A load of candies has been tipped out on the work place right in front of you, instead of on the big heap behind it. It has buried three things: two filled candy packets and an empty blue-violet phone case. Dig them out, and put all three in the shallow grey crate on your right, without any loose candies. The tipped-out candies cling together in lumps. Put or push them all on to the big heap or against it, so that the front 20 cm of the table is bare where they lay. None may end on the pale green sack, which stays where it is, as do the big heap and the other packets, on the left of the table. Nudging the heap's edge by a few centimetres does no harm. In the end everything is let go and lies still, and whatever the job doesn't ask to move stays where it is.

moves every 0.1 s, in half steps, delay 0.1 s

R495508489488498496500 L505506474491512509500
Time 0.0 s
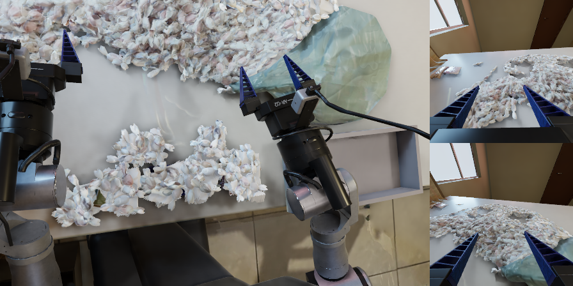C571 R584659293471523593595499530104e627655168 L475667302502529596600500498103e480660171

R492516481477496491500 L511512449483522518500
R489510478475494489500 L512514439481526522500
R489510478477492489500 L516514438479528519500e413468470
R491510481477492491500 L512512439479526521500e415464474
R492512481475494491500 L514514437481526522500
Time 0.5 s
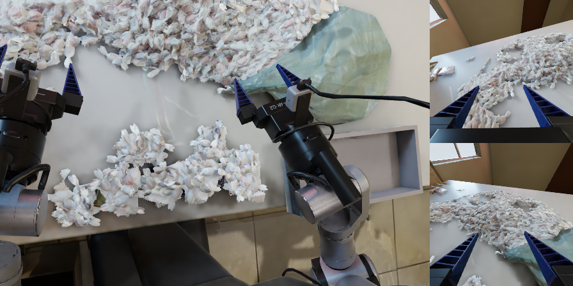C571 R581664288469544584594498535104e630655176 L477670288515545588596513476103e465656165

R491512481475494489500 L516514438481528520500
R489512478475494489500 L513514437479528521500
R489512478477494489500 L512512439479526521500
R489512478477494489500 L514514439481526522500
R489516476475494491500 L514514439481528522500
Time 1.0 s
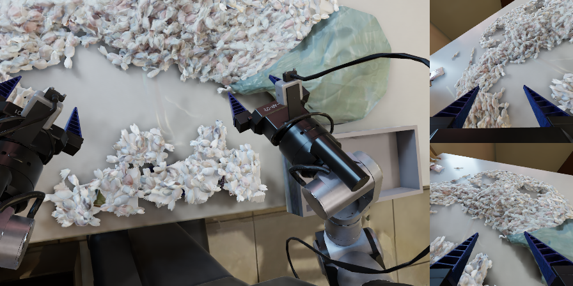C571 R579669281471566569592498540104e631653192 L481674272525564572584524450103e450647162

R491516477473494490500 L513514437479528519500
R493516477473494488500e511474566 L512512439481526520500
R493516477475494489500e517466565 L512512439481526522500
R494518473477502489500 L514512439479528521500
R492518473477508491500 L514512441481528520500
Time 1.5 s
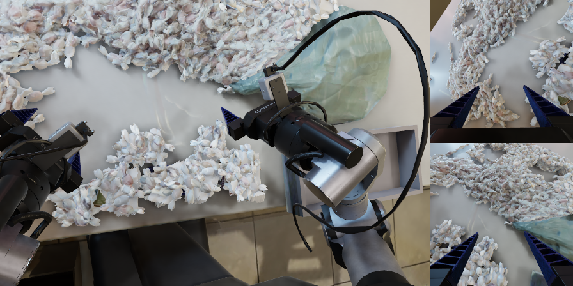C571 R577673274475583550590501544104e632648207 L484678255527581552563526427103e441638164

R488518470477512493500e518456559 L514512439481528520500
R492520469477514493500e536438565 L513512437479528521500
R494520469477512491500 L512512441481528522500
R492520469477514491500 L514512441481528520500
R494520467479516491500e502454549 L514512437479528519500
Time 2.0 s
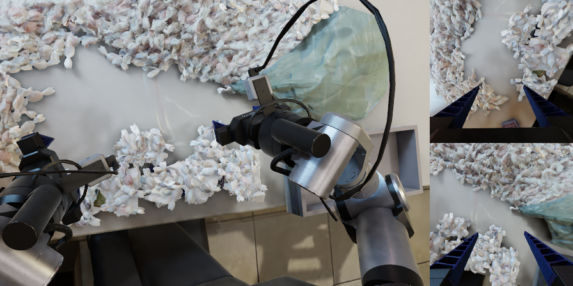C571 R573678265485593532595504532104e633638221 L488682239520593529538520410103e436632172

R495518465479514491500e498458542 L512510439481528520500e483464550
R494518467479514491500 L512510443481526520500e485460552
R496516473481512493500 L509510451483522518500
R495512479486508496500 L507508465488516513500
R496510481489508494500e495476520 L508506471491514509500e497478534
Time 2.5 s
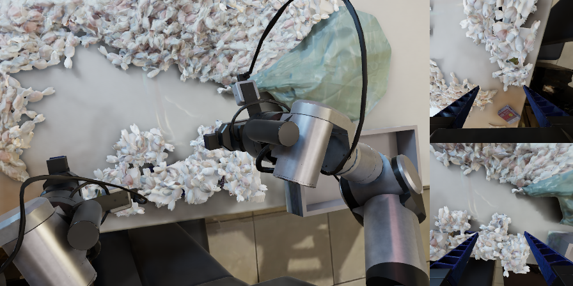C571 R572683257494599516598503519104e631631229 L490685225508599509515508401103e435627183

R495512479487508494500e497474522 L506504473493512509500e493470535
R500510488490508497500 L501504478493512509500
R499508490492506497500 L503504480493510507500
R499504494494504497500e504476515 L503502490497504504500e495476522
R497504492494504497500e506468517 L503500492498504502500e491464521
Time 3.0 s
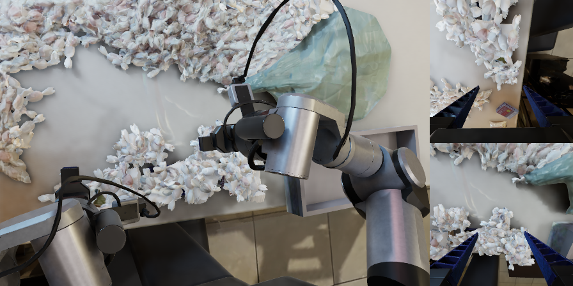C571 R570685252497600507599502512104e630628233 L492686218502600502506502400103e436624189

R503506492494504497500 L499500492497506504500
R500508488492506497500 L501502490497504504500
R499506492494506497500e502476512 L501502492e498476518
R499504492e506466517 Le493464521
R504502499498502498500 L496500499500502502500
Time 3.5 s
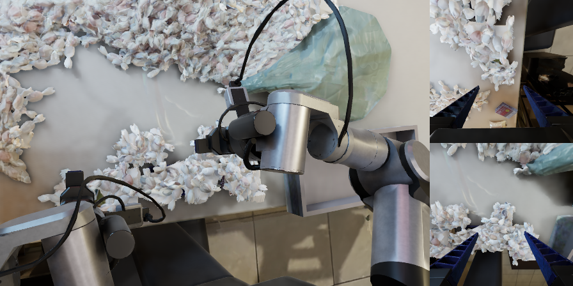C571 R569686250499600501600501508104e630623236 L492687216501600501503501400103e435619194

hold
hold
hold
hold
R498530500498502500491 L498528498498504500500
R494560499498506500491 L494558497498506502500
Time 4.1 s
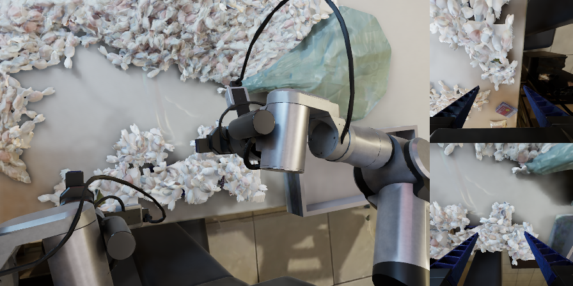C571 R570687250500600500600500507102e630621237 L492688217500600501501501400103e434617195

R499544496498504500495 L495542493
R501536496e503490504 L499536494e500500500
R500542502e501490504 L502544500e502504500
R508542501 L496542497
R504524501 L501524496
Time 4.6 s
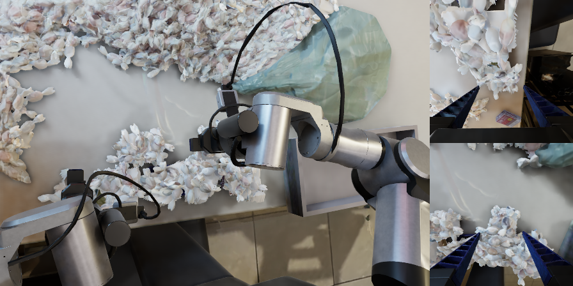C571 R569699250500600500600500505095e630622236 L491699216499600500500500400103e435620193

R500520498 L503520496
R498522500 L502524500
R500522498 L500524498
R500516498 L500518498
R500514500e498498502 L502516498
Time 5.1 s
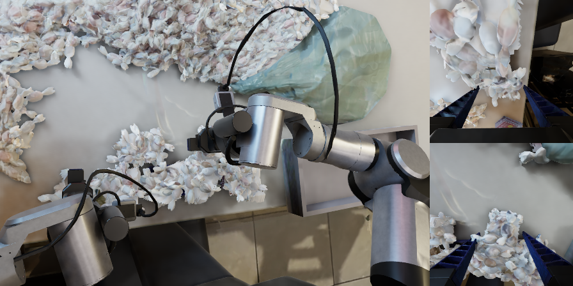C571 R569704250500600500600500505095e629624235 L491705216499600500500500400103e436622192

R500510500e499494504 L502510500
R502508500 L502510500
R502512500 L502514500
R502512502 L502514498
R500508500 L500508498
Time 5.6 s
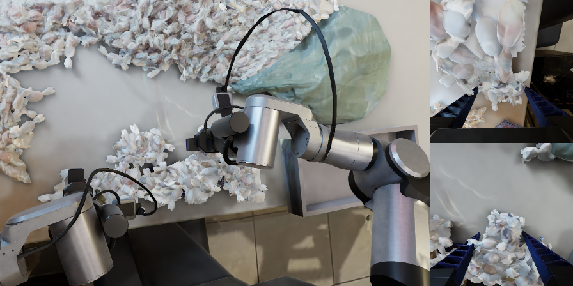C571 R569707250500600500600500505095e629624235 L491707216499600499500499400103e436624192

L502504498
hold
hold
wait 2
R500500500500500500460 L500502500500500498460
R500500500500500500460 L500502500500500498460
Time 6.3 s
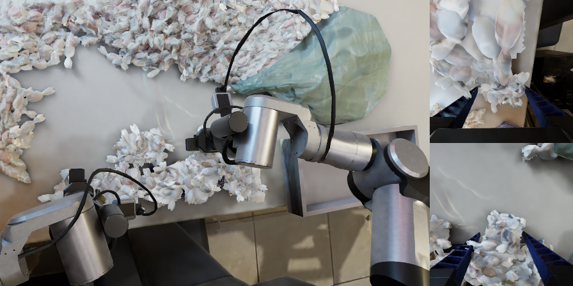C571 R569708250500600500600500505088e629625235 L491708216500600499500499400097e436624191

R500500500500500500460 L498500500500500500460
R502500500500500500460 L498500500500500500460
R502500500500500500460 L498500500500500500460
R500500500500500500460 L498500500500500500460
R502500500500500500460 L500500500500500500460
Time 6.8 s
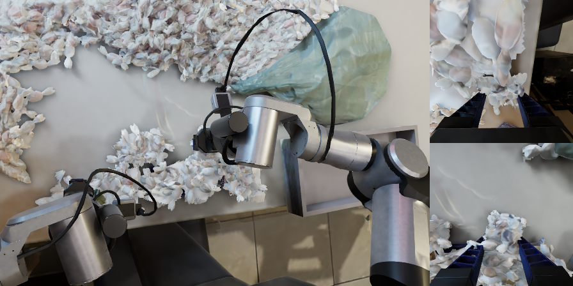C571 R569708250500600500600500505060e629625235 L491708216500600500500500400062e436624191

R501490504 L499472506
R501480508 L500442514
R500474514 L503428525
R499480510 L504450519
R498484512 L503452523
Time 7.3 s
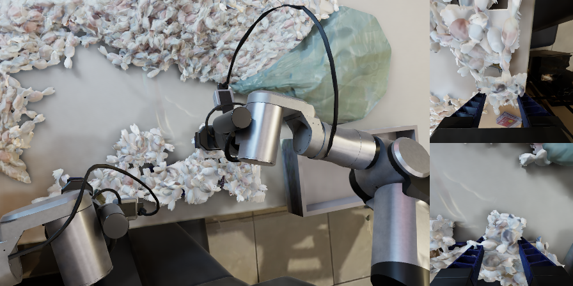C571 R569704251500600499600500505060e629623236 L491698218500600499500499400062e435619194

R496482514 L502440527
R498482516 L503438537
R493486519 L503458541504484499490e502464527
R491488523 L504474545506468497490e501470522
R487490524 L503486553506462497490
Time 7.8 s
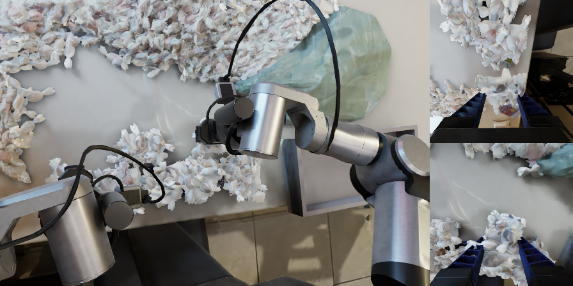C571 R568701255500600500600500505060e628621238 L492686225501600500508500400062e435612200

R487492524 L507492555504462497490
R487494524 L510496560505462495490
R487496524 L508498562505462495490
R487496524500498500490 L508498562505462495490e515496524
R485496524e478488513 L510498562505462495490e517494526
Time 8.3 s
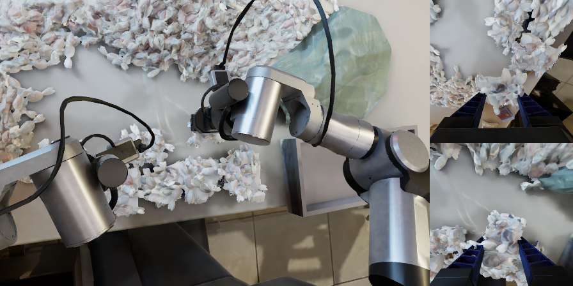C571 R565700261500600500600500506060e623620240 L493685239503600505543503410062e438612204

R485498524 L508500560504462497490
R485500524 L508500560504462497490
R485500524 L508498562504462497490
R485498524 L506496563505462495490
R485498524 L506498561505462495490
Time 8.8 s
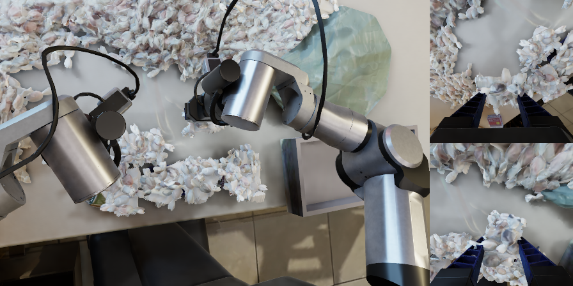C571 R562700267500600500600500506060e618619242 L494685255504599510572504431062e443613210

R485500524500498500490 L508498564505462495490
R484500526 L510498562505464495490
R486502526 L508496564506462497490
R487504524 L510498562504462497490
R487504524 L510498562505462495490
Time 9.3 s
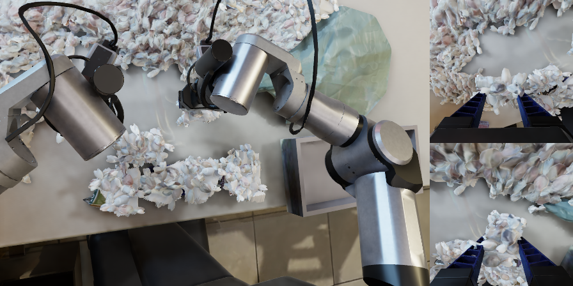C571 R559701273500600500600500507060e611618244 L495685270503599515592503461062e450615216

R489506525 L506502559505462495490e529496524
R491506525 L507504555505462495490e529496522
R493510521 L505514549504466497490
R493510519 L506522547504468497490
R498512516 L506540543502482498490
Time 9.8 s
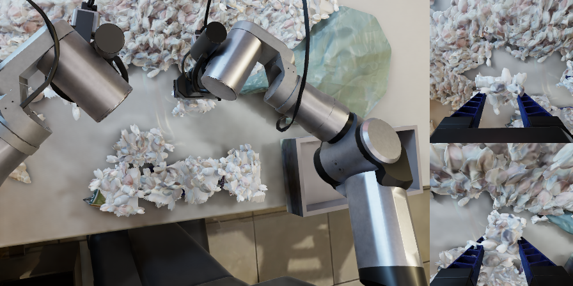C571 R557703279500600499600500508060e605618245 L496687284501598520600500494062e458616221

R498512514 L505552541
R499506508 L503534523
R497504508 L500530514
R497504508 L504536517
R497504508 L502540512
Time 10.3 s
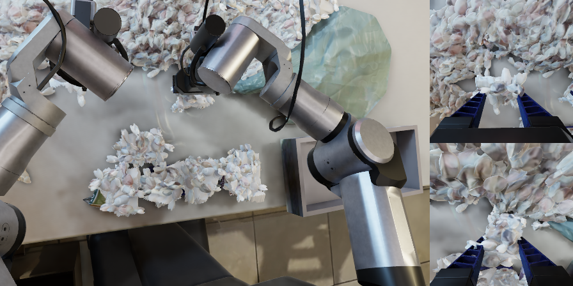C571 R557705282500600499600500507060e602619245 L497697292501598520600499499062e465619224

R497502506 L501524508
R497502504 L501520506
R497502504 L503520506
R497502504 L503520506
R497500504 L503516506
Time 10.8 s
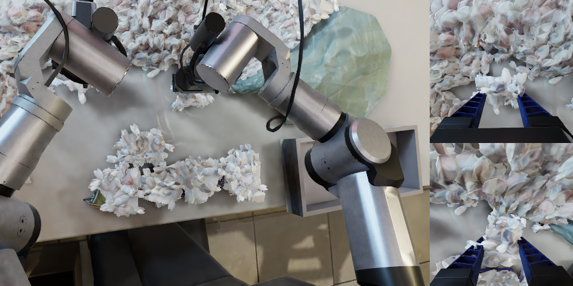C571 R557706283500600499600500507060e601619244 L497704294501598520600499499062e469621225

R497500504 L503514504
R496500503 L504508503
R496500503 L503508504
R497500506 L503512506
R497500506 L503512504
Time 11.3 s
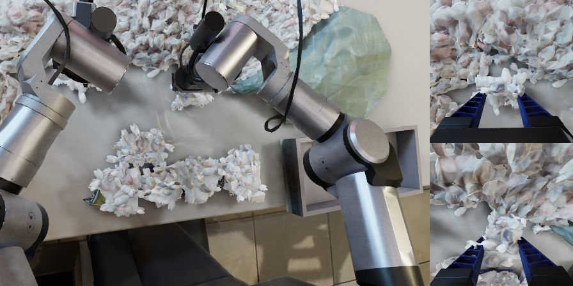C571 R557707283500600499600500507060e600619244 L497707295501598520600499499062e471622225

R497500504 L504506503
L504504501
hold
hold
hold
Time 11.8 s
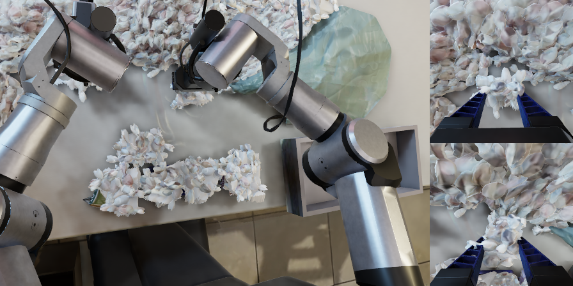C571 R557707284500600499600500507060e600619244 L497708295501598520600500499061e473623226

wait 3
R500500500500498500540 L502500500500500500540
R500502500500498500540 L502500500500500500540
R500502500500500500537 L500500500500500500536
R500500500500500500517 L494500499500500500516
hold
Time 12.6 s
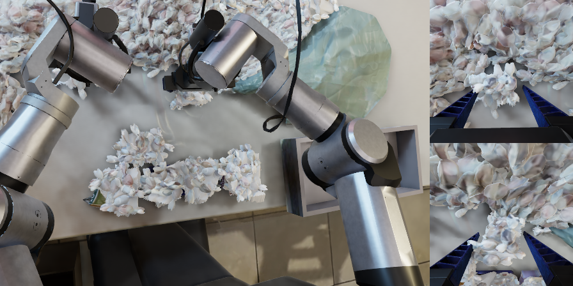C571 R557707284500600500600500508101e600619244 L498708295501598520600499499101e473623226

hold
hold
hold
R500452500 L501464496
R500402500 L501430494
R497404492502508502500 L505416495
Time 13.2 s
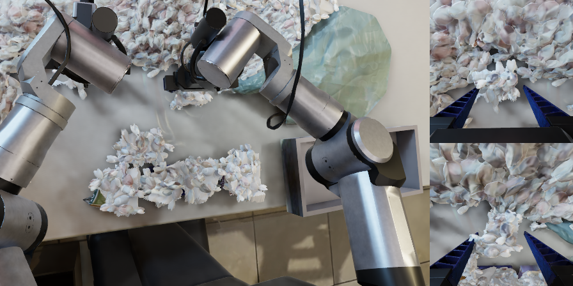C571 R557701283501600499600499507103e602617245 L497704294501598520600500499102e470621225

R500430474502516502500 L508418489
R503462462500524500500 L515440480498500500500
R503482460500534500500 L522460473
R506494452498536500500 L529478464496498499500
R507494450500536500500 L527490461494498499500
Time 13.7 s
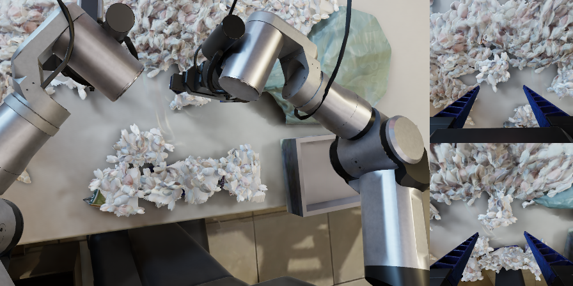C571 R557688276500600500599500483103e611613246 L500688289501598518600500500102e464616225

R507496450500536500500 L530498460494498499500
R507496450500534500500 L530498460494498499500
R507496450500536500500e535492495 L530498458494500499500
R507496450500536500500e533488494 L530500458494498501500
R507498450500534500500 L532500458494498501500
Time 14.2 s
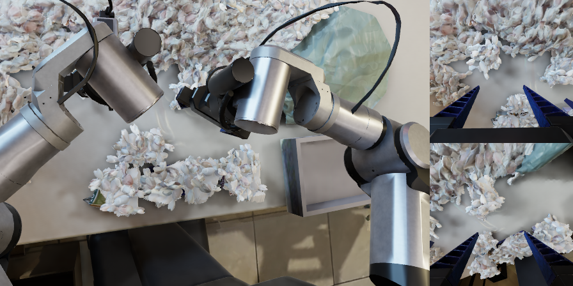C571 R559687263500600499586500449103e620614244 L507687278500599513600499503102e464617224

R505498450500534500500 L532500458494500499500
R507496450500536500500 L530500458494500499500
R507496450500536500500 L530500458494498499500e499490504
R507496450500536500500e523494493 L532500458494498499500e501484506
R507496450500536500500e521490495 L525496463496498501500
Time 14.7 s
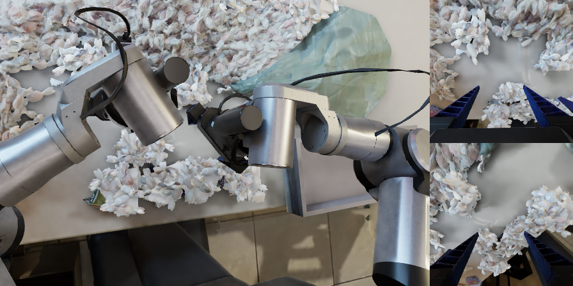C571 R560686250500600499562500422103e626616241 L515687267501600507600499505102e465618225

R507496450502534500500 L528498459496498501500
R507498450502536500500 L530498458494500499500
R509498449500536500500 L530500458494500499500e505486509
R506496452500532500500 L527500463496498499500e505480511
R504498470500518500500e506488503 L515498482
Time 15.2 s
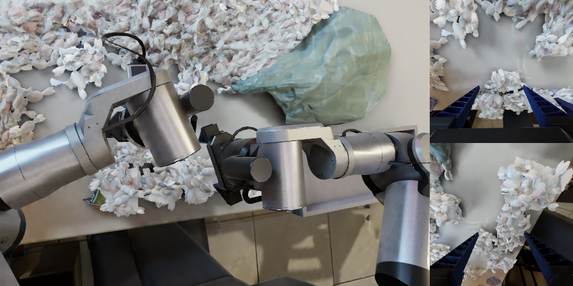C571 R561685237499600500531500405103e630616239 L523686257501600503600499507102e466616226

R503498476500516500500e505482505 L510498485498500502500
R507498477500520498500 L510498485
R505498474500516500500 L512500483e503482508
R505498480500514500500 L510500487498500500500e499478508
R504500488500506500500e501486506 L503500496
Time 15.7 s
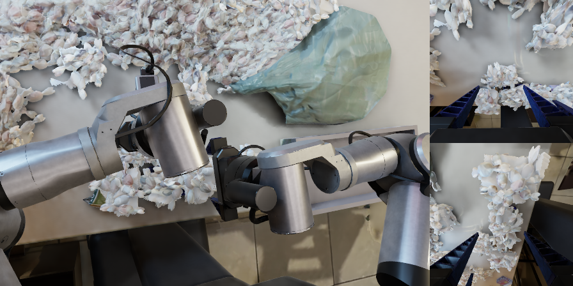C571 R562685231499600500513500401103e631615239 L526686252501600501600499508102e467614227

R501500490500506500500e499482508 L503500496
R504498488500510498500 L505500493
R502498484500510500500 L508500489498500500500
R502500488500506500500 L505500493e501482506
R503500492 L505500493e501478506
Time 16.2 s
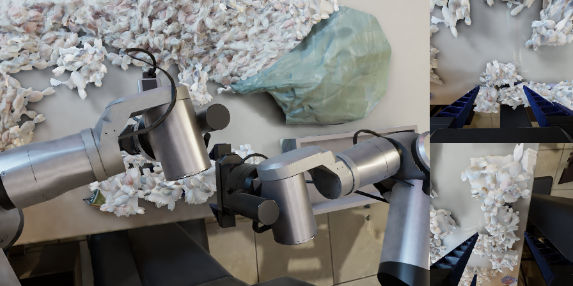C571 R562684228499600500505500400103e631613240 L527686250501600500600499508102e467612228

R503500494500504500500e499486506 L502500498
R501500496e499486506 L503500496
hold
hold
hold
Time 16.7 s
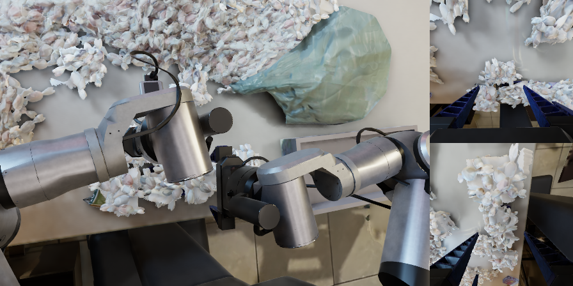C571 R562685227499600500503500400103e631613240 L527686250501600500600500508102e468611228

R506528501500496498500 L502530498500498500500
R508558501500494498500 L504560497500496500500
R508568497 L503570494
R504558497 L501558496
R502544498 L498544498
R500534498 L500536498
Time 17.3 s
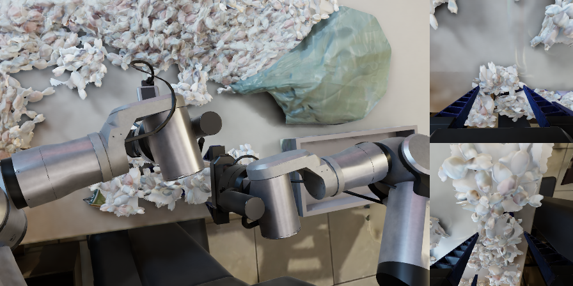C571 R564697227500600500506500400103e632618237 L528699249501600500600499510102e469616227

R500528498 L500532500
R500524498 L500528498
R500520500 L500522500
R500514500 L500518500
R500512500 L498516500
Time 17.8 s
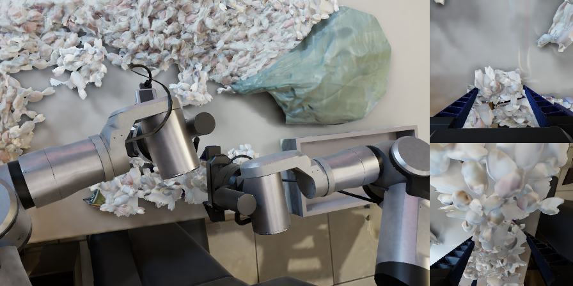C571 R564703227500600500506500400103e632621236 L528705249501600500600499510102e471620226

R500512500 L500516498
R500512500 L500516498
R500510500 L502516498
R500506500e499512494 L502510498
Re499512494 L502506498
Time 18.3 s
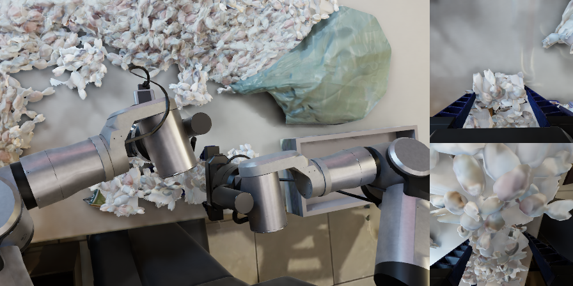C571 R564706227500600500506500400103e632622235 L528709249500600500600500510103e471621226

L502504498
hold
hold
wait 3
R500502500500500500460 L502500500500500500460
R500502500500500500460 L502500500500500500460
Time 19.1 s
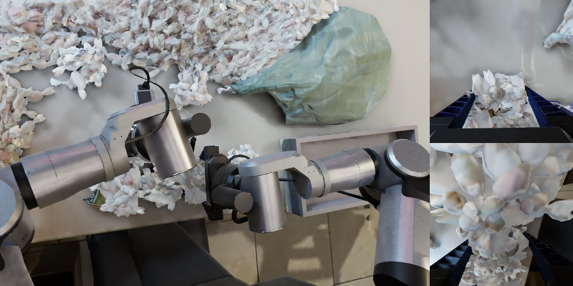C571 R564706227500600500506500400097e632623234 L528709249500600500600500510098e471621226

R500500498500500500460 L504500501500500500460
R500500500500500500460 L500500500500500500460
R498500500500500500460 L500498500500500500460
hold
hold
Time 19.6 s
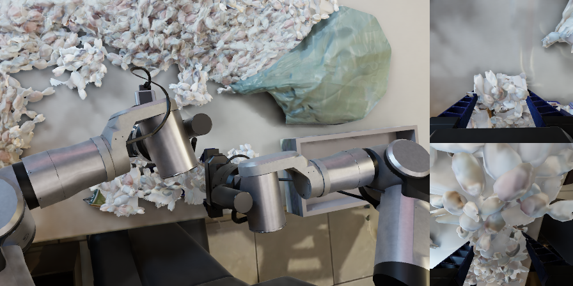C571 R564706227500600500506500400090e632623235 L528709249501600500600499509093e472621226

hold
R499472506 L497490506
R500442512 L499480510
R501426522 L500474516
R500450516 L498480512
R500450518 L496486512
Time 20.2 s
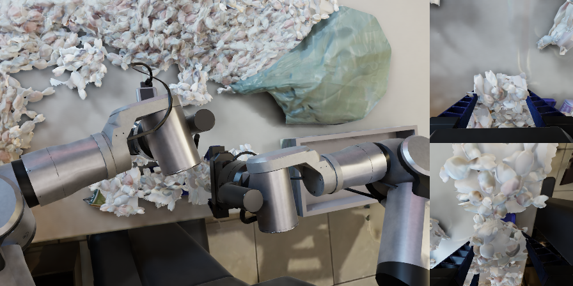C571 R564696229500600499506499400090e632618237 L529706250501600499600500509093e472620226

R504438517 L498486514
R500428526 L498484516
R502450518 L498490512
R504456531 L500492516
R509450540 L499490520502502500490
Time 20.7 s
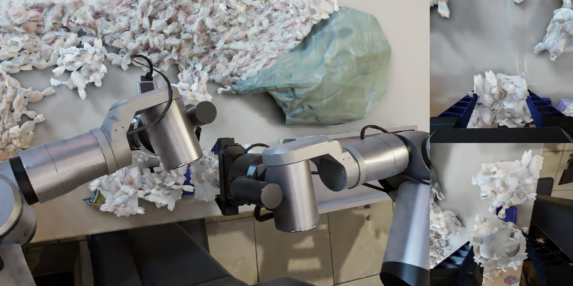C571 R564682233500600499506499400090e633610240 L528703253500600499600500510093e472618227

R507458541 L502490518
R507468541504486497490 L499494520504502501490
R512470548507470493490 L501494524508502501490
R512476562511466493490 L502494529508504501490
R516482565509466493490e497462508 L502496529506504499490
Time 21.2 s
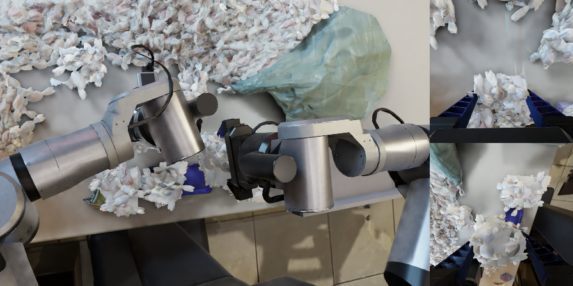C571 R566673244502600503522502402090e633603242 L528702258500600503600500508093e473617228

R517488569509468493490e497464506 L500498530506502499490
R516494573509468493490 L500498530508502501490
R516498573509468493490 L502498531508504501490
R516498573509468493490 L502500529506504501490
R517498571509468493490 L498500530506502501490
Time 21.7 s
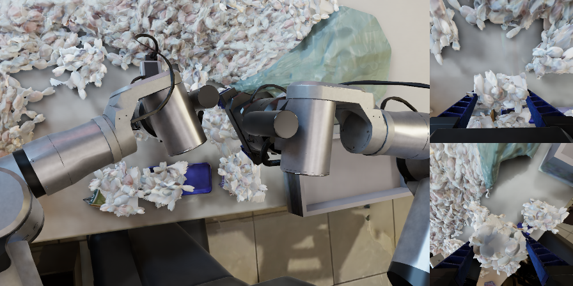C571 R570671261506599512553507416090e632597243 L528701265500600509600499505093e475616229

R516498573509468493490 L500500530506504501490
R514498573509468495490 L500500530506504501490
R515498571509470495490 L500500528506504501490
R517498571509470493490 L498500528508504501490e504508499
R514498573509468493490 L500502528508504499490e504510499
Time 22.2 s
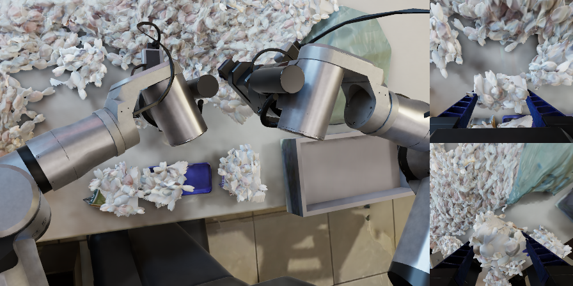C571 R573671280506597522578509437090e631596244 L528701273500599514600500501093e477616230

R513498570507468493490 L500504526506502499490
R515498571507468493490 L500502528508502501490
R516498573509468495490 L502504529506502501490
R517498571509468495490 L500504528504504501490
R517498571509468493490 L498506528
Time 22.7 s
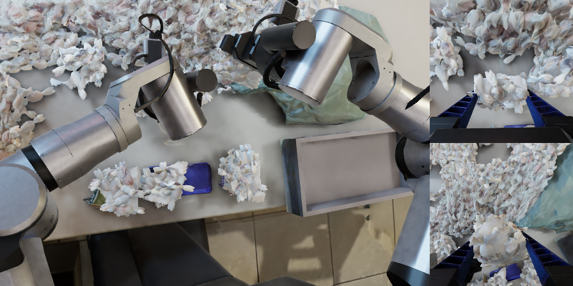C571 R577671298503595530594507467090e629595245 L529702280501598519600500498093e479617230

R514496573509468493490 L500508526
R515498571509468495490 L501510522
R517498571509468495490e485516504 L499512520
R516506565507468493490e483520504 L500512518
R512512558509468495490 L500512516
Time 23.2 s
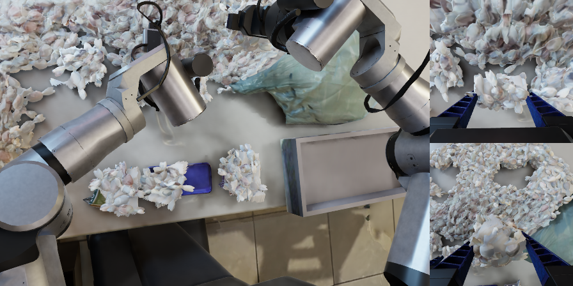C571 R581671316498592538600502500090e625597246 L528705285500598520600500498093e484618230

R511528550506480497490 L500510514
R512542544502494498490 L503508510
R507530525 L501504506
R507526511 L501502506
R501532508 L501504506
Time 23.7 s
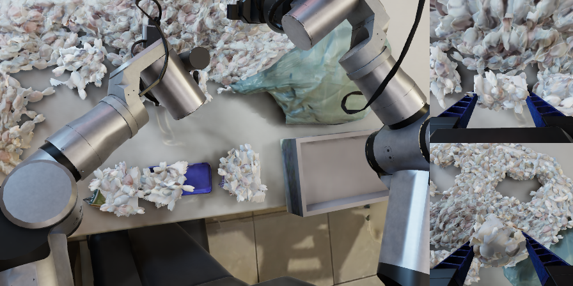C571 R582679327495591541599500513090e619602247 L528708288500598520600500498093e487619230

R503536506 L501502506
R505526507 L501502504
R503518504 L501502504
R501516504 L501502504
R501516504 L501502504
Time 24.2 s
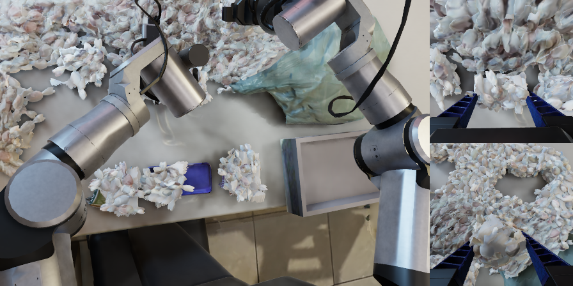C571 R582686328495591541599500513090e616605247 L528708288500598520600500498093e488619230

R502514502 L501500504
R504512503 L501500504
R504514503 L501502504
R504516501 L501502504
R504514497
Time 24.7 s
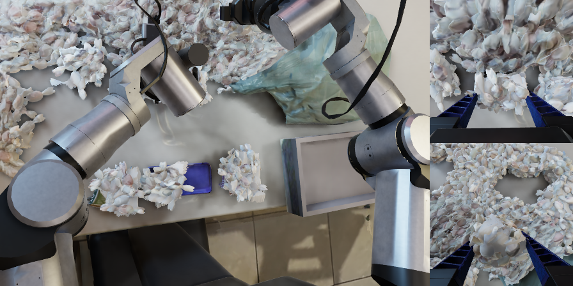C571 R582688330494591542599500513090e615607247 L529709289500598520600500498093e488619230

R505512493
R503510492
R505510493
R505510493
R503510492
R503508492
R503508492
R505508493
R505508493
R503508494
R503508494
R503508494
R503506494
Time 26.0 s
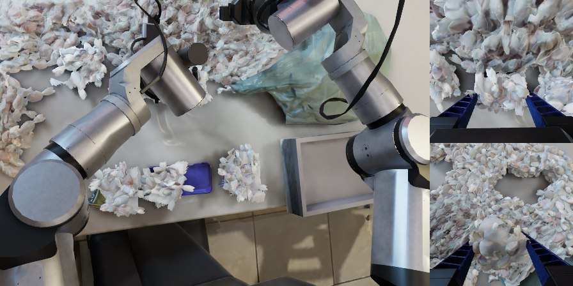C571 R582689330494591542599500513090e614607247 L529709289500598520600500498092e489619230

R503506494
R503506494
R503506494
R503504496
R503504496
R503504496
R503504496
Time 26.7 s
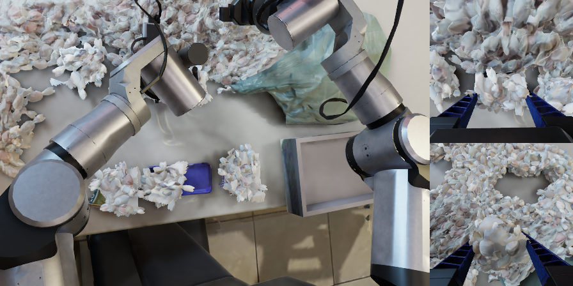C571 R582689329494591542599500513090e614607247 L529709289501598520600500498092e489619230

R503504496
R503504496
R503504496
R503504496
R503504496
R503504496
R503504496498500500515 L500500500500500500514
R503504496498500500515 L500500500500500500512
R502502498500500500512 L500500500500500500510
R499492506
R499492506
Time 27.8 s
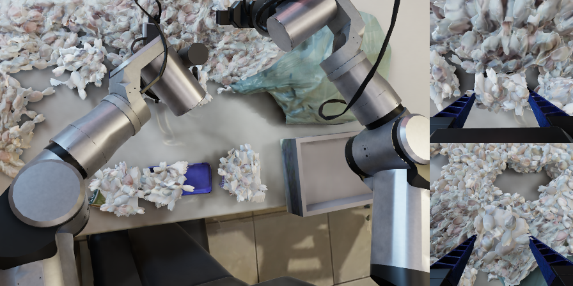C571 R583691328495591540599500513103e614608247 L529709289501598520600500498102e489619230

R499496504
R499496504
R501450490 L499452496
R503404478 L499404490
R499418464498498500500 L504402486502496498500
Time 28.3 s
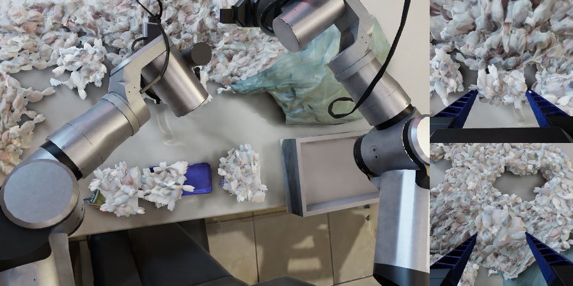C571 R584684327495591541599500512103e618605247 L528703288500598520600500498102e486617231

R495456447494496499500 L507426475500492498500
R500482458494498499500 L505456478498494498500
R500494454494498499500 L505476478499482496500
R503502436492500499500 L502488468499466496500
R502504426490500499500 L505494460496462497500
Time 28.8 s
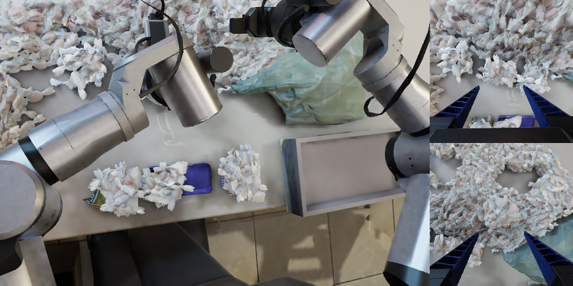C571 R584674316495593537599500513103e628599244 L530688282500598520599498512102e480610232

R502504424490498499500 L506498456496462497500e493522493
R504502426490498499500e533508482 L508500455497464496500e489524490
R504502426490498499500e531510482 L513502451497464494500
R502502428492500499500 L508500453497464496500
R504504426490500499500 L504500454497464496500
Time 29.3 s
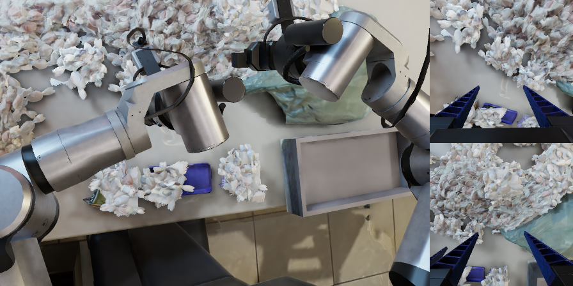C571 R585675297496596529599500512103e637599240 L532687271497599516588496547102e477614230

R504504426490498499500 L506500456497464496500
R506504426490500499500 L506500456497464496500
R504504426490500499500 L506500454497462496500
R506506426490498499500 L506500454496462497500e490494501
R506506426490498499500 L506500454496464497500e492488503
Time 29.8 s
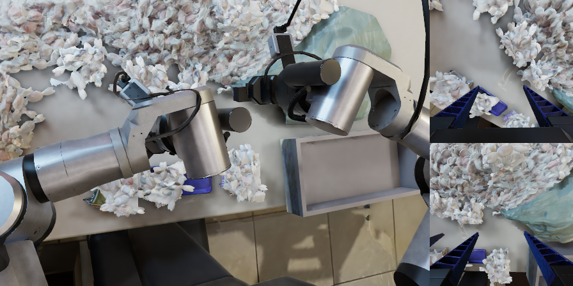C571 R586676278497598521599500512103e643598236 L534687259496599511566494575102e475618229

R506506426492500499500 L506498456498466498500
R504506426492500499500e518512484 L506500452499464496500
R506508424490498499500e516514486 L506502452497464496500
R504510428490498499500 L506500454497464496500e492492501
R506510426490500497500 L506500454497462496500e492484503
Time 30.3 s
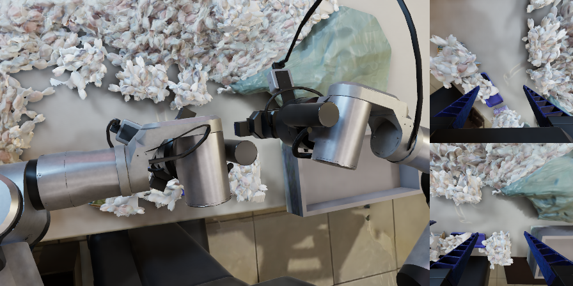C571 R587677260498599513599501511103e648599232 L536687247496600507535495594102e474618228

R506510426490500499500 L504500456496464497500
R508512424490498499500 L506500452497464496500
R506512428492500499500 L506500452497466496500
R505510436492500499500 L508500459497470496500e497488504
R504506456494498499500 L506500473498478498500e497474510
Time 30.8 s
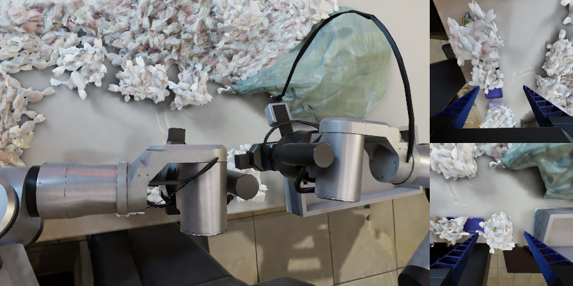C571 R589680242499600505599500511103e651599230 L538686236498600503500497600102e472619227

R505504464 L499500476498480500500
R505504464496500499500 L502500470498478498500
R502506468e503514494 L502502470498480498500
R501504478496500499500e500512498 L503502480498486500500e499484506
R500502486 L502502484498488500500e501478508
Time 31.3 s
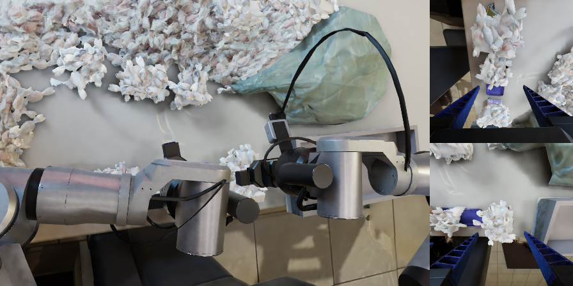C571 R589681234499600502599500511103e652601228 L539686229499600502481498598102e472617228

R501500490 L500500488498488500500
R502502488 L500502484498488498500
R502502488 L500502484498488498500
R501502490 L500502486498492500500e499486504
R503502494 L499500490500492500500e501482506
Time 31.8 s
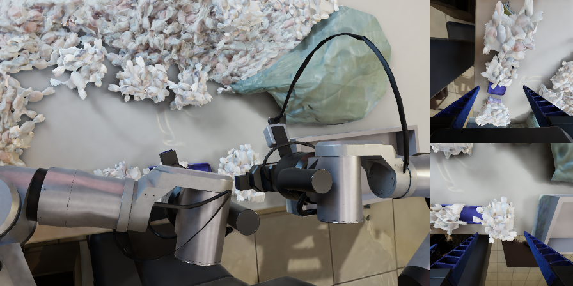C571 R589681231499600501599501511103e652601228 L540686226500600500470500596102e472615229

R503502494 L499500492500492500500
R503500496 L499502494
hold
hold
hold
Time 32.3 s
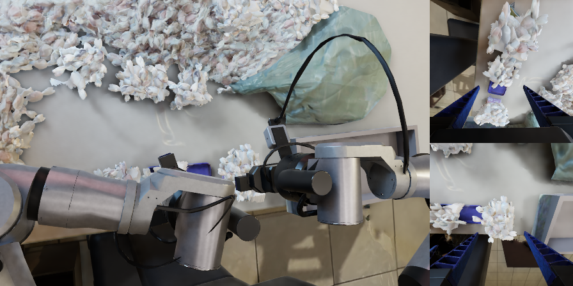C571 R589681231499600501599500511103e652602228 L540686224500600500467500594102e473614229

R501530496496500497500 L500532500
R501556494 L500558500498502500500
R499542494 L499542496
R499534496 L498534498
R498538502 L502538500
R501538496 L499540496
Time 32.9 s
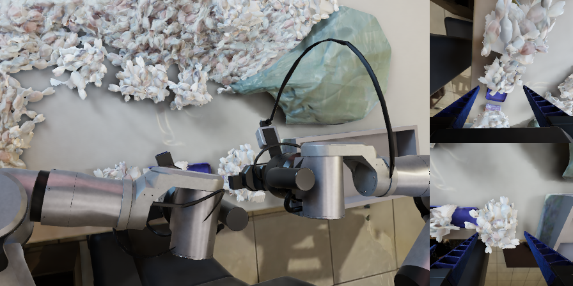C571 R590691230501600500599499511103e651607227 L540696225501600500467500594102e472618228

R498526498 L500526498
R498520498 L500522498
R498518500 L500520500
R498516500 L500518498
R498514500 L500516498
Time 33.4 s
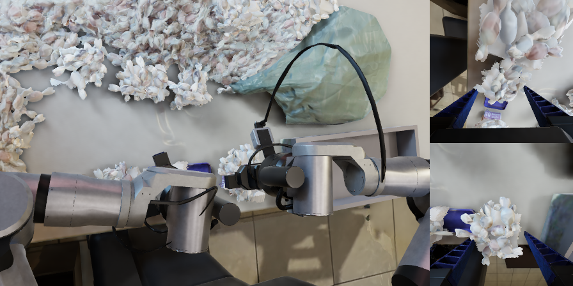C571 R590697230501600500599499511103e650611227 L540702225500600500467500594102e473621226

R498514500 L500516498
R498510500 L500510498
R498508500 L502510498
R498510500 L502514500
R498508500 L500510500
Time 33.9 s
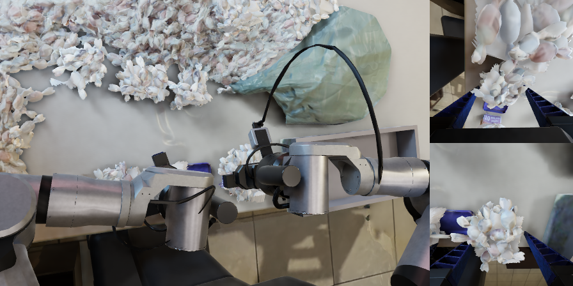C571 R590700230501600500599499511103e650612226 L540706225500600500467500594102e473623225

hold
Le501510496
Le501510496
hold
hold
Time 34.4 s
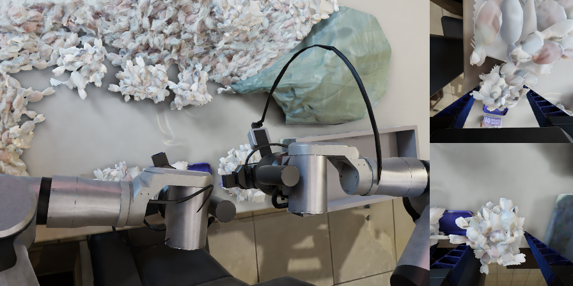C571 R590700230501600500599499511103e650612226 L540707224500600499467501594102e473624225

hold
R500500500498500500460 L500500500500500500460
R500500500498500500460 L500500500500500500460
R500500502500500500460 L500500500500500500460
R500500502500500500460 L500500500500500500460
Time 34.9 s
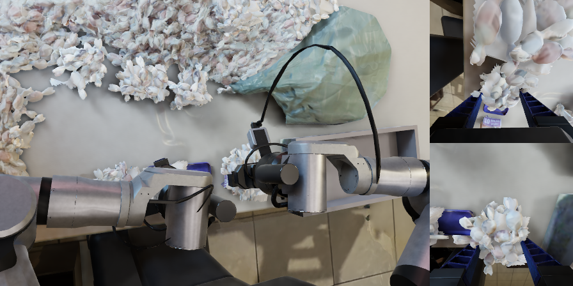C571 R590701230501600499599499511074e650612226 L540707224500600499467501595075e473624225

R500500500500500500460 L500500500500500500460
R500500500500500500460 L500500500500500500460
R499458510 L501452510
R500416518 L501404520
R497404534 L499402540504504501490
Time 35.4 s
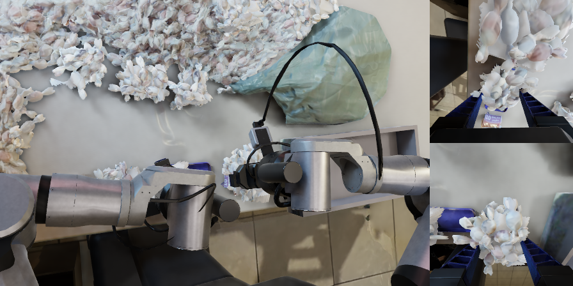C571 R589695231501600498599500511074e650610227 L540700225500600498467502595074e473622226

R495412538 L490422547504506501490
R490434547 L481450552505520505490
R487456553506500501490 L478472556509532509490
R483472554508498501490 L472490557509534511490
R480478556510494501490 L467498562509534511490
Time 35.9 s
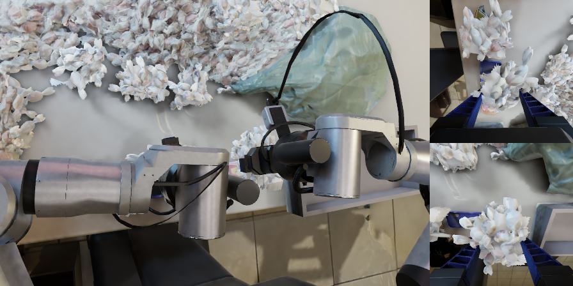C571 R587678241500600501599500512074e648601232 L537686237496600504487496599074e472610230

R478486556510494503490 L465500564509532511490
R476492557508496503490 L469500564509532511490
R476496559508498501490 L467500564507534511490
R476498559508496501490 L467500564507534509490
R478500556508496501490 L467500566509532509490
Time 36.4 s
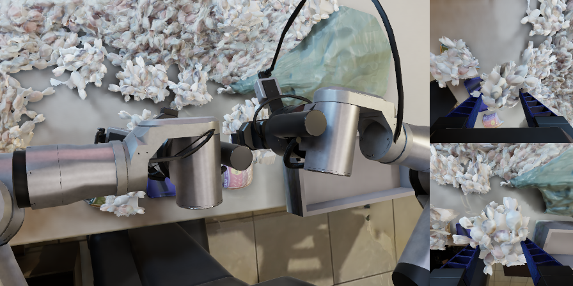C571 R580675256498600509599501517074e642601236 L529685254489599513521489597074e471605231

R478500558508498501490 L467500564509534511490
R476500557508496501490 L467498564509534511490
R474500557508496501490 L467498564509534509490
R474500557508496501490 L467500564509534509490
R476500557508496503490 L465500564509532511490
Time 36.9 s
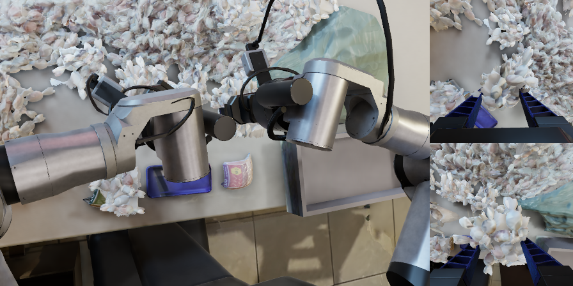C571 R574675271496599516598501521074e635602241 L521685270487596525554486583074e469602231

R478500558508498503490 L467500564509532511490
R478500558508498501490 L467498566509534509490e489506494
R476500557506496501490 L465498564509534509490e487508494
R476500557506496501490 L467500562507532509490
R476498559508498501490 L469500562507534511490
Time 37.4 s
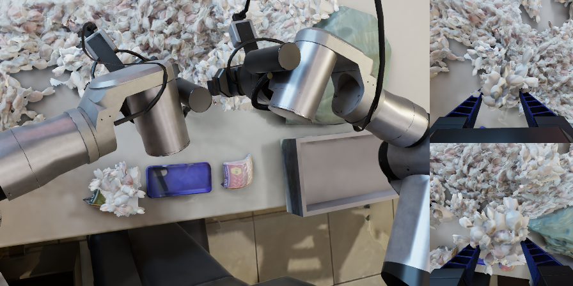C571 R567675286493597522597501526074e627603244 L513685287489592536580487559074e467601230

R476498557508498501490 L465500564509534511490
R476500557508496503490 L465498566509532509490
R478500558508496503490 L465498564509532509490
R478500558508498501490 L465500562509534509490
R478500558508498501490 L465500562507534509490
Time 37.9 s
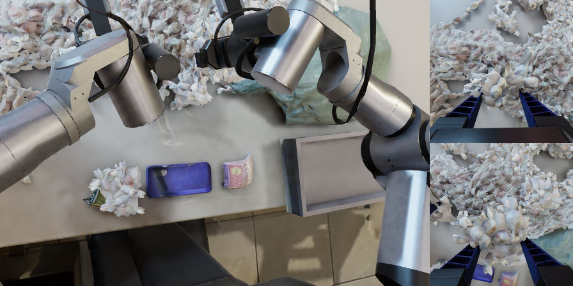C571 R561675301491595528596501530074e618603247 L506685304494588546596492527074e466601230

R478508558510496501490 L466504556507532511490
R480514558510496501490 L471506553509532511490e500518498
R484530546 L478518545505524507490e510526499
R491538537 L480520544504514503490
R499528522 L488514529502506500490
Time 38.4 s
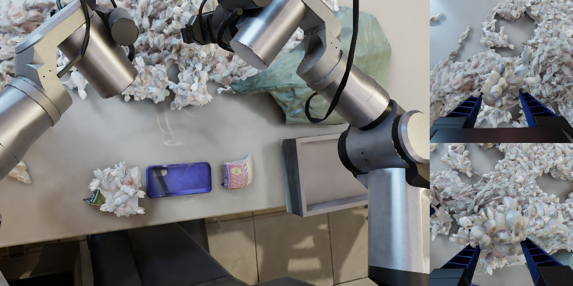C571 R555679314488593534594500533074e608605248 L499687318501585552600500498074e467605230

R502524512 L494516517
R501528510 L500522512
R501532504 L501524508
R503522504e495518495 L499516506
R503518504 L499510504
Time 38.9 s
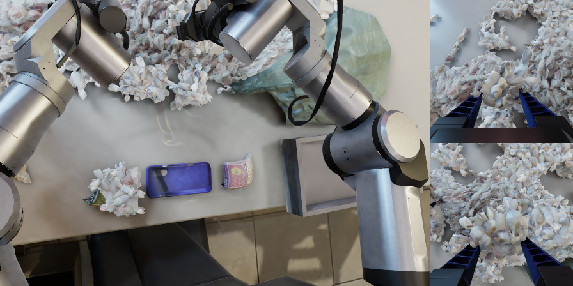C571 R554686317489593535595500533074e603608248 L498692322501585553600501496074e472608230

R502516500 L502508502
R502516502 L502510502
R502516502 L500510500
R502512502 L500510498
R502510502 L501510496
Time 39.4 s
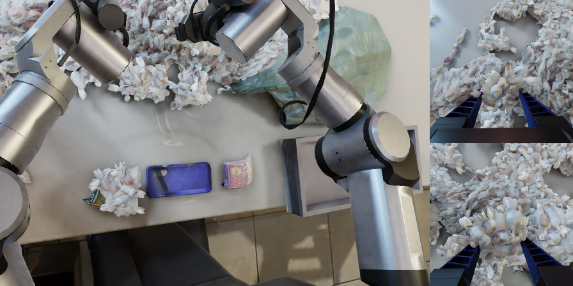C571 R555690318488593534595500532074e601611247 L498693323502585553600500496074e473609231

R500510502 L499508496
R502508500 L499508496
R502504500 L499508496
L499508494
L499508494
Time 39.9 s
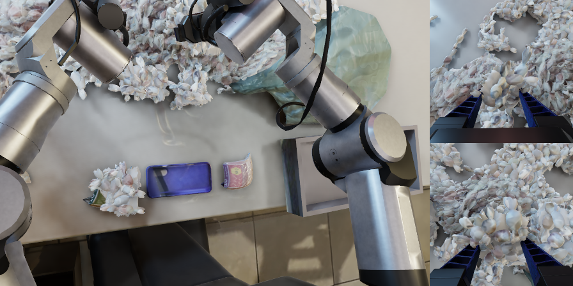C571 R555692318489593534595500532074e600611247 L498693323502584554600500496074e474610231

L499508494
L499508494
L499508494
L499508496
L499508496
L499506496
L499506494
L501506494
L499508496
R500500500500500500531 L499508496498500500530
R500500500500500500531 L501506494498500500530
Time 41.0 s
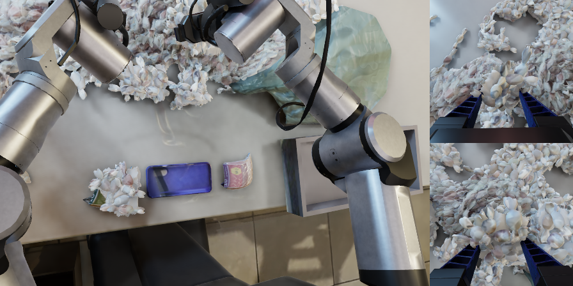C571 R555692318489593534595500532076e600612247 L498694323502585553600500496076e474610231

R500500500500500500525 L501504496500500500524
R502500500500500500506 L502496502502500500506
L497496504
L497496504
L498496502
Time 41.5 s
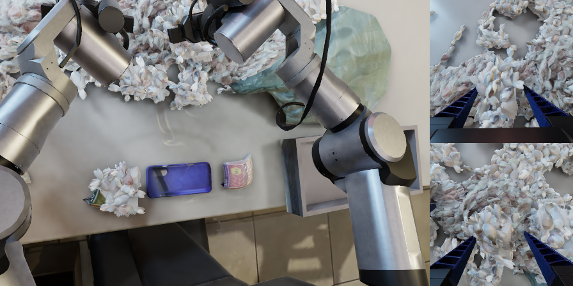C571 R555692318489593534595500532103e601611247 L498695322502585553600500497102e473609230

R506452489 L500452486
R509406479 L502408470
R507416467500508502500 L508418457496500501500
R508452455497520504500 L518454444492498501500
R518480442493528505500 L517482434490496499500
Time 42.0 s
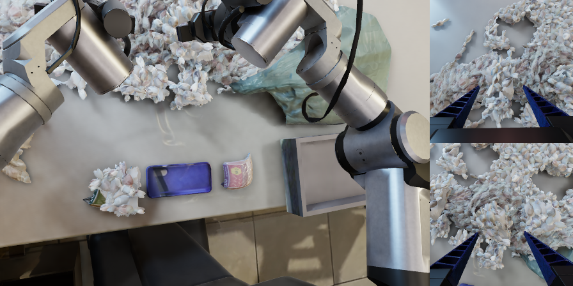C571 R557678313490593534597501526103e609606248 L498681315500586551600500499102e464601229

R522492438491532505500 L515496431490496501500
R523498434491534505500 L516504429488496500500e479504489
R523498434493536505500 L516504429488494500500e483506490
R525500433493534505500e536520485 L514504429488492500500
R523500432491534505500e532520484 L516504429490494501500
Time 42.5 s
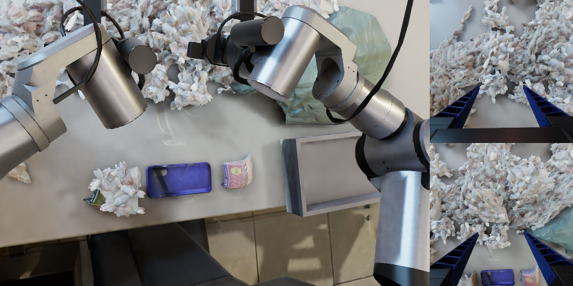C571 R563676297496595530599506492103e620607246 L501680297497591541600501505102e458599226

R523502434491536505500 L514504429488494500500
R523502434491534505500 L512504429488494500500
R525504431491534505500 L512504429488494500500
R525504433491536505500 L514506427488494500500
R525508433491536505500e534492486 L514506429488494500500e495514495
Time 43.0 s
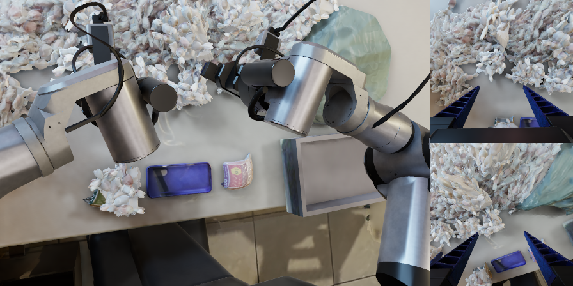C571 R569676280501597523590509458103e629611242 L505681279495595531599502512102e456598225

R525508435492534503500e536488485 L512504429488494502500e495516495
R525510435494534503500 L514504429488494500500
R525512433491536505500 L518504428488494500500
R525514433491534505500 L514504427488494500500
R525516433491534505500e537492479 L516504429488494500500
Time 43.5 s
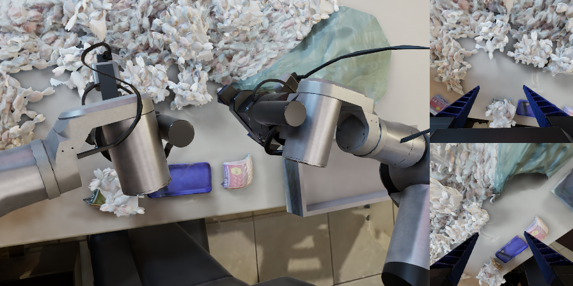C571 R576679263503599515569509429103e638611237 L507682260492598520598505518102e455600224

R525518433491534505500e537488477 L514504429488494500500
R527518433492534503500 L516504429488494500500
R525518431492536503500 L514504427488494500500
R523518432491536505500 L514504427488494500500e502518498
R520518438493532505500 L513504433490494501500
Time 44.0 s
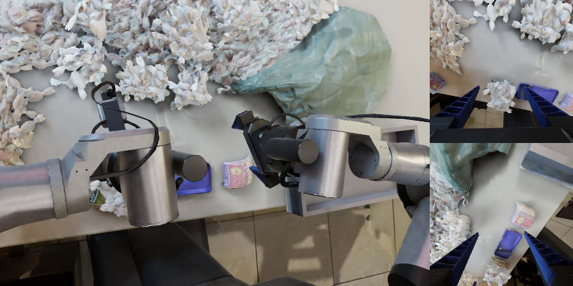C571 R582684246503600507540505409103e647610230 L510683242490599508597508524102e455602224

R519516448494528503500 L514502441490496499500
R516512458496520503500 L510502455492498499500
R512508469497516504500 L509502465494498499500
R510506473496514501500 L506502469494498499500
R507506479496510501500 L504502472e505490505
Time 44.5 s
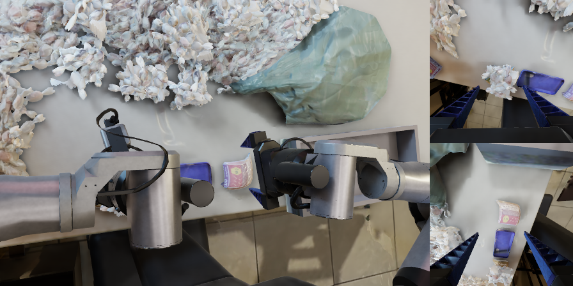C571 R586687235500600502519502402103e654611222 L513684230490600501596509528102e456604224

R506504483498508502500 L505502478498498502500e507486507
R506502487500508502500 L502500486
R504502488500506502500 L502500486496500499500
R504504486498506500500 L502500484
R506504487498506500500 L504502484498498500500
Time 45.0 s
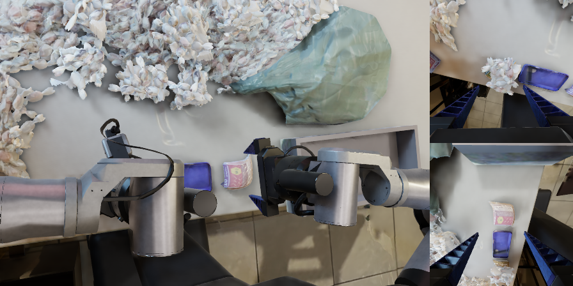C571 R588688231499600500512500401103e656610219 L514684225490599498595510528102e457603225

R505502491 L504502488
R503500494500502500500 L501502490
L501500494e503490504
Le503490504
hold
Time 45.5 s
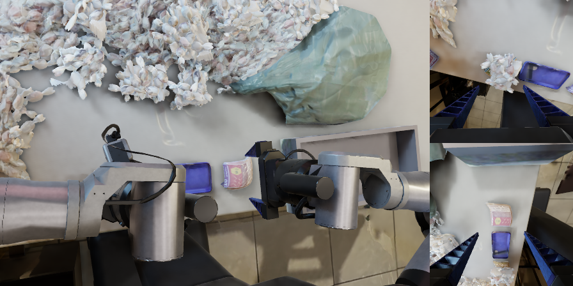C571 R588688229499600500509500400103e657611218 L514684223490599497595510529102e457603225

hold
hold
R506528503 L500522500498498500500
R514558504500498498500 L500542498
R511542495 L501530496
R503536494 L503526496
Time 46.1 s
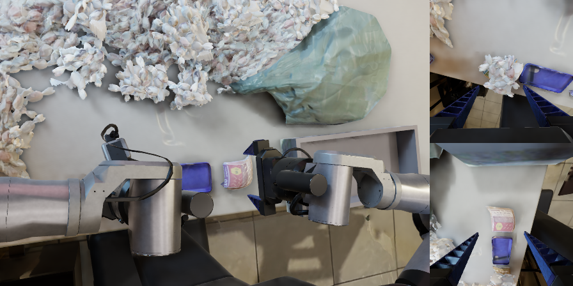C571 R590695230500600501510501401103e657613217 L514689223490599496595511530102e457605225

R500544500 L504532501
R503546496 L501532496
R501536496 L500526498
R501528496 L502524498
R500524498 L502520498
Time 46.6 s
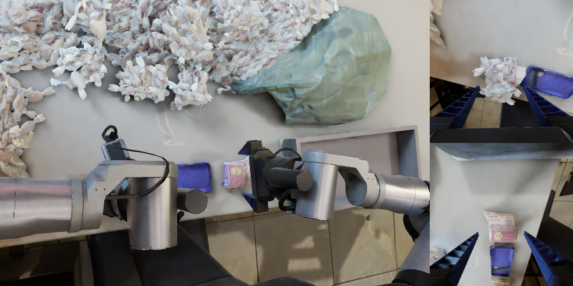C571 R590704230500600500510500401103e656618215 L514696223490599496595511530102e458609224

R500520498 L502516498
R500512498 L502510500
R500510498 L502510500
R498512498 L502514500
R498512498 L502516498
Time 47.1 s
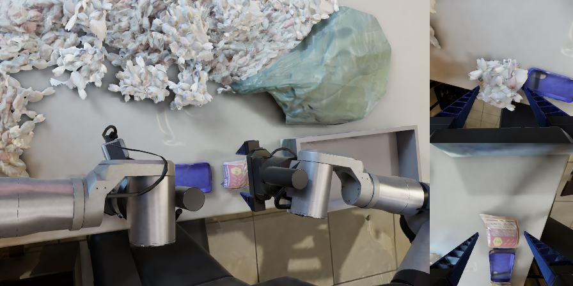C571 R590708230500600500510500401103e656619215 L514699223490599496595511530102e459610224

R498508498 L502512498
L502510498
L502506498
hold
hold
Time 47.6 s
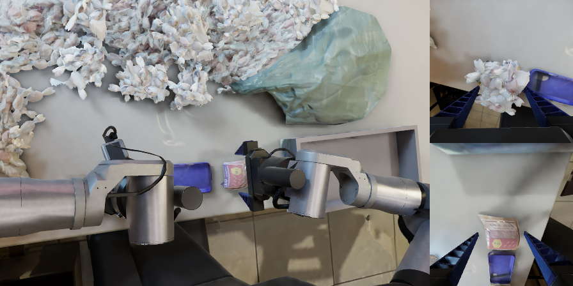C571 R590709230500600500510500401103e655620214 L514701223490599496595511530102e459612224

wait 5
R500500500500500500460 L500500500500500500460
R500500500500500500460 L500502500500500500460
R500500500500500500460 L500502500500500500460
R500500500500500500460 L500500500500500500460
R500500500500500500460 L500500500500500500460
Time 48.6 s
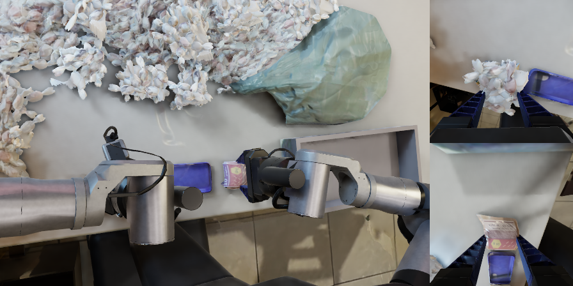C571 R590709230500600500510500401059e655620214 L514702223490599496595510530065e459612224

R500500500500500500460 L500500500500500500460
R500500500500500500460 L500500500500500500460
R507464505500500500460 L500454514
R513426510 L500408528
R516416518 L505422553508504499490
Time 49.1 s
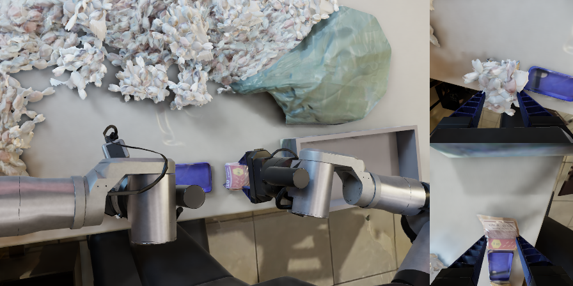C571 R591704230500600499510499400058e656617215 L514696223490599495595511530064e459610224

R516424514 L507458555510506499490
R515442510 L505476541506504499490
R525454507 L507484551510506497490
R538458505 L507492566512510498490
R548468502 L510496574515512496490
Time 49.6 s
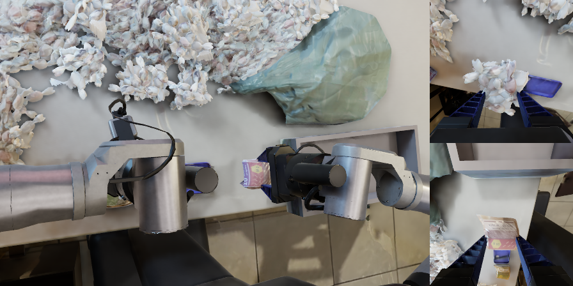C571 R596688232500600499510499401058e661603214 L516687236491600503597508524064e460603226

R551480499 L512496574515510496490e508508503
R555490495e522440457 L512496574513510496490e508510503
R555494495 L511500570512510498490
R557494496 L510498572514510498490
R557494496 L512498572513510496490
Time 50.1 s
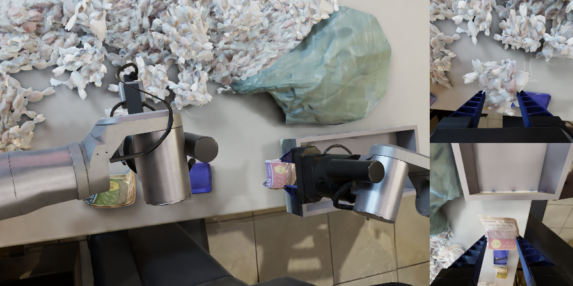C571 R610685232499600500511500401058e667586204 L519687255495599516599503513064e462603227

R557496496 L510498574513510496490
R559496496 L508498574514510498490
R559496494 L510498572514510498490
R559496494 L511498570513510496490
R559496494 L508498572513510496490e512516502
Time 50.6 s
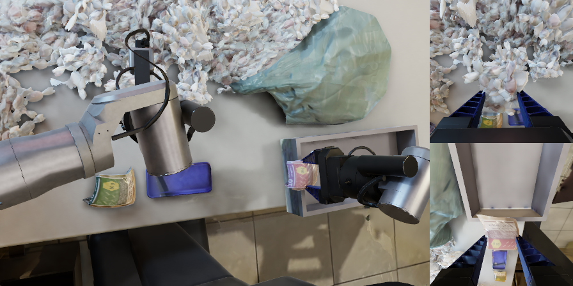C571 R624683231499600500511500401058e665569198 L522687274501596528600499502064e465604229

R559494496500504498490 L508496574514510498490e514518502
R559494496 L513498570513510496490
R559496494 L510498572513510496490
R553512495 L508498574513508496490
R545528498 L508496572513510496490
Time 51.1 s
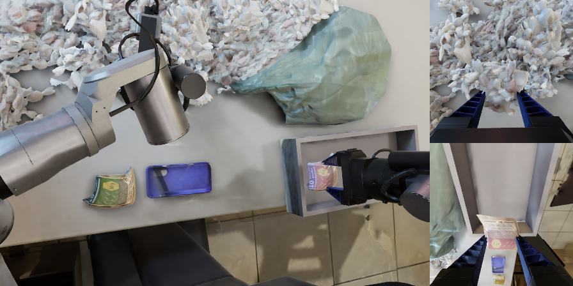C571 R638683229500600500510500401058e662559195 L524687292507592539600496491064e469607230

R521544497 L508496574514510498490
R506552499 L510496576514510498490
R498550498 L509502568513510496490
R502542498 L504504557511506495490e524522501
R502532498 L502506543508504497490
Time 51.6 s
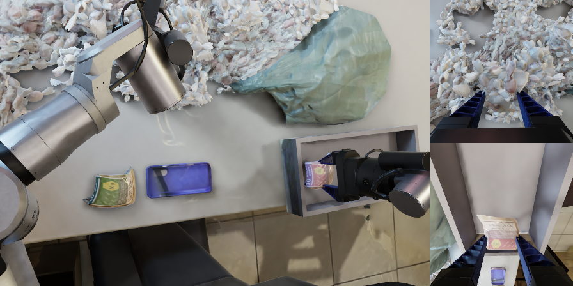C571 R642694229500600501510501400058e665568197 L527687310514586548598496479064e475609231

R502528498 L504514529
R502526498 L501520520
R500524498 L502520514
R500518498 L498514512
R502514498 L499508508
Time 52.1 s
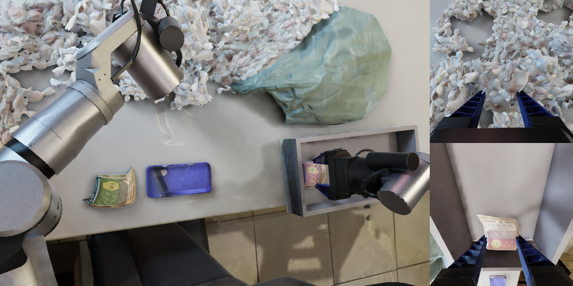C571 R642701229500600501510501400058e667576198 L527691317516585550597496478064e480613231

R502514498 L501508506
R502514498 L503508504
R502512498 L501506504
R502510498 L500504502
R500508498
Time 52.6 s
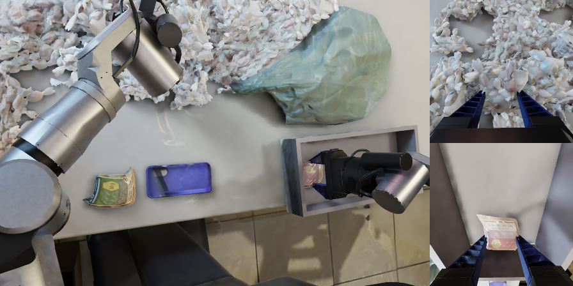C571 R642705229500600501510501400058e668579198 L528693318516585551597495478064e483614232

R500504498
hold
hold
hold
R502500500500502500540 L500500500500500500540
R502500500500502500540 L500500500500500500540
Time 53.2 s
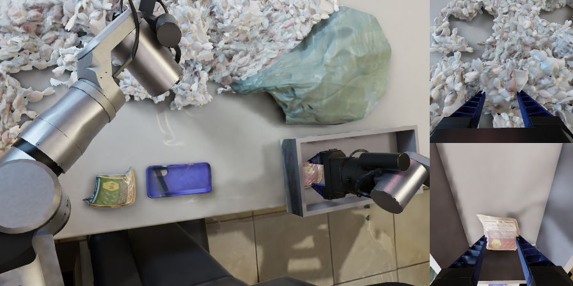C571 R642706229500600500509500400061e668580198 L527693318516585551597495478067e483614232

R500500500500500500539 L500500500500500500533
R500500500500500500519 L500500500500500500513
R500500500500500500505
hold
hold
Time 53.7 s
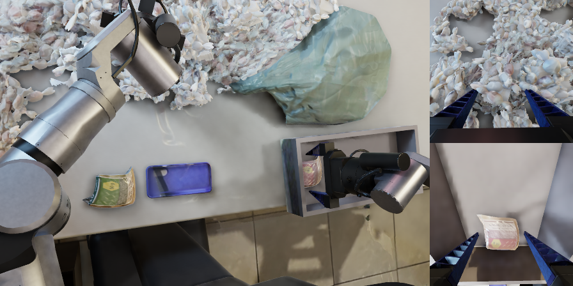C571 R642706229500600500509500400103e668579198 L527694318515585551597495478102e482614232

hold
R500470500 L501486496
R500440500 L499472494
R497428506 L495464493
R496450503 L496472497
R487446504500494500500 L495466493
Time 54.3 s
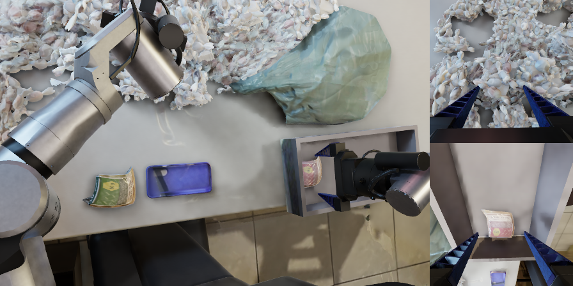C571 R643695229500600500508500400103e665569197 L527689316516585550597495478102e479612232

R477428503500492502500 L491452489
R473446506502476500500 L485450488
R469478504502464500500 L484462486
R461492503500460500500 L478474485498498500500
R457498504500460500500 L476480485498496502500
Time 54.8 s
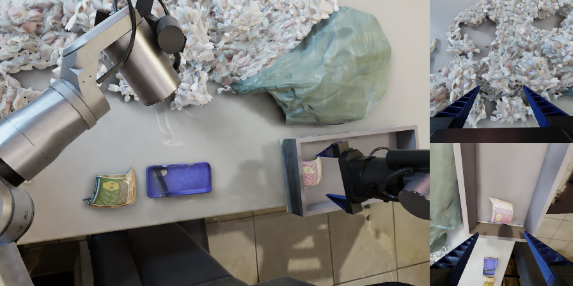C571 R637684229500600500528500404103e662561196 L524680313516585550597495478102e472607231

R453500504500460502500 L472486486
R453500504500462502500 L470490486500498502500
R453500504502462502500 L466496485498496502500
R453500504502460502500 L468496486
R453500504500460500500 L468498484498496502500
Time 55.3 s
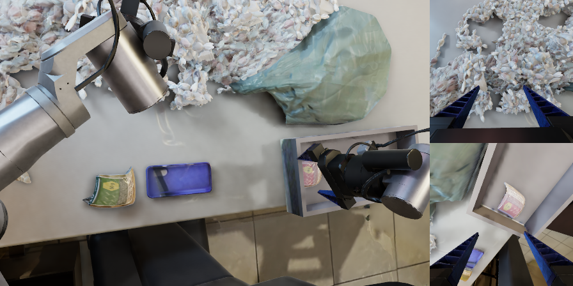C571 R626684230500600500560500420103e665570199 L517677309513586549598496481102e465605229

R453498506500460500500 L468498484498494502500e476506487
R453498506502460502500 L468496484e476508487
R455500506502462502500 L468496486498496500500
R455500504500462500500 L466496485
R455498504500460500500 L468496486498496502500
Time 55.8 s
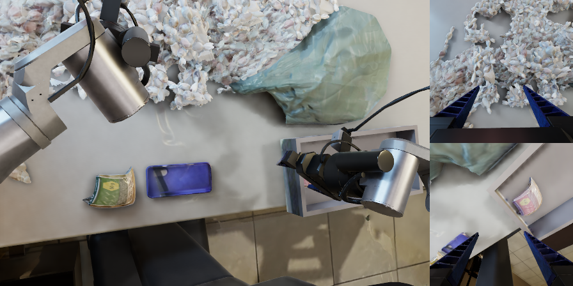C571 R615684231500600499585499447103e667585204 L509677305511587548599496484102e458605225

R453500502502460502500 L468498486
R455500502502460502500 L470496484498496502500
R456500500500460500500e479562534 L466496483
R455500502500462500500e475560535 L468496486498496500500
R453498502500462502500 L468498486
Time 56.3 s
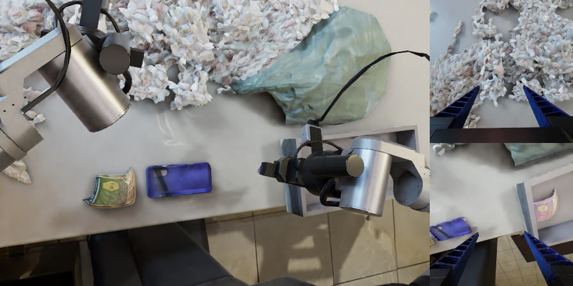C571 R604685231500600499598499481103e663601212 L501676300509588547599497487102e453604222

R457500502500460500500 L468496486498496502500
R457500502502460500500 L468496484
R458500500502462500500 L470496484498496502500
R458500498500462500500 L468498484
R458502500500462500500 L468496486
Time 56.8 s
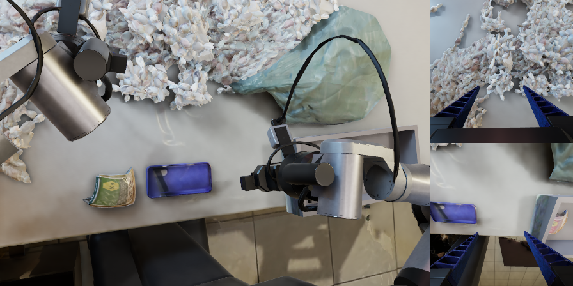C571 R593685231500600500598500517103e654610222 L494676296507589545599497490102e447602218

R459502503500462500500e460500543 L468496486498496502500
R458500498500462500500e460492545 L470496486
R458500498502460500500 L468496486498496502500e482502481
R458500498500460500500 L466496485
R460500499500462500500 L468496486500496500500
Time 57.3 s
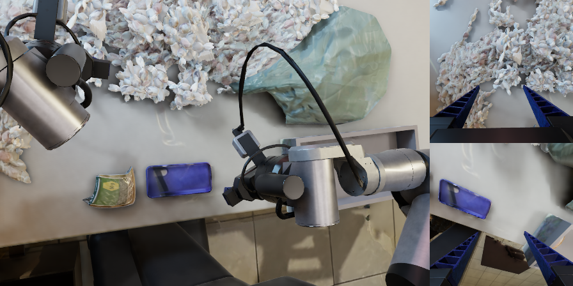C571 R582685230500600500586500552103e643613232 L486675292505590543600498492102e443601213

R460500499500462500500e453486538 L468496486498496502500
R460502499500462500500e451478538 L470496484
R458502500502462500500 L468496484498496502500
R458500496500462500500 L468496486
R458500498500462498500 L468496486
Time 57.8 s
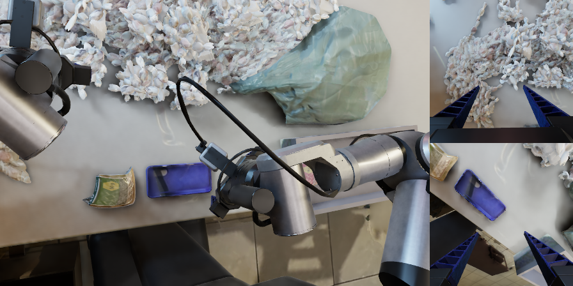C571 R571685229500600500562501579103e631612240 L478675288503591542600499495102e438599209

R458500498502462498500e446480527 L468496486500496502500
R460502497502462500500e448472525 L472496486
R460500499500462500500 L475496489498498500500
R460500497500462500500 L477498489
R474500499500478500500 L484498496500498502500
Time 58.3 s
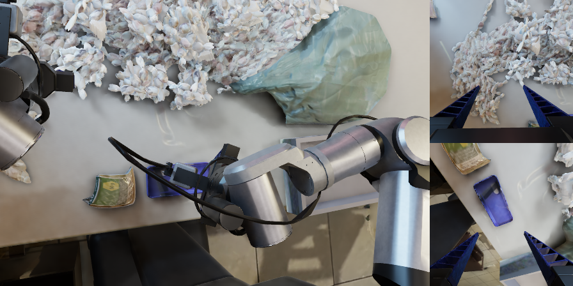C571 R560686228500600500529500596103e618609246 L471674284502591541600499497102e435597205

R480502499500482500500 L490498497
R478500499500478500500e470480510 L490498497
R476500499500480500500e470476510 L488498496
R484500502502486500500 L490498497500498500500
R486500498500488500500 L494498497
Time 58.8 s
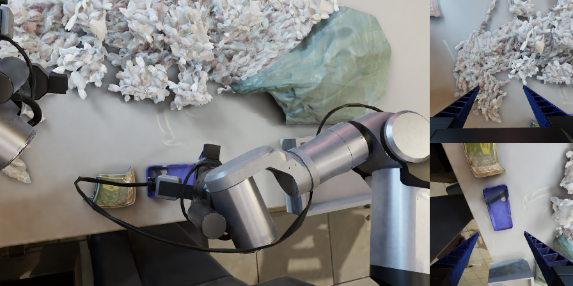C571 R555686228500600500511500599103e610606248 L468674283501592540600500498102e434596203

R484500498500486500500 L494496499
R484500500500486500500 L494498499
R486500500500488500500 L494498499
R490500499500494500500e487486504 L494498497
R492500499500496500500e489484505 L494498499
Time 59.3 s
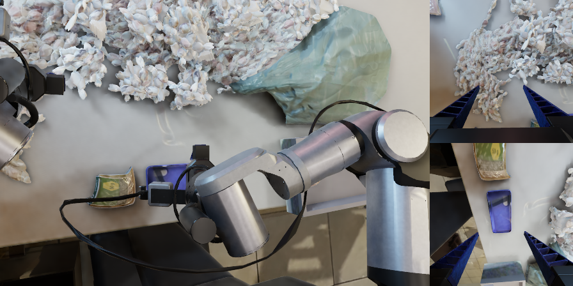C571 R551686228500600500500500600103e606606248 L468674283501592540600500498102e434596202

L494498499
L496498499
L498498502
L498498502
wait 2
R498530498500496502500
R499560496500494502500
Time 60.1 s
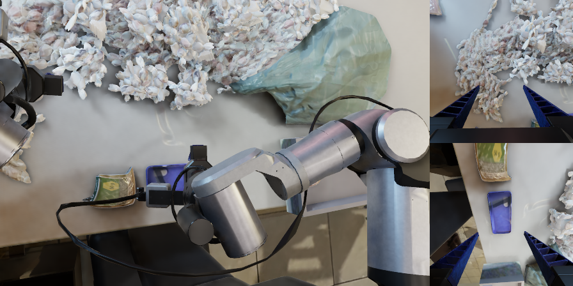C571 R550687228500600500498500600103e605605249 L467674283501592540600500498102e433596202

R503568494
R503558496
R502544498
R502536498
R500532500
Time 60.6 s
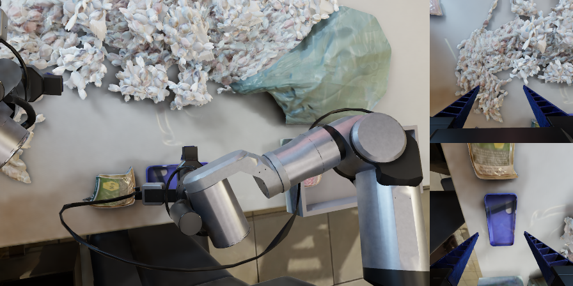C571 R550701227499600500496500600103e605612247 L467674283501591540600500498102e433596202

R502526500
R502522500
R500516498
R500514498
R500514500
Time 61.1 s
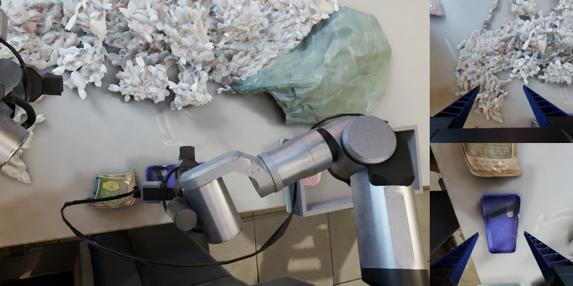C571 R550707227500600500496500600103e604616246 L467674283501591540600500498102e433596202

R500516500
R500514500e503518492
R502508500e505514495
R500504500
hold
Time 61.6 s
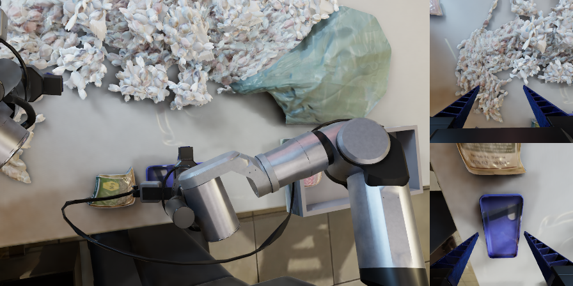C571 R550710227500600500496500600103e605618245 L467674283501591540600500498102e433596202

hold
hold
hold
R500500500500498500460
R500502500500498500460
R500502500500500500460
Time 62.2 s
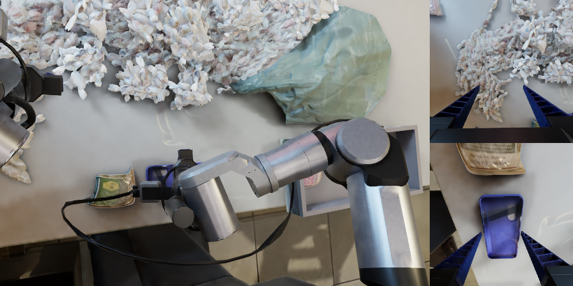C571 R550710227500600500495500600084e605618245 L467674283501591540600500498102e433596202

R502500500500500500460
R502500500500500500460
R500500500500500500460
R507452505
R515404512
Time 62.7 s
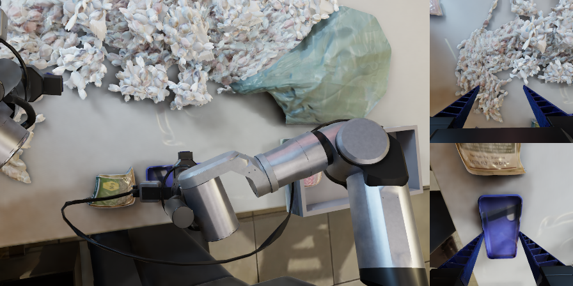C571 R551708227500600500496500600079e605617245 L467674283501591540600500498102e433596202

R518388519
R524392517
R535426513502512500490
R541458510502526500490
R554480503500534500490
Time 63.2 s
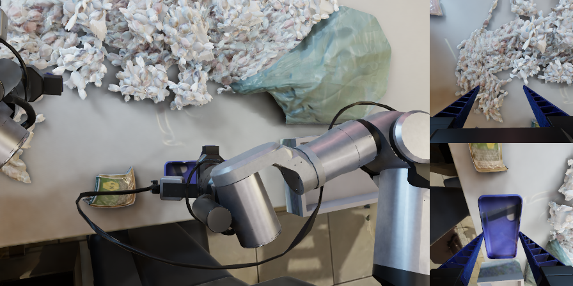C571 R558686230500600500503500600079e615604248 L467674283501591540600500498102e433596202

R560490502500536500490
R565496499500536500490
R565498499500538502490
R564498501500538502490
R566498501500538500490
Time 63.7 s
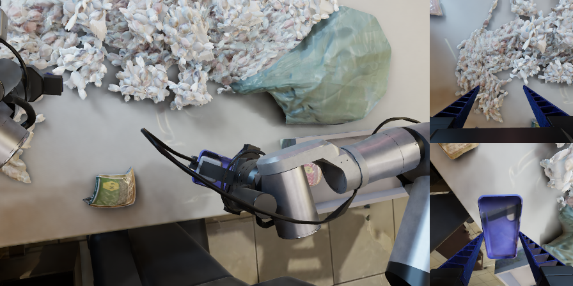C571 R574684231500600500538500593079e632600242 L467674283501591540600500498102e433596202

R564500501500538500490e571492455
R564500501500538500490e569490451
R567498499500538500490
R566498501500538500490
R565498499500538500490
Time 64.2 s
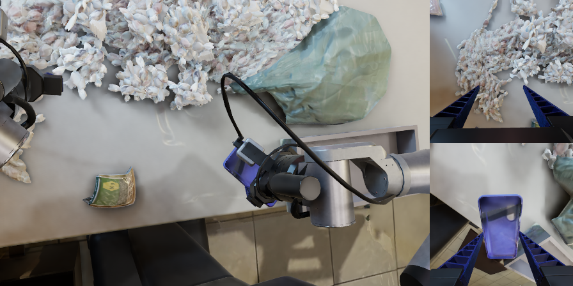C571 R592684232500600500568500573079e650595230 L467674283501591540600500498102e433596202

R565500499500538502490
R567500499500538502490
R568498501500540500490
R566498501500540498490
R568500503500540498490
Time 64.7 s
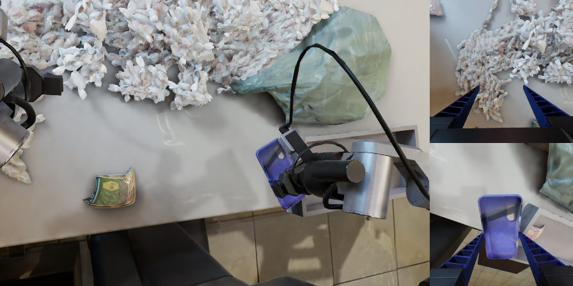C571 R609683232500600500589500545079e662585214 L467674283501591540600500498102e433596202

R568500503500538500490
R570500501500540500490
R570500501500540500490
R570500501500540500490
R570500503500540498490
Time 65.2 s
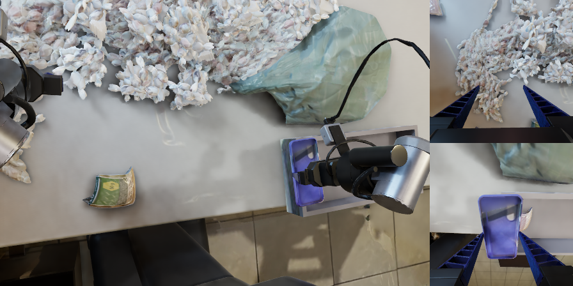C571 R627683232499600501600501510079e666574201 L467674283501591540600500498102e433596202

R570500503500540498490
R570500501500540500490
R572500502500540500490
R572500504500540498490
R570498503500538498490
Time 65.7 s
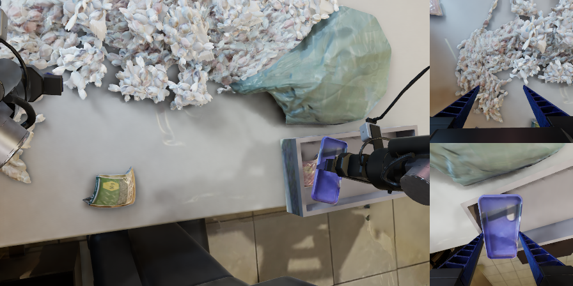C571 R644683233500600500596501473079e666567194 L467674283501591540600500498102e433596202

R570498503500538500490
R572500504500540498490
R574500504500540498490
R572498502500540500490
R574498502500540498490
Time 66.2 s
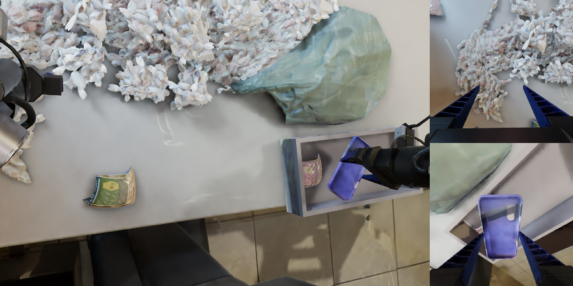C571 R662683233499600500581500441079e665565191 L467674283501591540600500498102e433596202

R574498504500540498490
R572500504500540498490
R570500501500538498490
R571500499500538500490
R571500499500540500490
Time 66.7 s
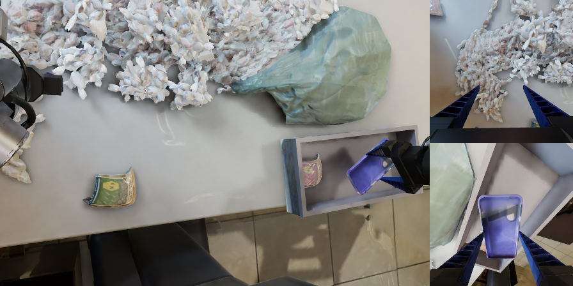C571 R680683234500600500554500416079e666567192 L467674283501591540600500498102e433596202

R570500501500540498490
R570500501498538498490
R570500501498538500490
R570502501500540500490
R555522499500528498490
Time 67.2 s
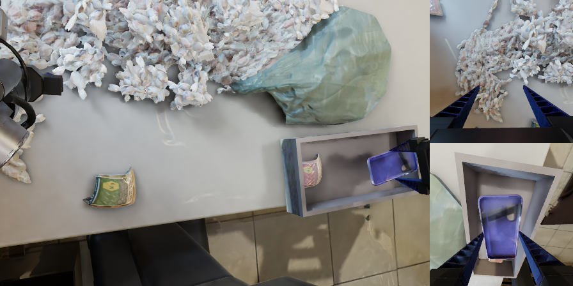C571 R697683235499600500521500402079e667574197 L467674283501591540600500498102e433596202

R536544499500516498490
R514560500500508500490
R508558497
R502540498
R504532501
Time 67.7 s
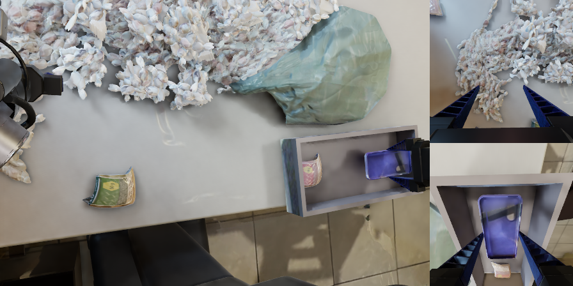C571 R703695234500600500510500400079e668585202 L467674283501591540600500498102e433596202

R504532503e502532498
R500532500e503530496
R500524502
R500514500
R502510502
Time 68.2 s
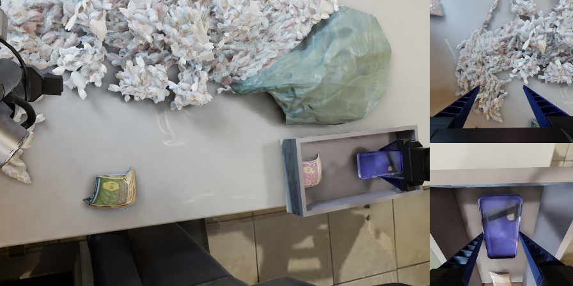C571 R703703234500600500510500400079e668591203 L467674283501591540600500498102e433596202

R499512504
R499514504
R499514504
R500512502
R500508502
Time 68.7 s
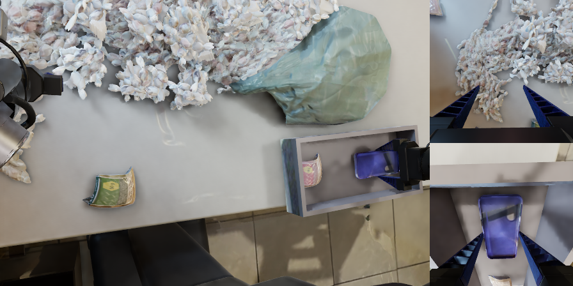C571 R703706234500600500510500400079e667594203 L467674283501591540600500498102e433596202

R502506502
R499504504
hold
hold
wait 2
R500500502500500500525
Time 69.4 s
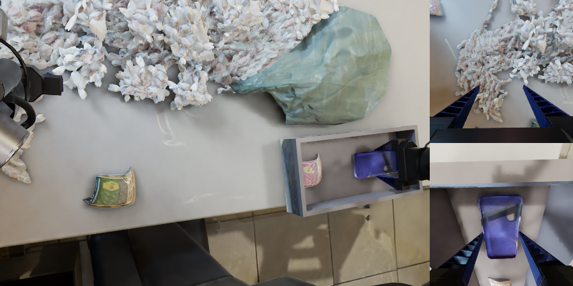C571 R704707234500600500510500400079e667595204 L467674283501591540600500498102e433596202

R500500502500500500525
R500500502500500500521
hold
hold
hold
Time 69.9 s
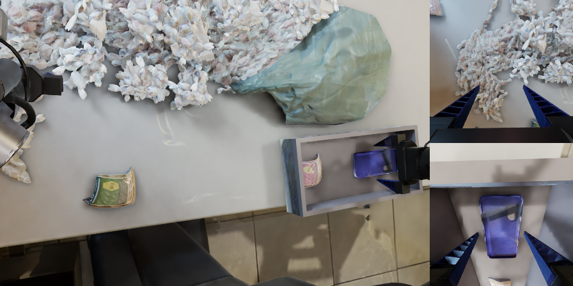C571 R704707235500600500510500400103e667594203 L467674283501591540600500498102e433596202

hold
R500450500
R500402500
R492392501
R470408500
R445446501
R431478503
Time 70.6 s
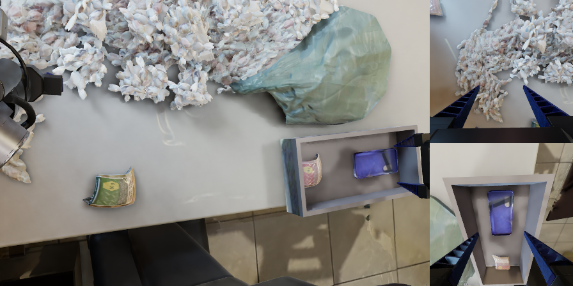C571 R701686234501600500509500400103e667577198 L467674283501591540600500498102e433596202

R421496501
R425498502
R423502502
R425500502
R425500502
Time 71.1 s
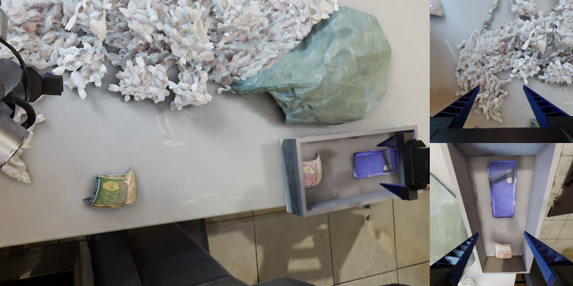C571 R682684235501600499509499400103e666568194 L467674283501591540600500498102e433596202

R425500502501498504500
R425500502
R429500501
R425500500
R425500500
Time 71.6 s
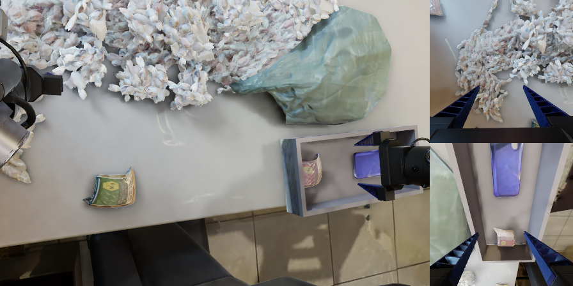C571 R664685235499600500509500400103e665564193 L467674283501591540600500498102e433596202

R425500500
R425500500
R422500498
R424500496
R424500498
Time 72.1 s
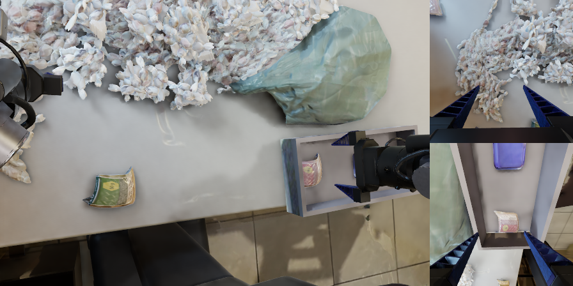C571 R646685236499600500508500400103e665565194 L467674283501591540600500498102e433596202

R424500498499498504500
R424500496
R426500496
R424500496
R424500496
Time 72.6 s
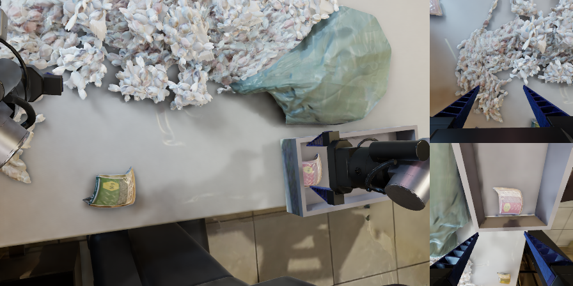C571 R627685235498600500508500400103e666571199 L467674283501591540600500498102e433596202

R424500494
R424500494
R426500494499496504500
R426498494e495570534
R428498494e489578537
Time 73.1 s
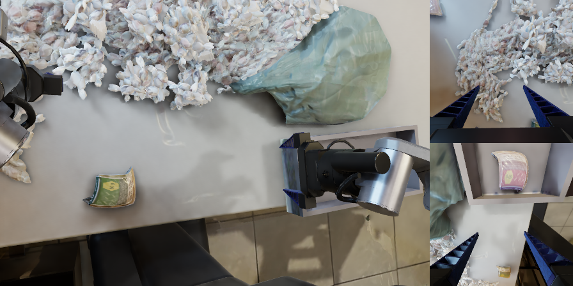C571 R608685234497600500509500400103e665584208 L467674283501591540600500498102e433596202

R426500492
R426500492
R426500492
R428500492
R431500491
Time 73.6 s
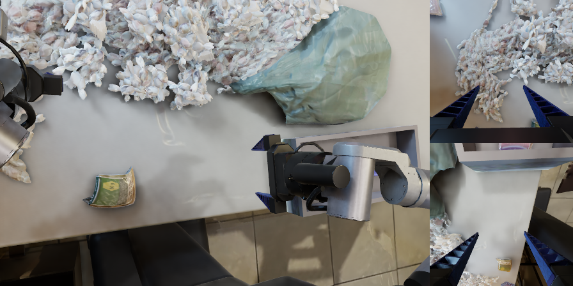C571 R589685233497600500509500400103e658602219 L467674283501591540600500498102e433596202

R431500491500498502500
R430500493
R430502493
R431502491
R433502489
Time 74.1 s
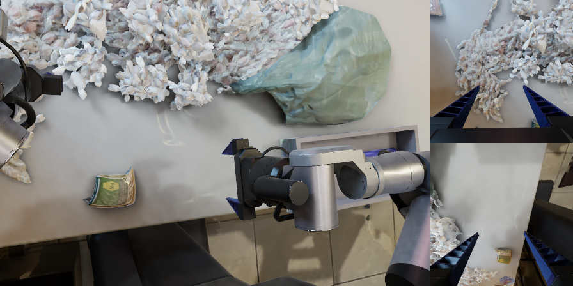C571 R571686231496600500509500400103e643615231 L467674283501591540600500498102e433596202

R433500491500500502500
R433500491
R433502491
R433502491
R433502491e428490529
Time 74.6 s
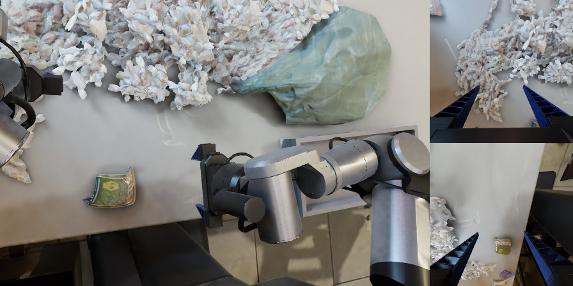C571 R552686228495600499509500400103e624621239 L467674283501591540600500498102e433596202

R433502491e430482527
R433502491
R433502489
R433502491
R433502491500500502500e434486507
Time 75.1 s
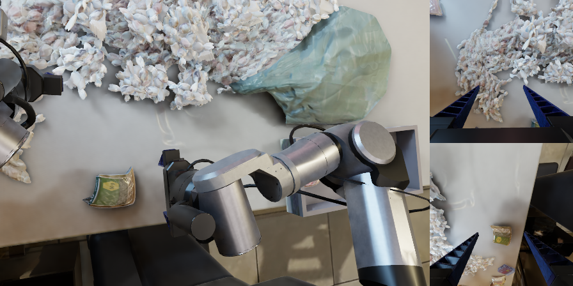C571 R534686225495600499509500400103e605621243 L467674283501591540600500498102e433596202

R437502491e439482506
R462502497
R468502496
R463502493
R463500493e464482501
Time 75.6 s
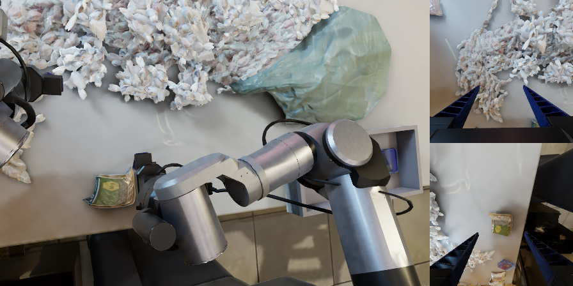C571 R521686224494600499509500400103e592619244 L467674283501591540600500498102e433596202

R476502497e477478505
R482502500
R482502496
R482500496
R484500496
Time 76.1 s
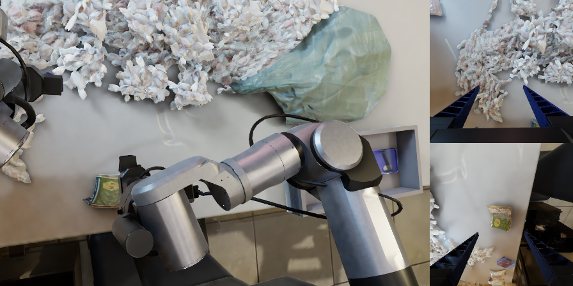C571 R515686223494600500509500400103e586616244 L467674283501591540600500498102e433596202

R484500496
R490500497e491484505
R490500499e493480505
R490502503
R492502499
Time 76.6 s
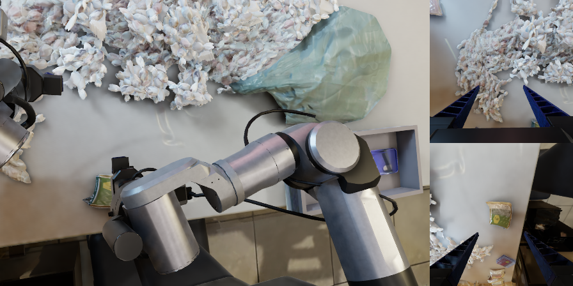C571 R511686222494600499509500400103e582614243 L467674283501591540600500498102e433596202

R498500498
R500500498
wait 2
R500530500500502502500
R500560500500504502500
R506568499
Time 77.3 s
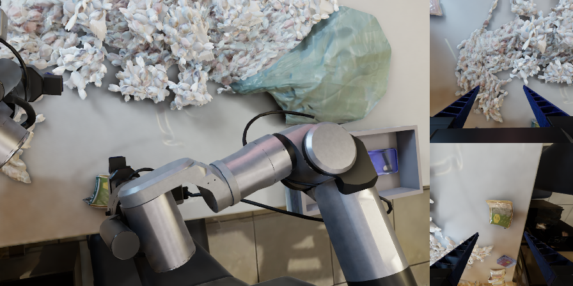C571 R510690222493600500508500400103e582615243 L467674283501591540600500498102e433596202

R503556496
R502546498
R500538498
R500530500
R500524498
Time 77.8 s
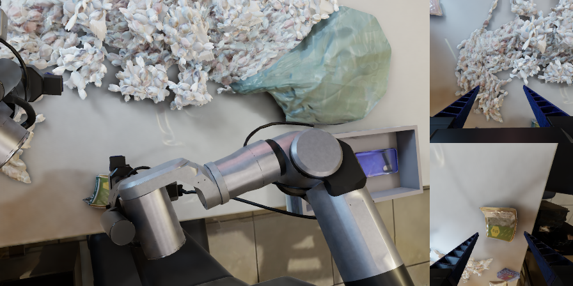C571 R511703222493600500507500400103e583621240 L467674283501591540600500498102e433596202

R502520500
R500516498
R500516500
R500516498
R500516500
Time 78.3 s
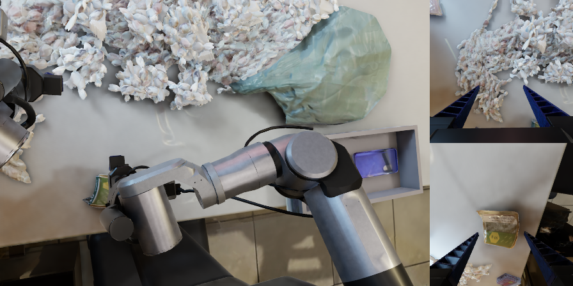C571 R511707222493600500507500400103e582623239 L467674283501591540600500498102e433596202

R500510498
R500504500
R500502500e499490504
Re499490506
hold
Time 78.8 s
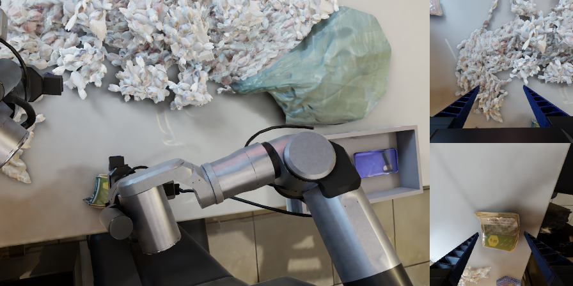C571 R511709222493600499508500400103e582623239 L467674283501591540600500498102e433596202

hold
hold
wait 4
R498500498498500502460
R498502498498500502460
R500502498500500500460
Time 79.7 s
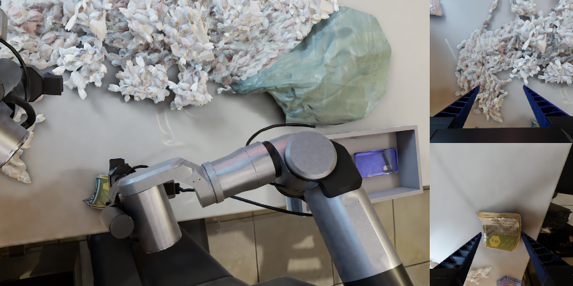C571 R511709222493600499508500400082e582623239 L467674283501591540600500498102e433596202

R500500498500500500460
R500500498500500500460
R500500500500500500460
R507452505
R515406512
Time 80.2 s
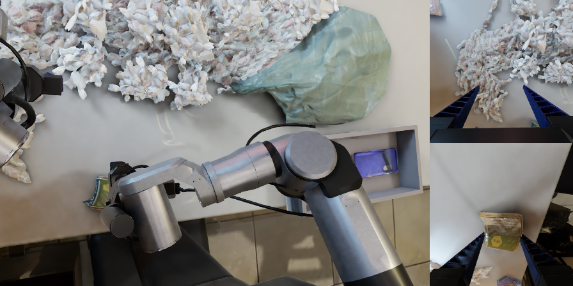C571 R511707222493600499507499400076e583622240 L467674283501591540600500498102e433596202

R522394519
R532404514
R547436510500488502490
R557462508500478502490
R566484505500478500490e566500507
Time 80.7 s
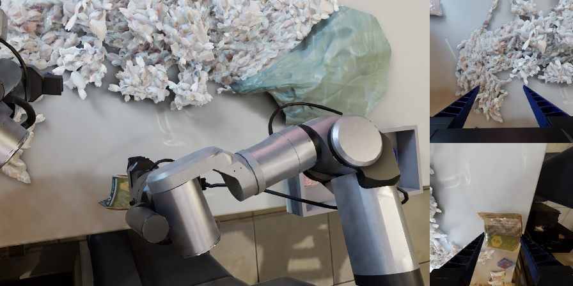C571 R521687226493600498513499401076e593612246 L467674283501591540600500498102e433596202

R566492501500478500490e566508501
R569498499500480500490
R570496501500480500490
R569496499500480500490
R568498501500480502490
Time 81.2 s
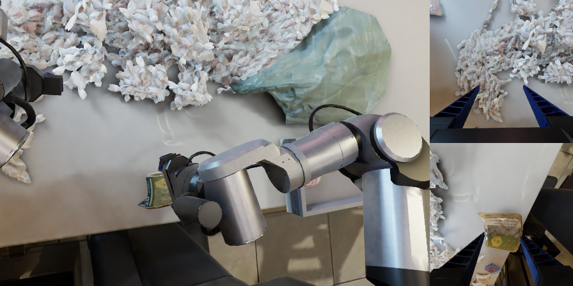C571 R539685227494600497533500406076e611611247 L467674283501591540600500498102e433596202

R569498499500480502490
R571498499500482500490
R569496499498480500490e570494477
R569496499498480500490e570492471
R568496501500482500490
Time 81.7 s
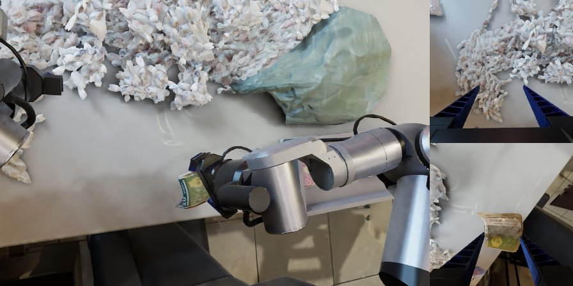C571 R558685227494600496551500414076e629607242 L467674283501591540600500498102e433596202

R568498501500482500490
R568498501500480500490
R568496501500480500490
R568496501500482502490
R568496501500482502490
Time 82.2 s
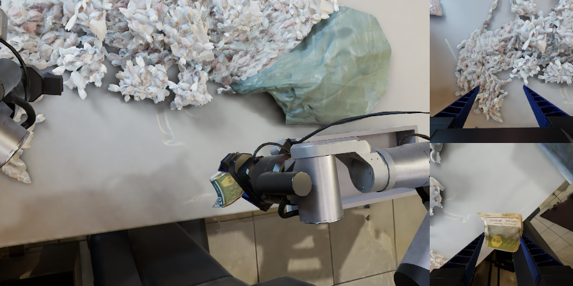C571 R576684228495600495567500425076e646600233 L467674283501591540600500498102e433596202

R568498501500482500490
R566498503500482500490e545474452
R568496503500482500490
R568496503500482500490
R568498503500482500490
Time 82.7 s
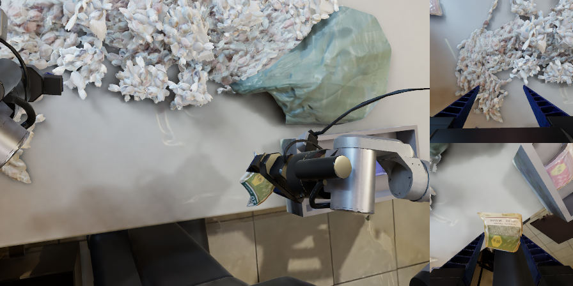C571 R595684228496600494580500440076e659591220 L467674283501591540600500498102e433596202

R568498503500482500490
R570498503500482500490
R570498503500482500490
R572498504500484498490
R572498504500484498490
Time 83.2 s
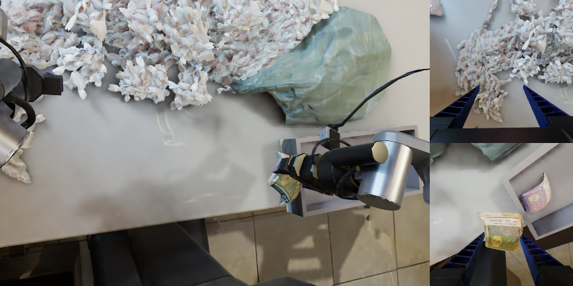C571 R613683229497600493590500457076e665581208 L467674283501591540600500498102e433596202

R572498504500482500490
R572498506500484500490
R572498506500484498490
R572498504500482498490
R572498504500482500490
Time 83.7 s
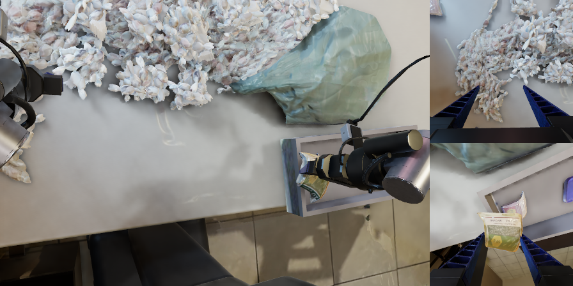C571 R631683230498600493597500475076e666572200 L467674283501591540600500498102e433596202

R572498506500484500490
R572498506500484498490
R572498504500484498490
R572498504502484500490
R574498506502482500490
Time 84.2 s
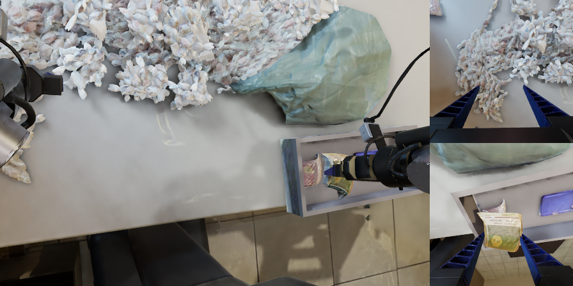C571 R649683230499600492600500494076e666568195 L467674283501591540600500498102e433596202

R574500504500482498490
R574500506500482498490
R554524503500488498490
R536550503502496498490
R512564500
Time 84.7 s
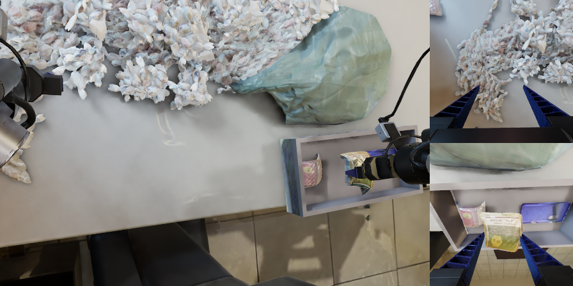C571 R665686231501600493600499509076e666568195 L467674283501591540600500498102e433596202

R508558501
R502540500
R502532500
R502532502
R500528502
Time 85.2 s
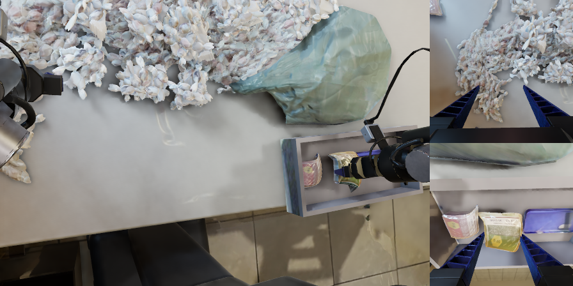C571 R667698231501600493600500510076e667576199 L467674283501591540600500498102e433596202

R502522502
R500514502
R500512502
R502514502
R502514502
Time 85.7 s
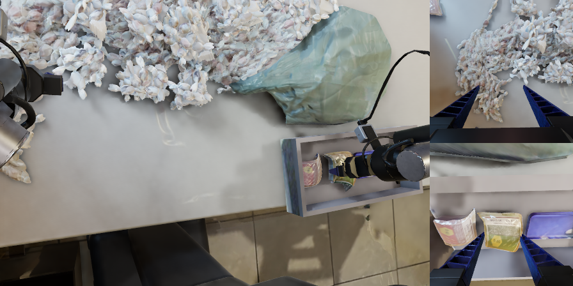C571 R667703231501600493600500510076e667580201 L467674283501591540600500498102e433596202

R502514502
R500510502
R500506500
R502504502
hold
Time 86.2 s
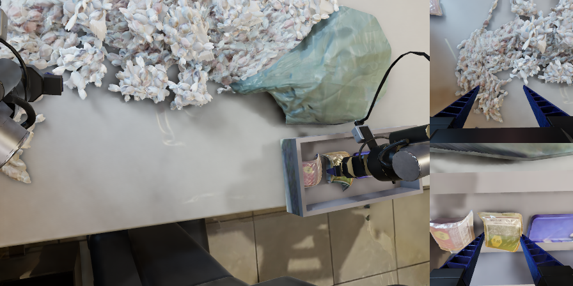C571 R667706231501600493600500510076e667581202 L467674283501591540600500498102e433596202

hold
hold
hold
R500500502500500500519
R500500502500500500519
R498500500500500500515
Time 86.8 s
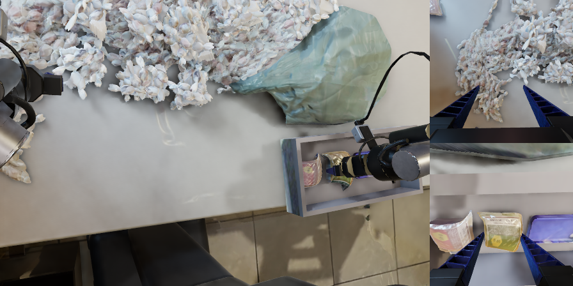C571 R667706231501600493600499510085e667581202 L467674283501591540600500498102e433596202

hold
hold
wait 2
R500450500
R500402500
R501392506
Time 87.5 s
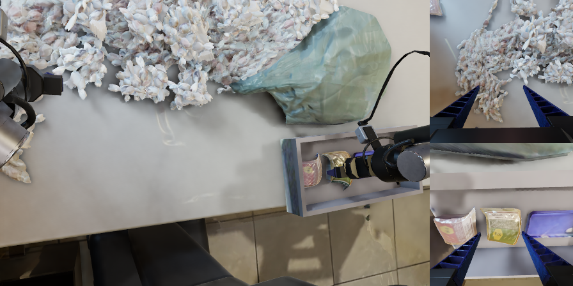C571 R667699231501600492600499509093e667578200 L467674283501591540600500498102e433596202

R497404504
R500446502
R500486502
hold
hold
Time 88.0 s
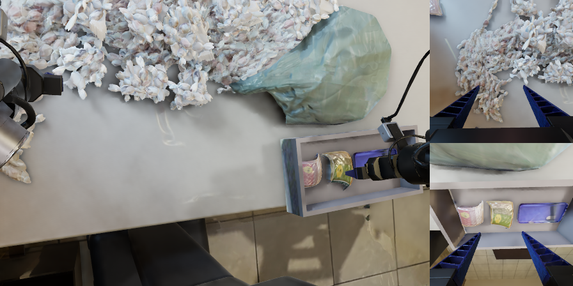C571 R667684231501600493600499510093e666567194 L467674283501591540600500498102e433596202

hold
hold
hold
hold
hold
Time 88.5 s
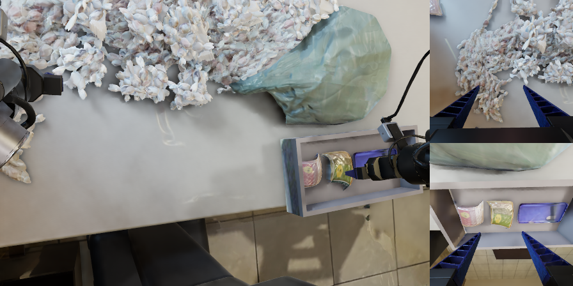C571 R667684231501600493600499510093e666567194 L467674283501591540600500498102e433596202

hold
hold
hold
hold
hold
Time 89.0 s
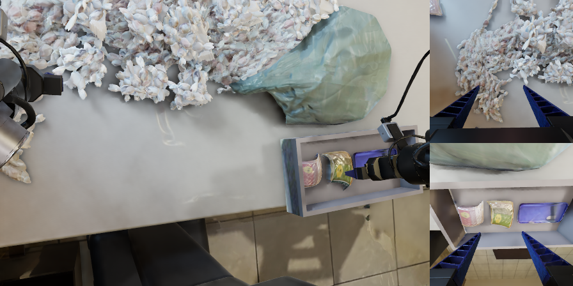C571 R667684231501600493600499510093e666567194 L467674283501591540600500498102e433596202

done
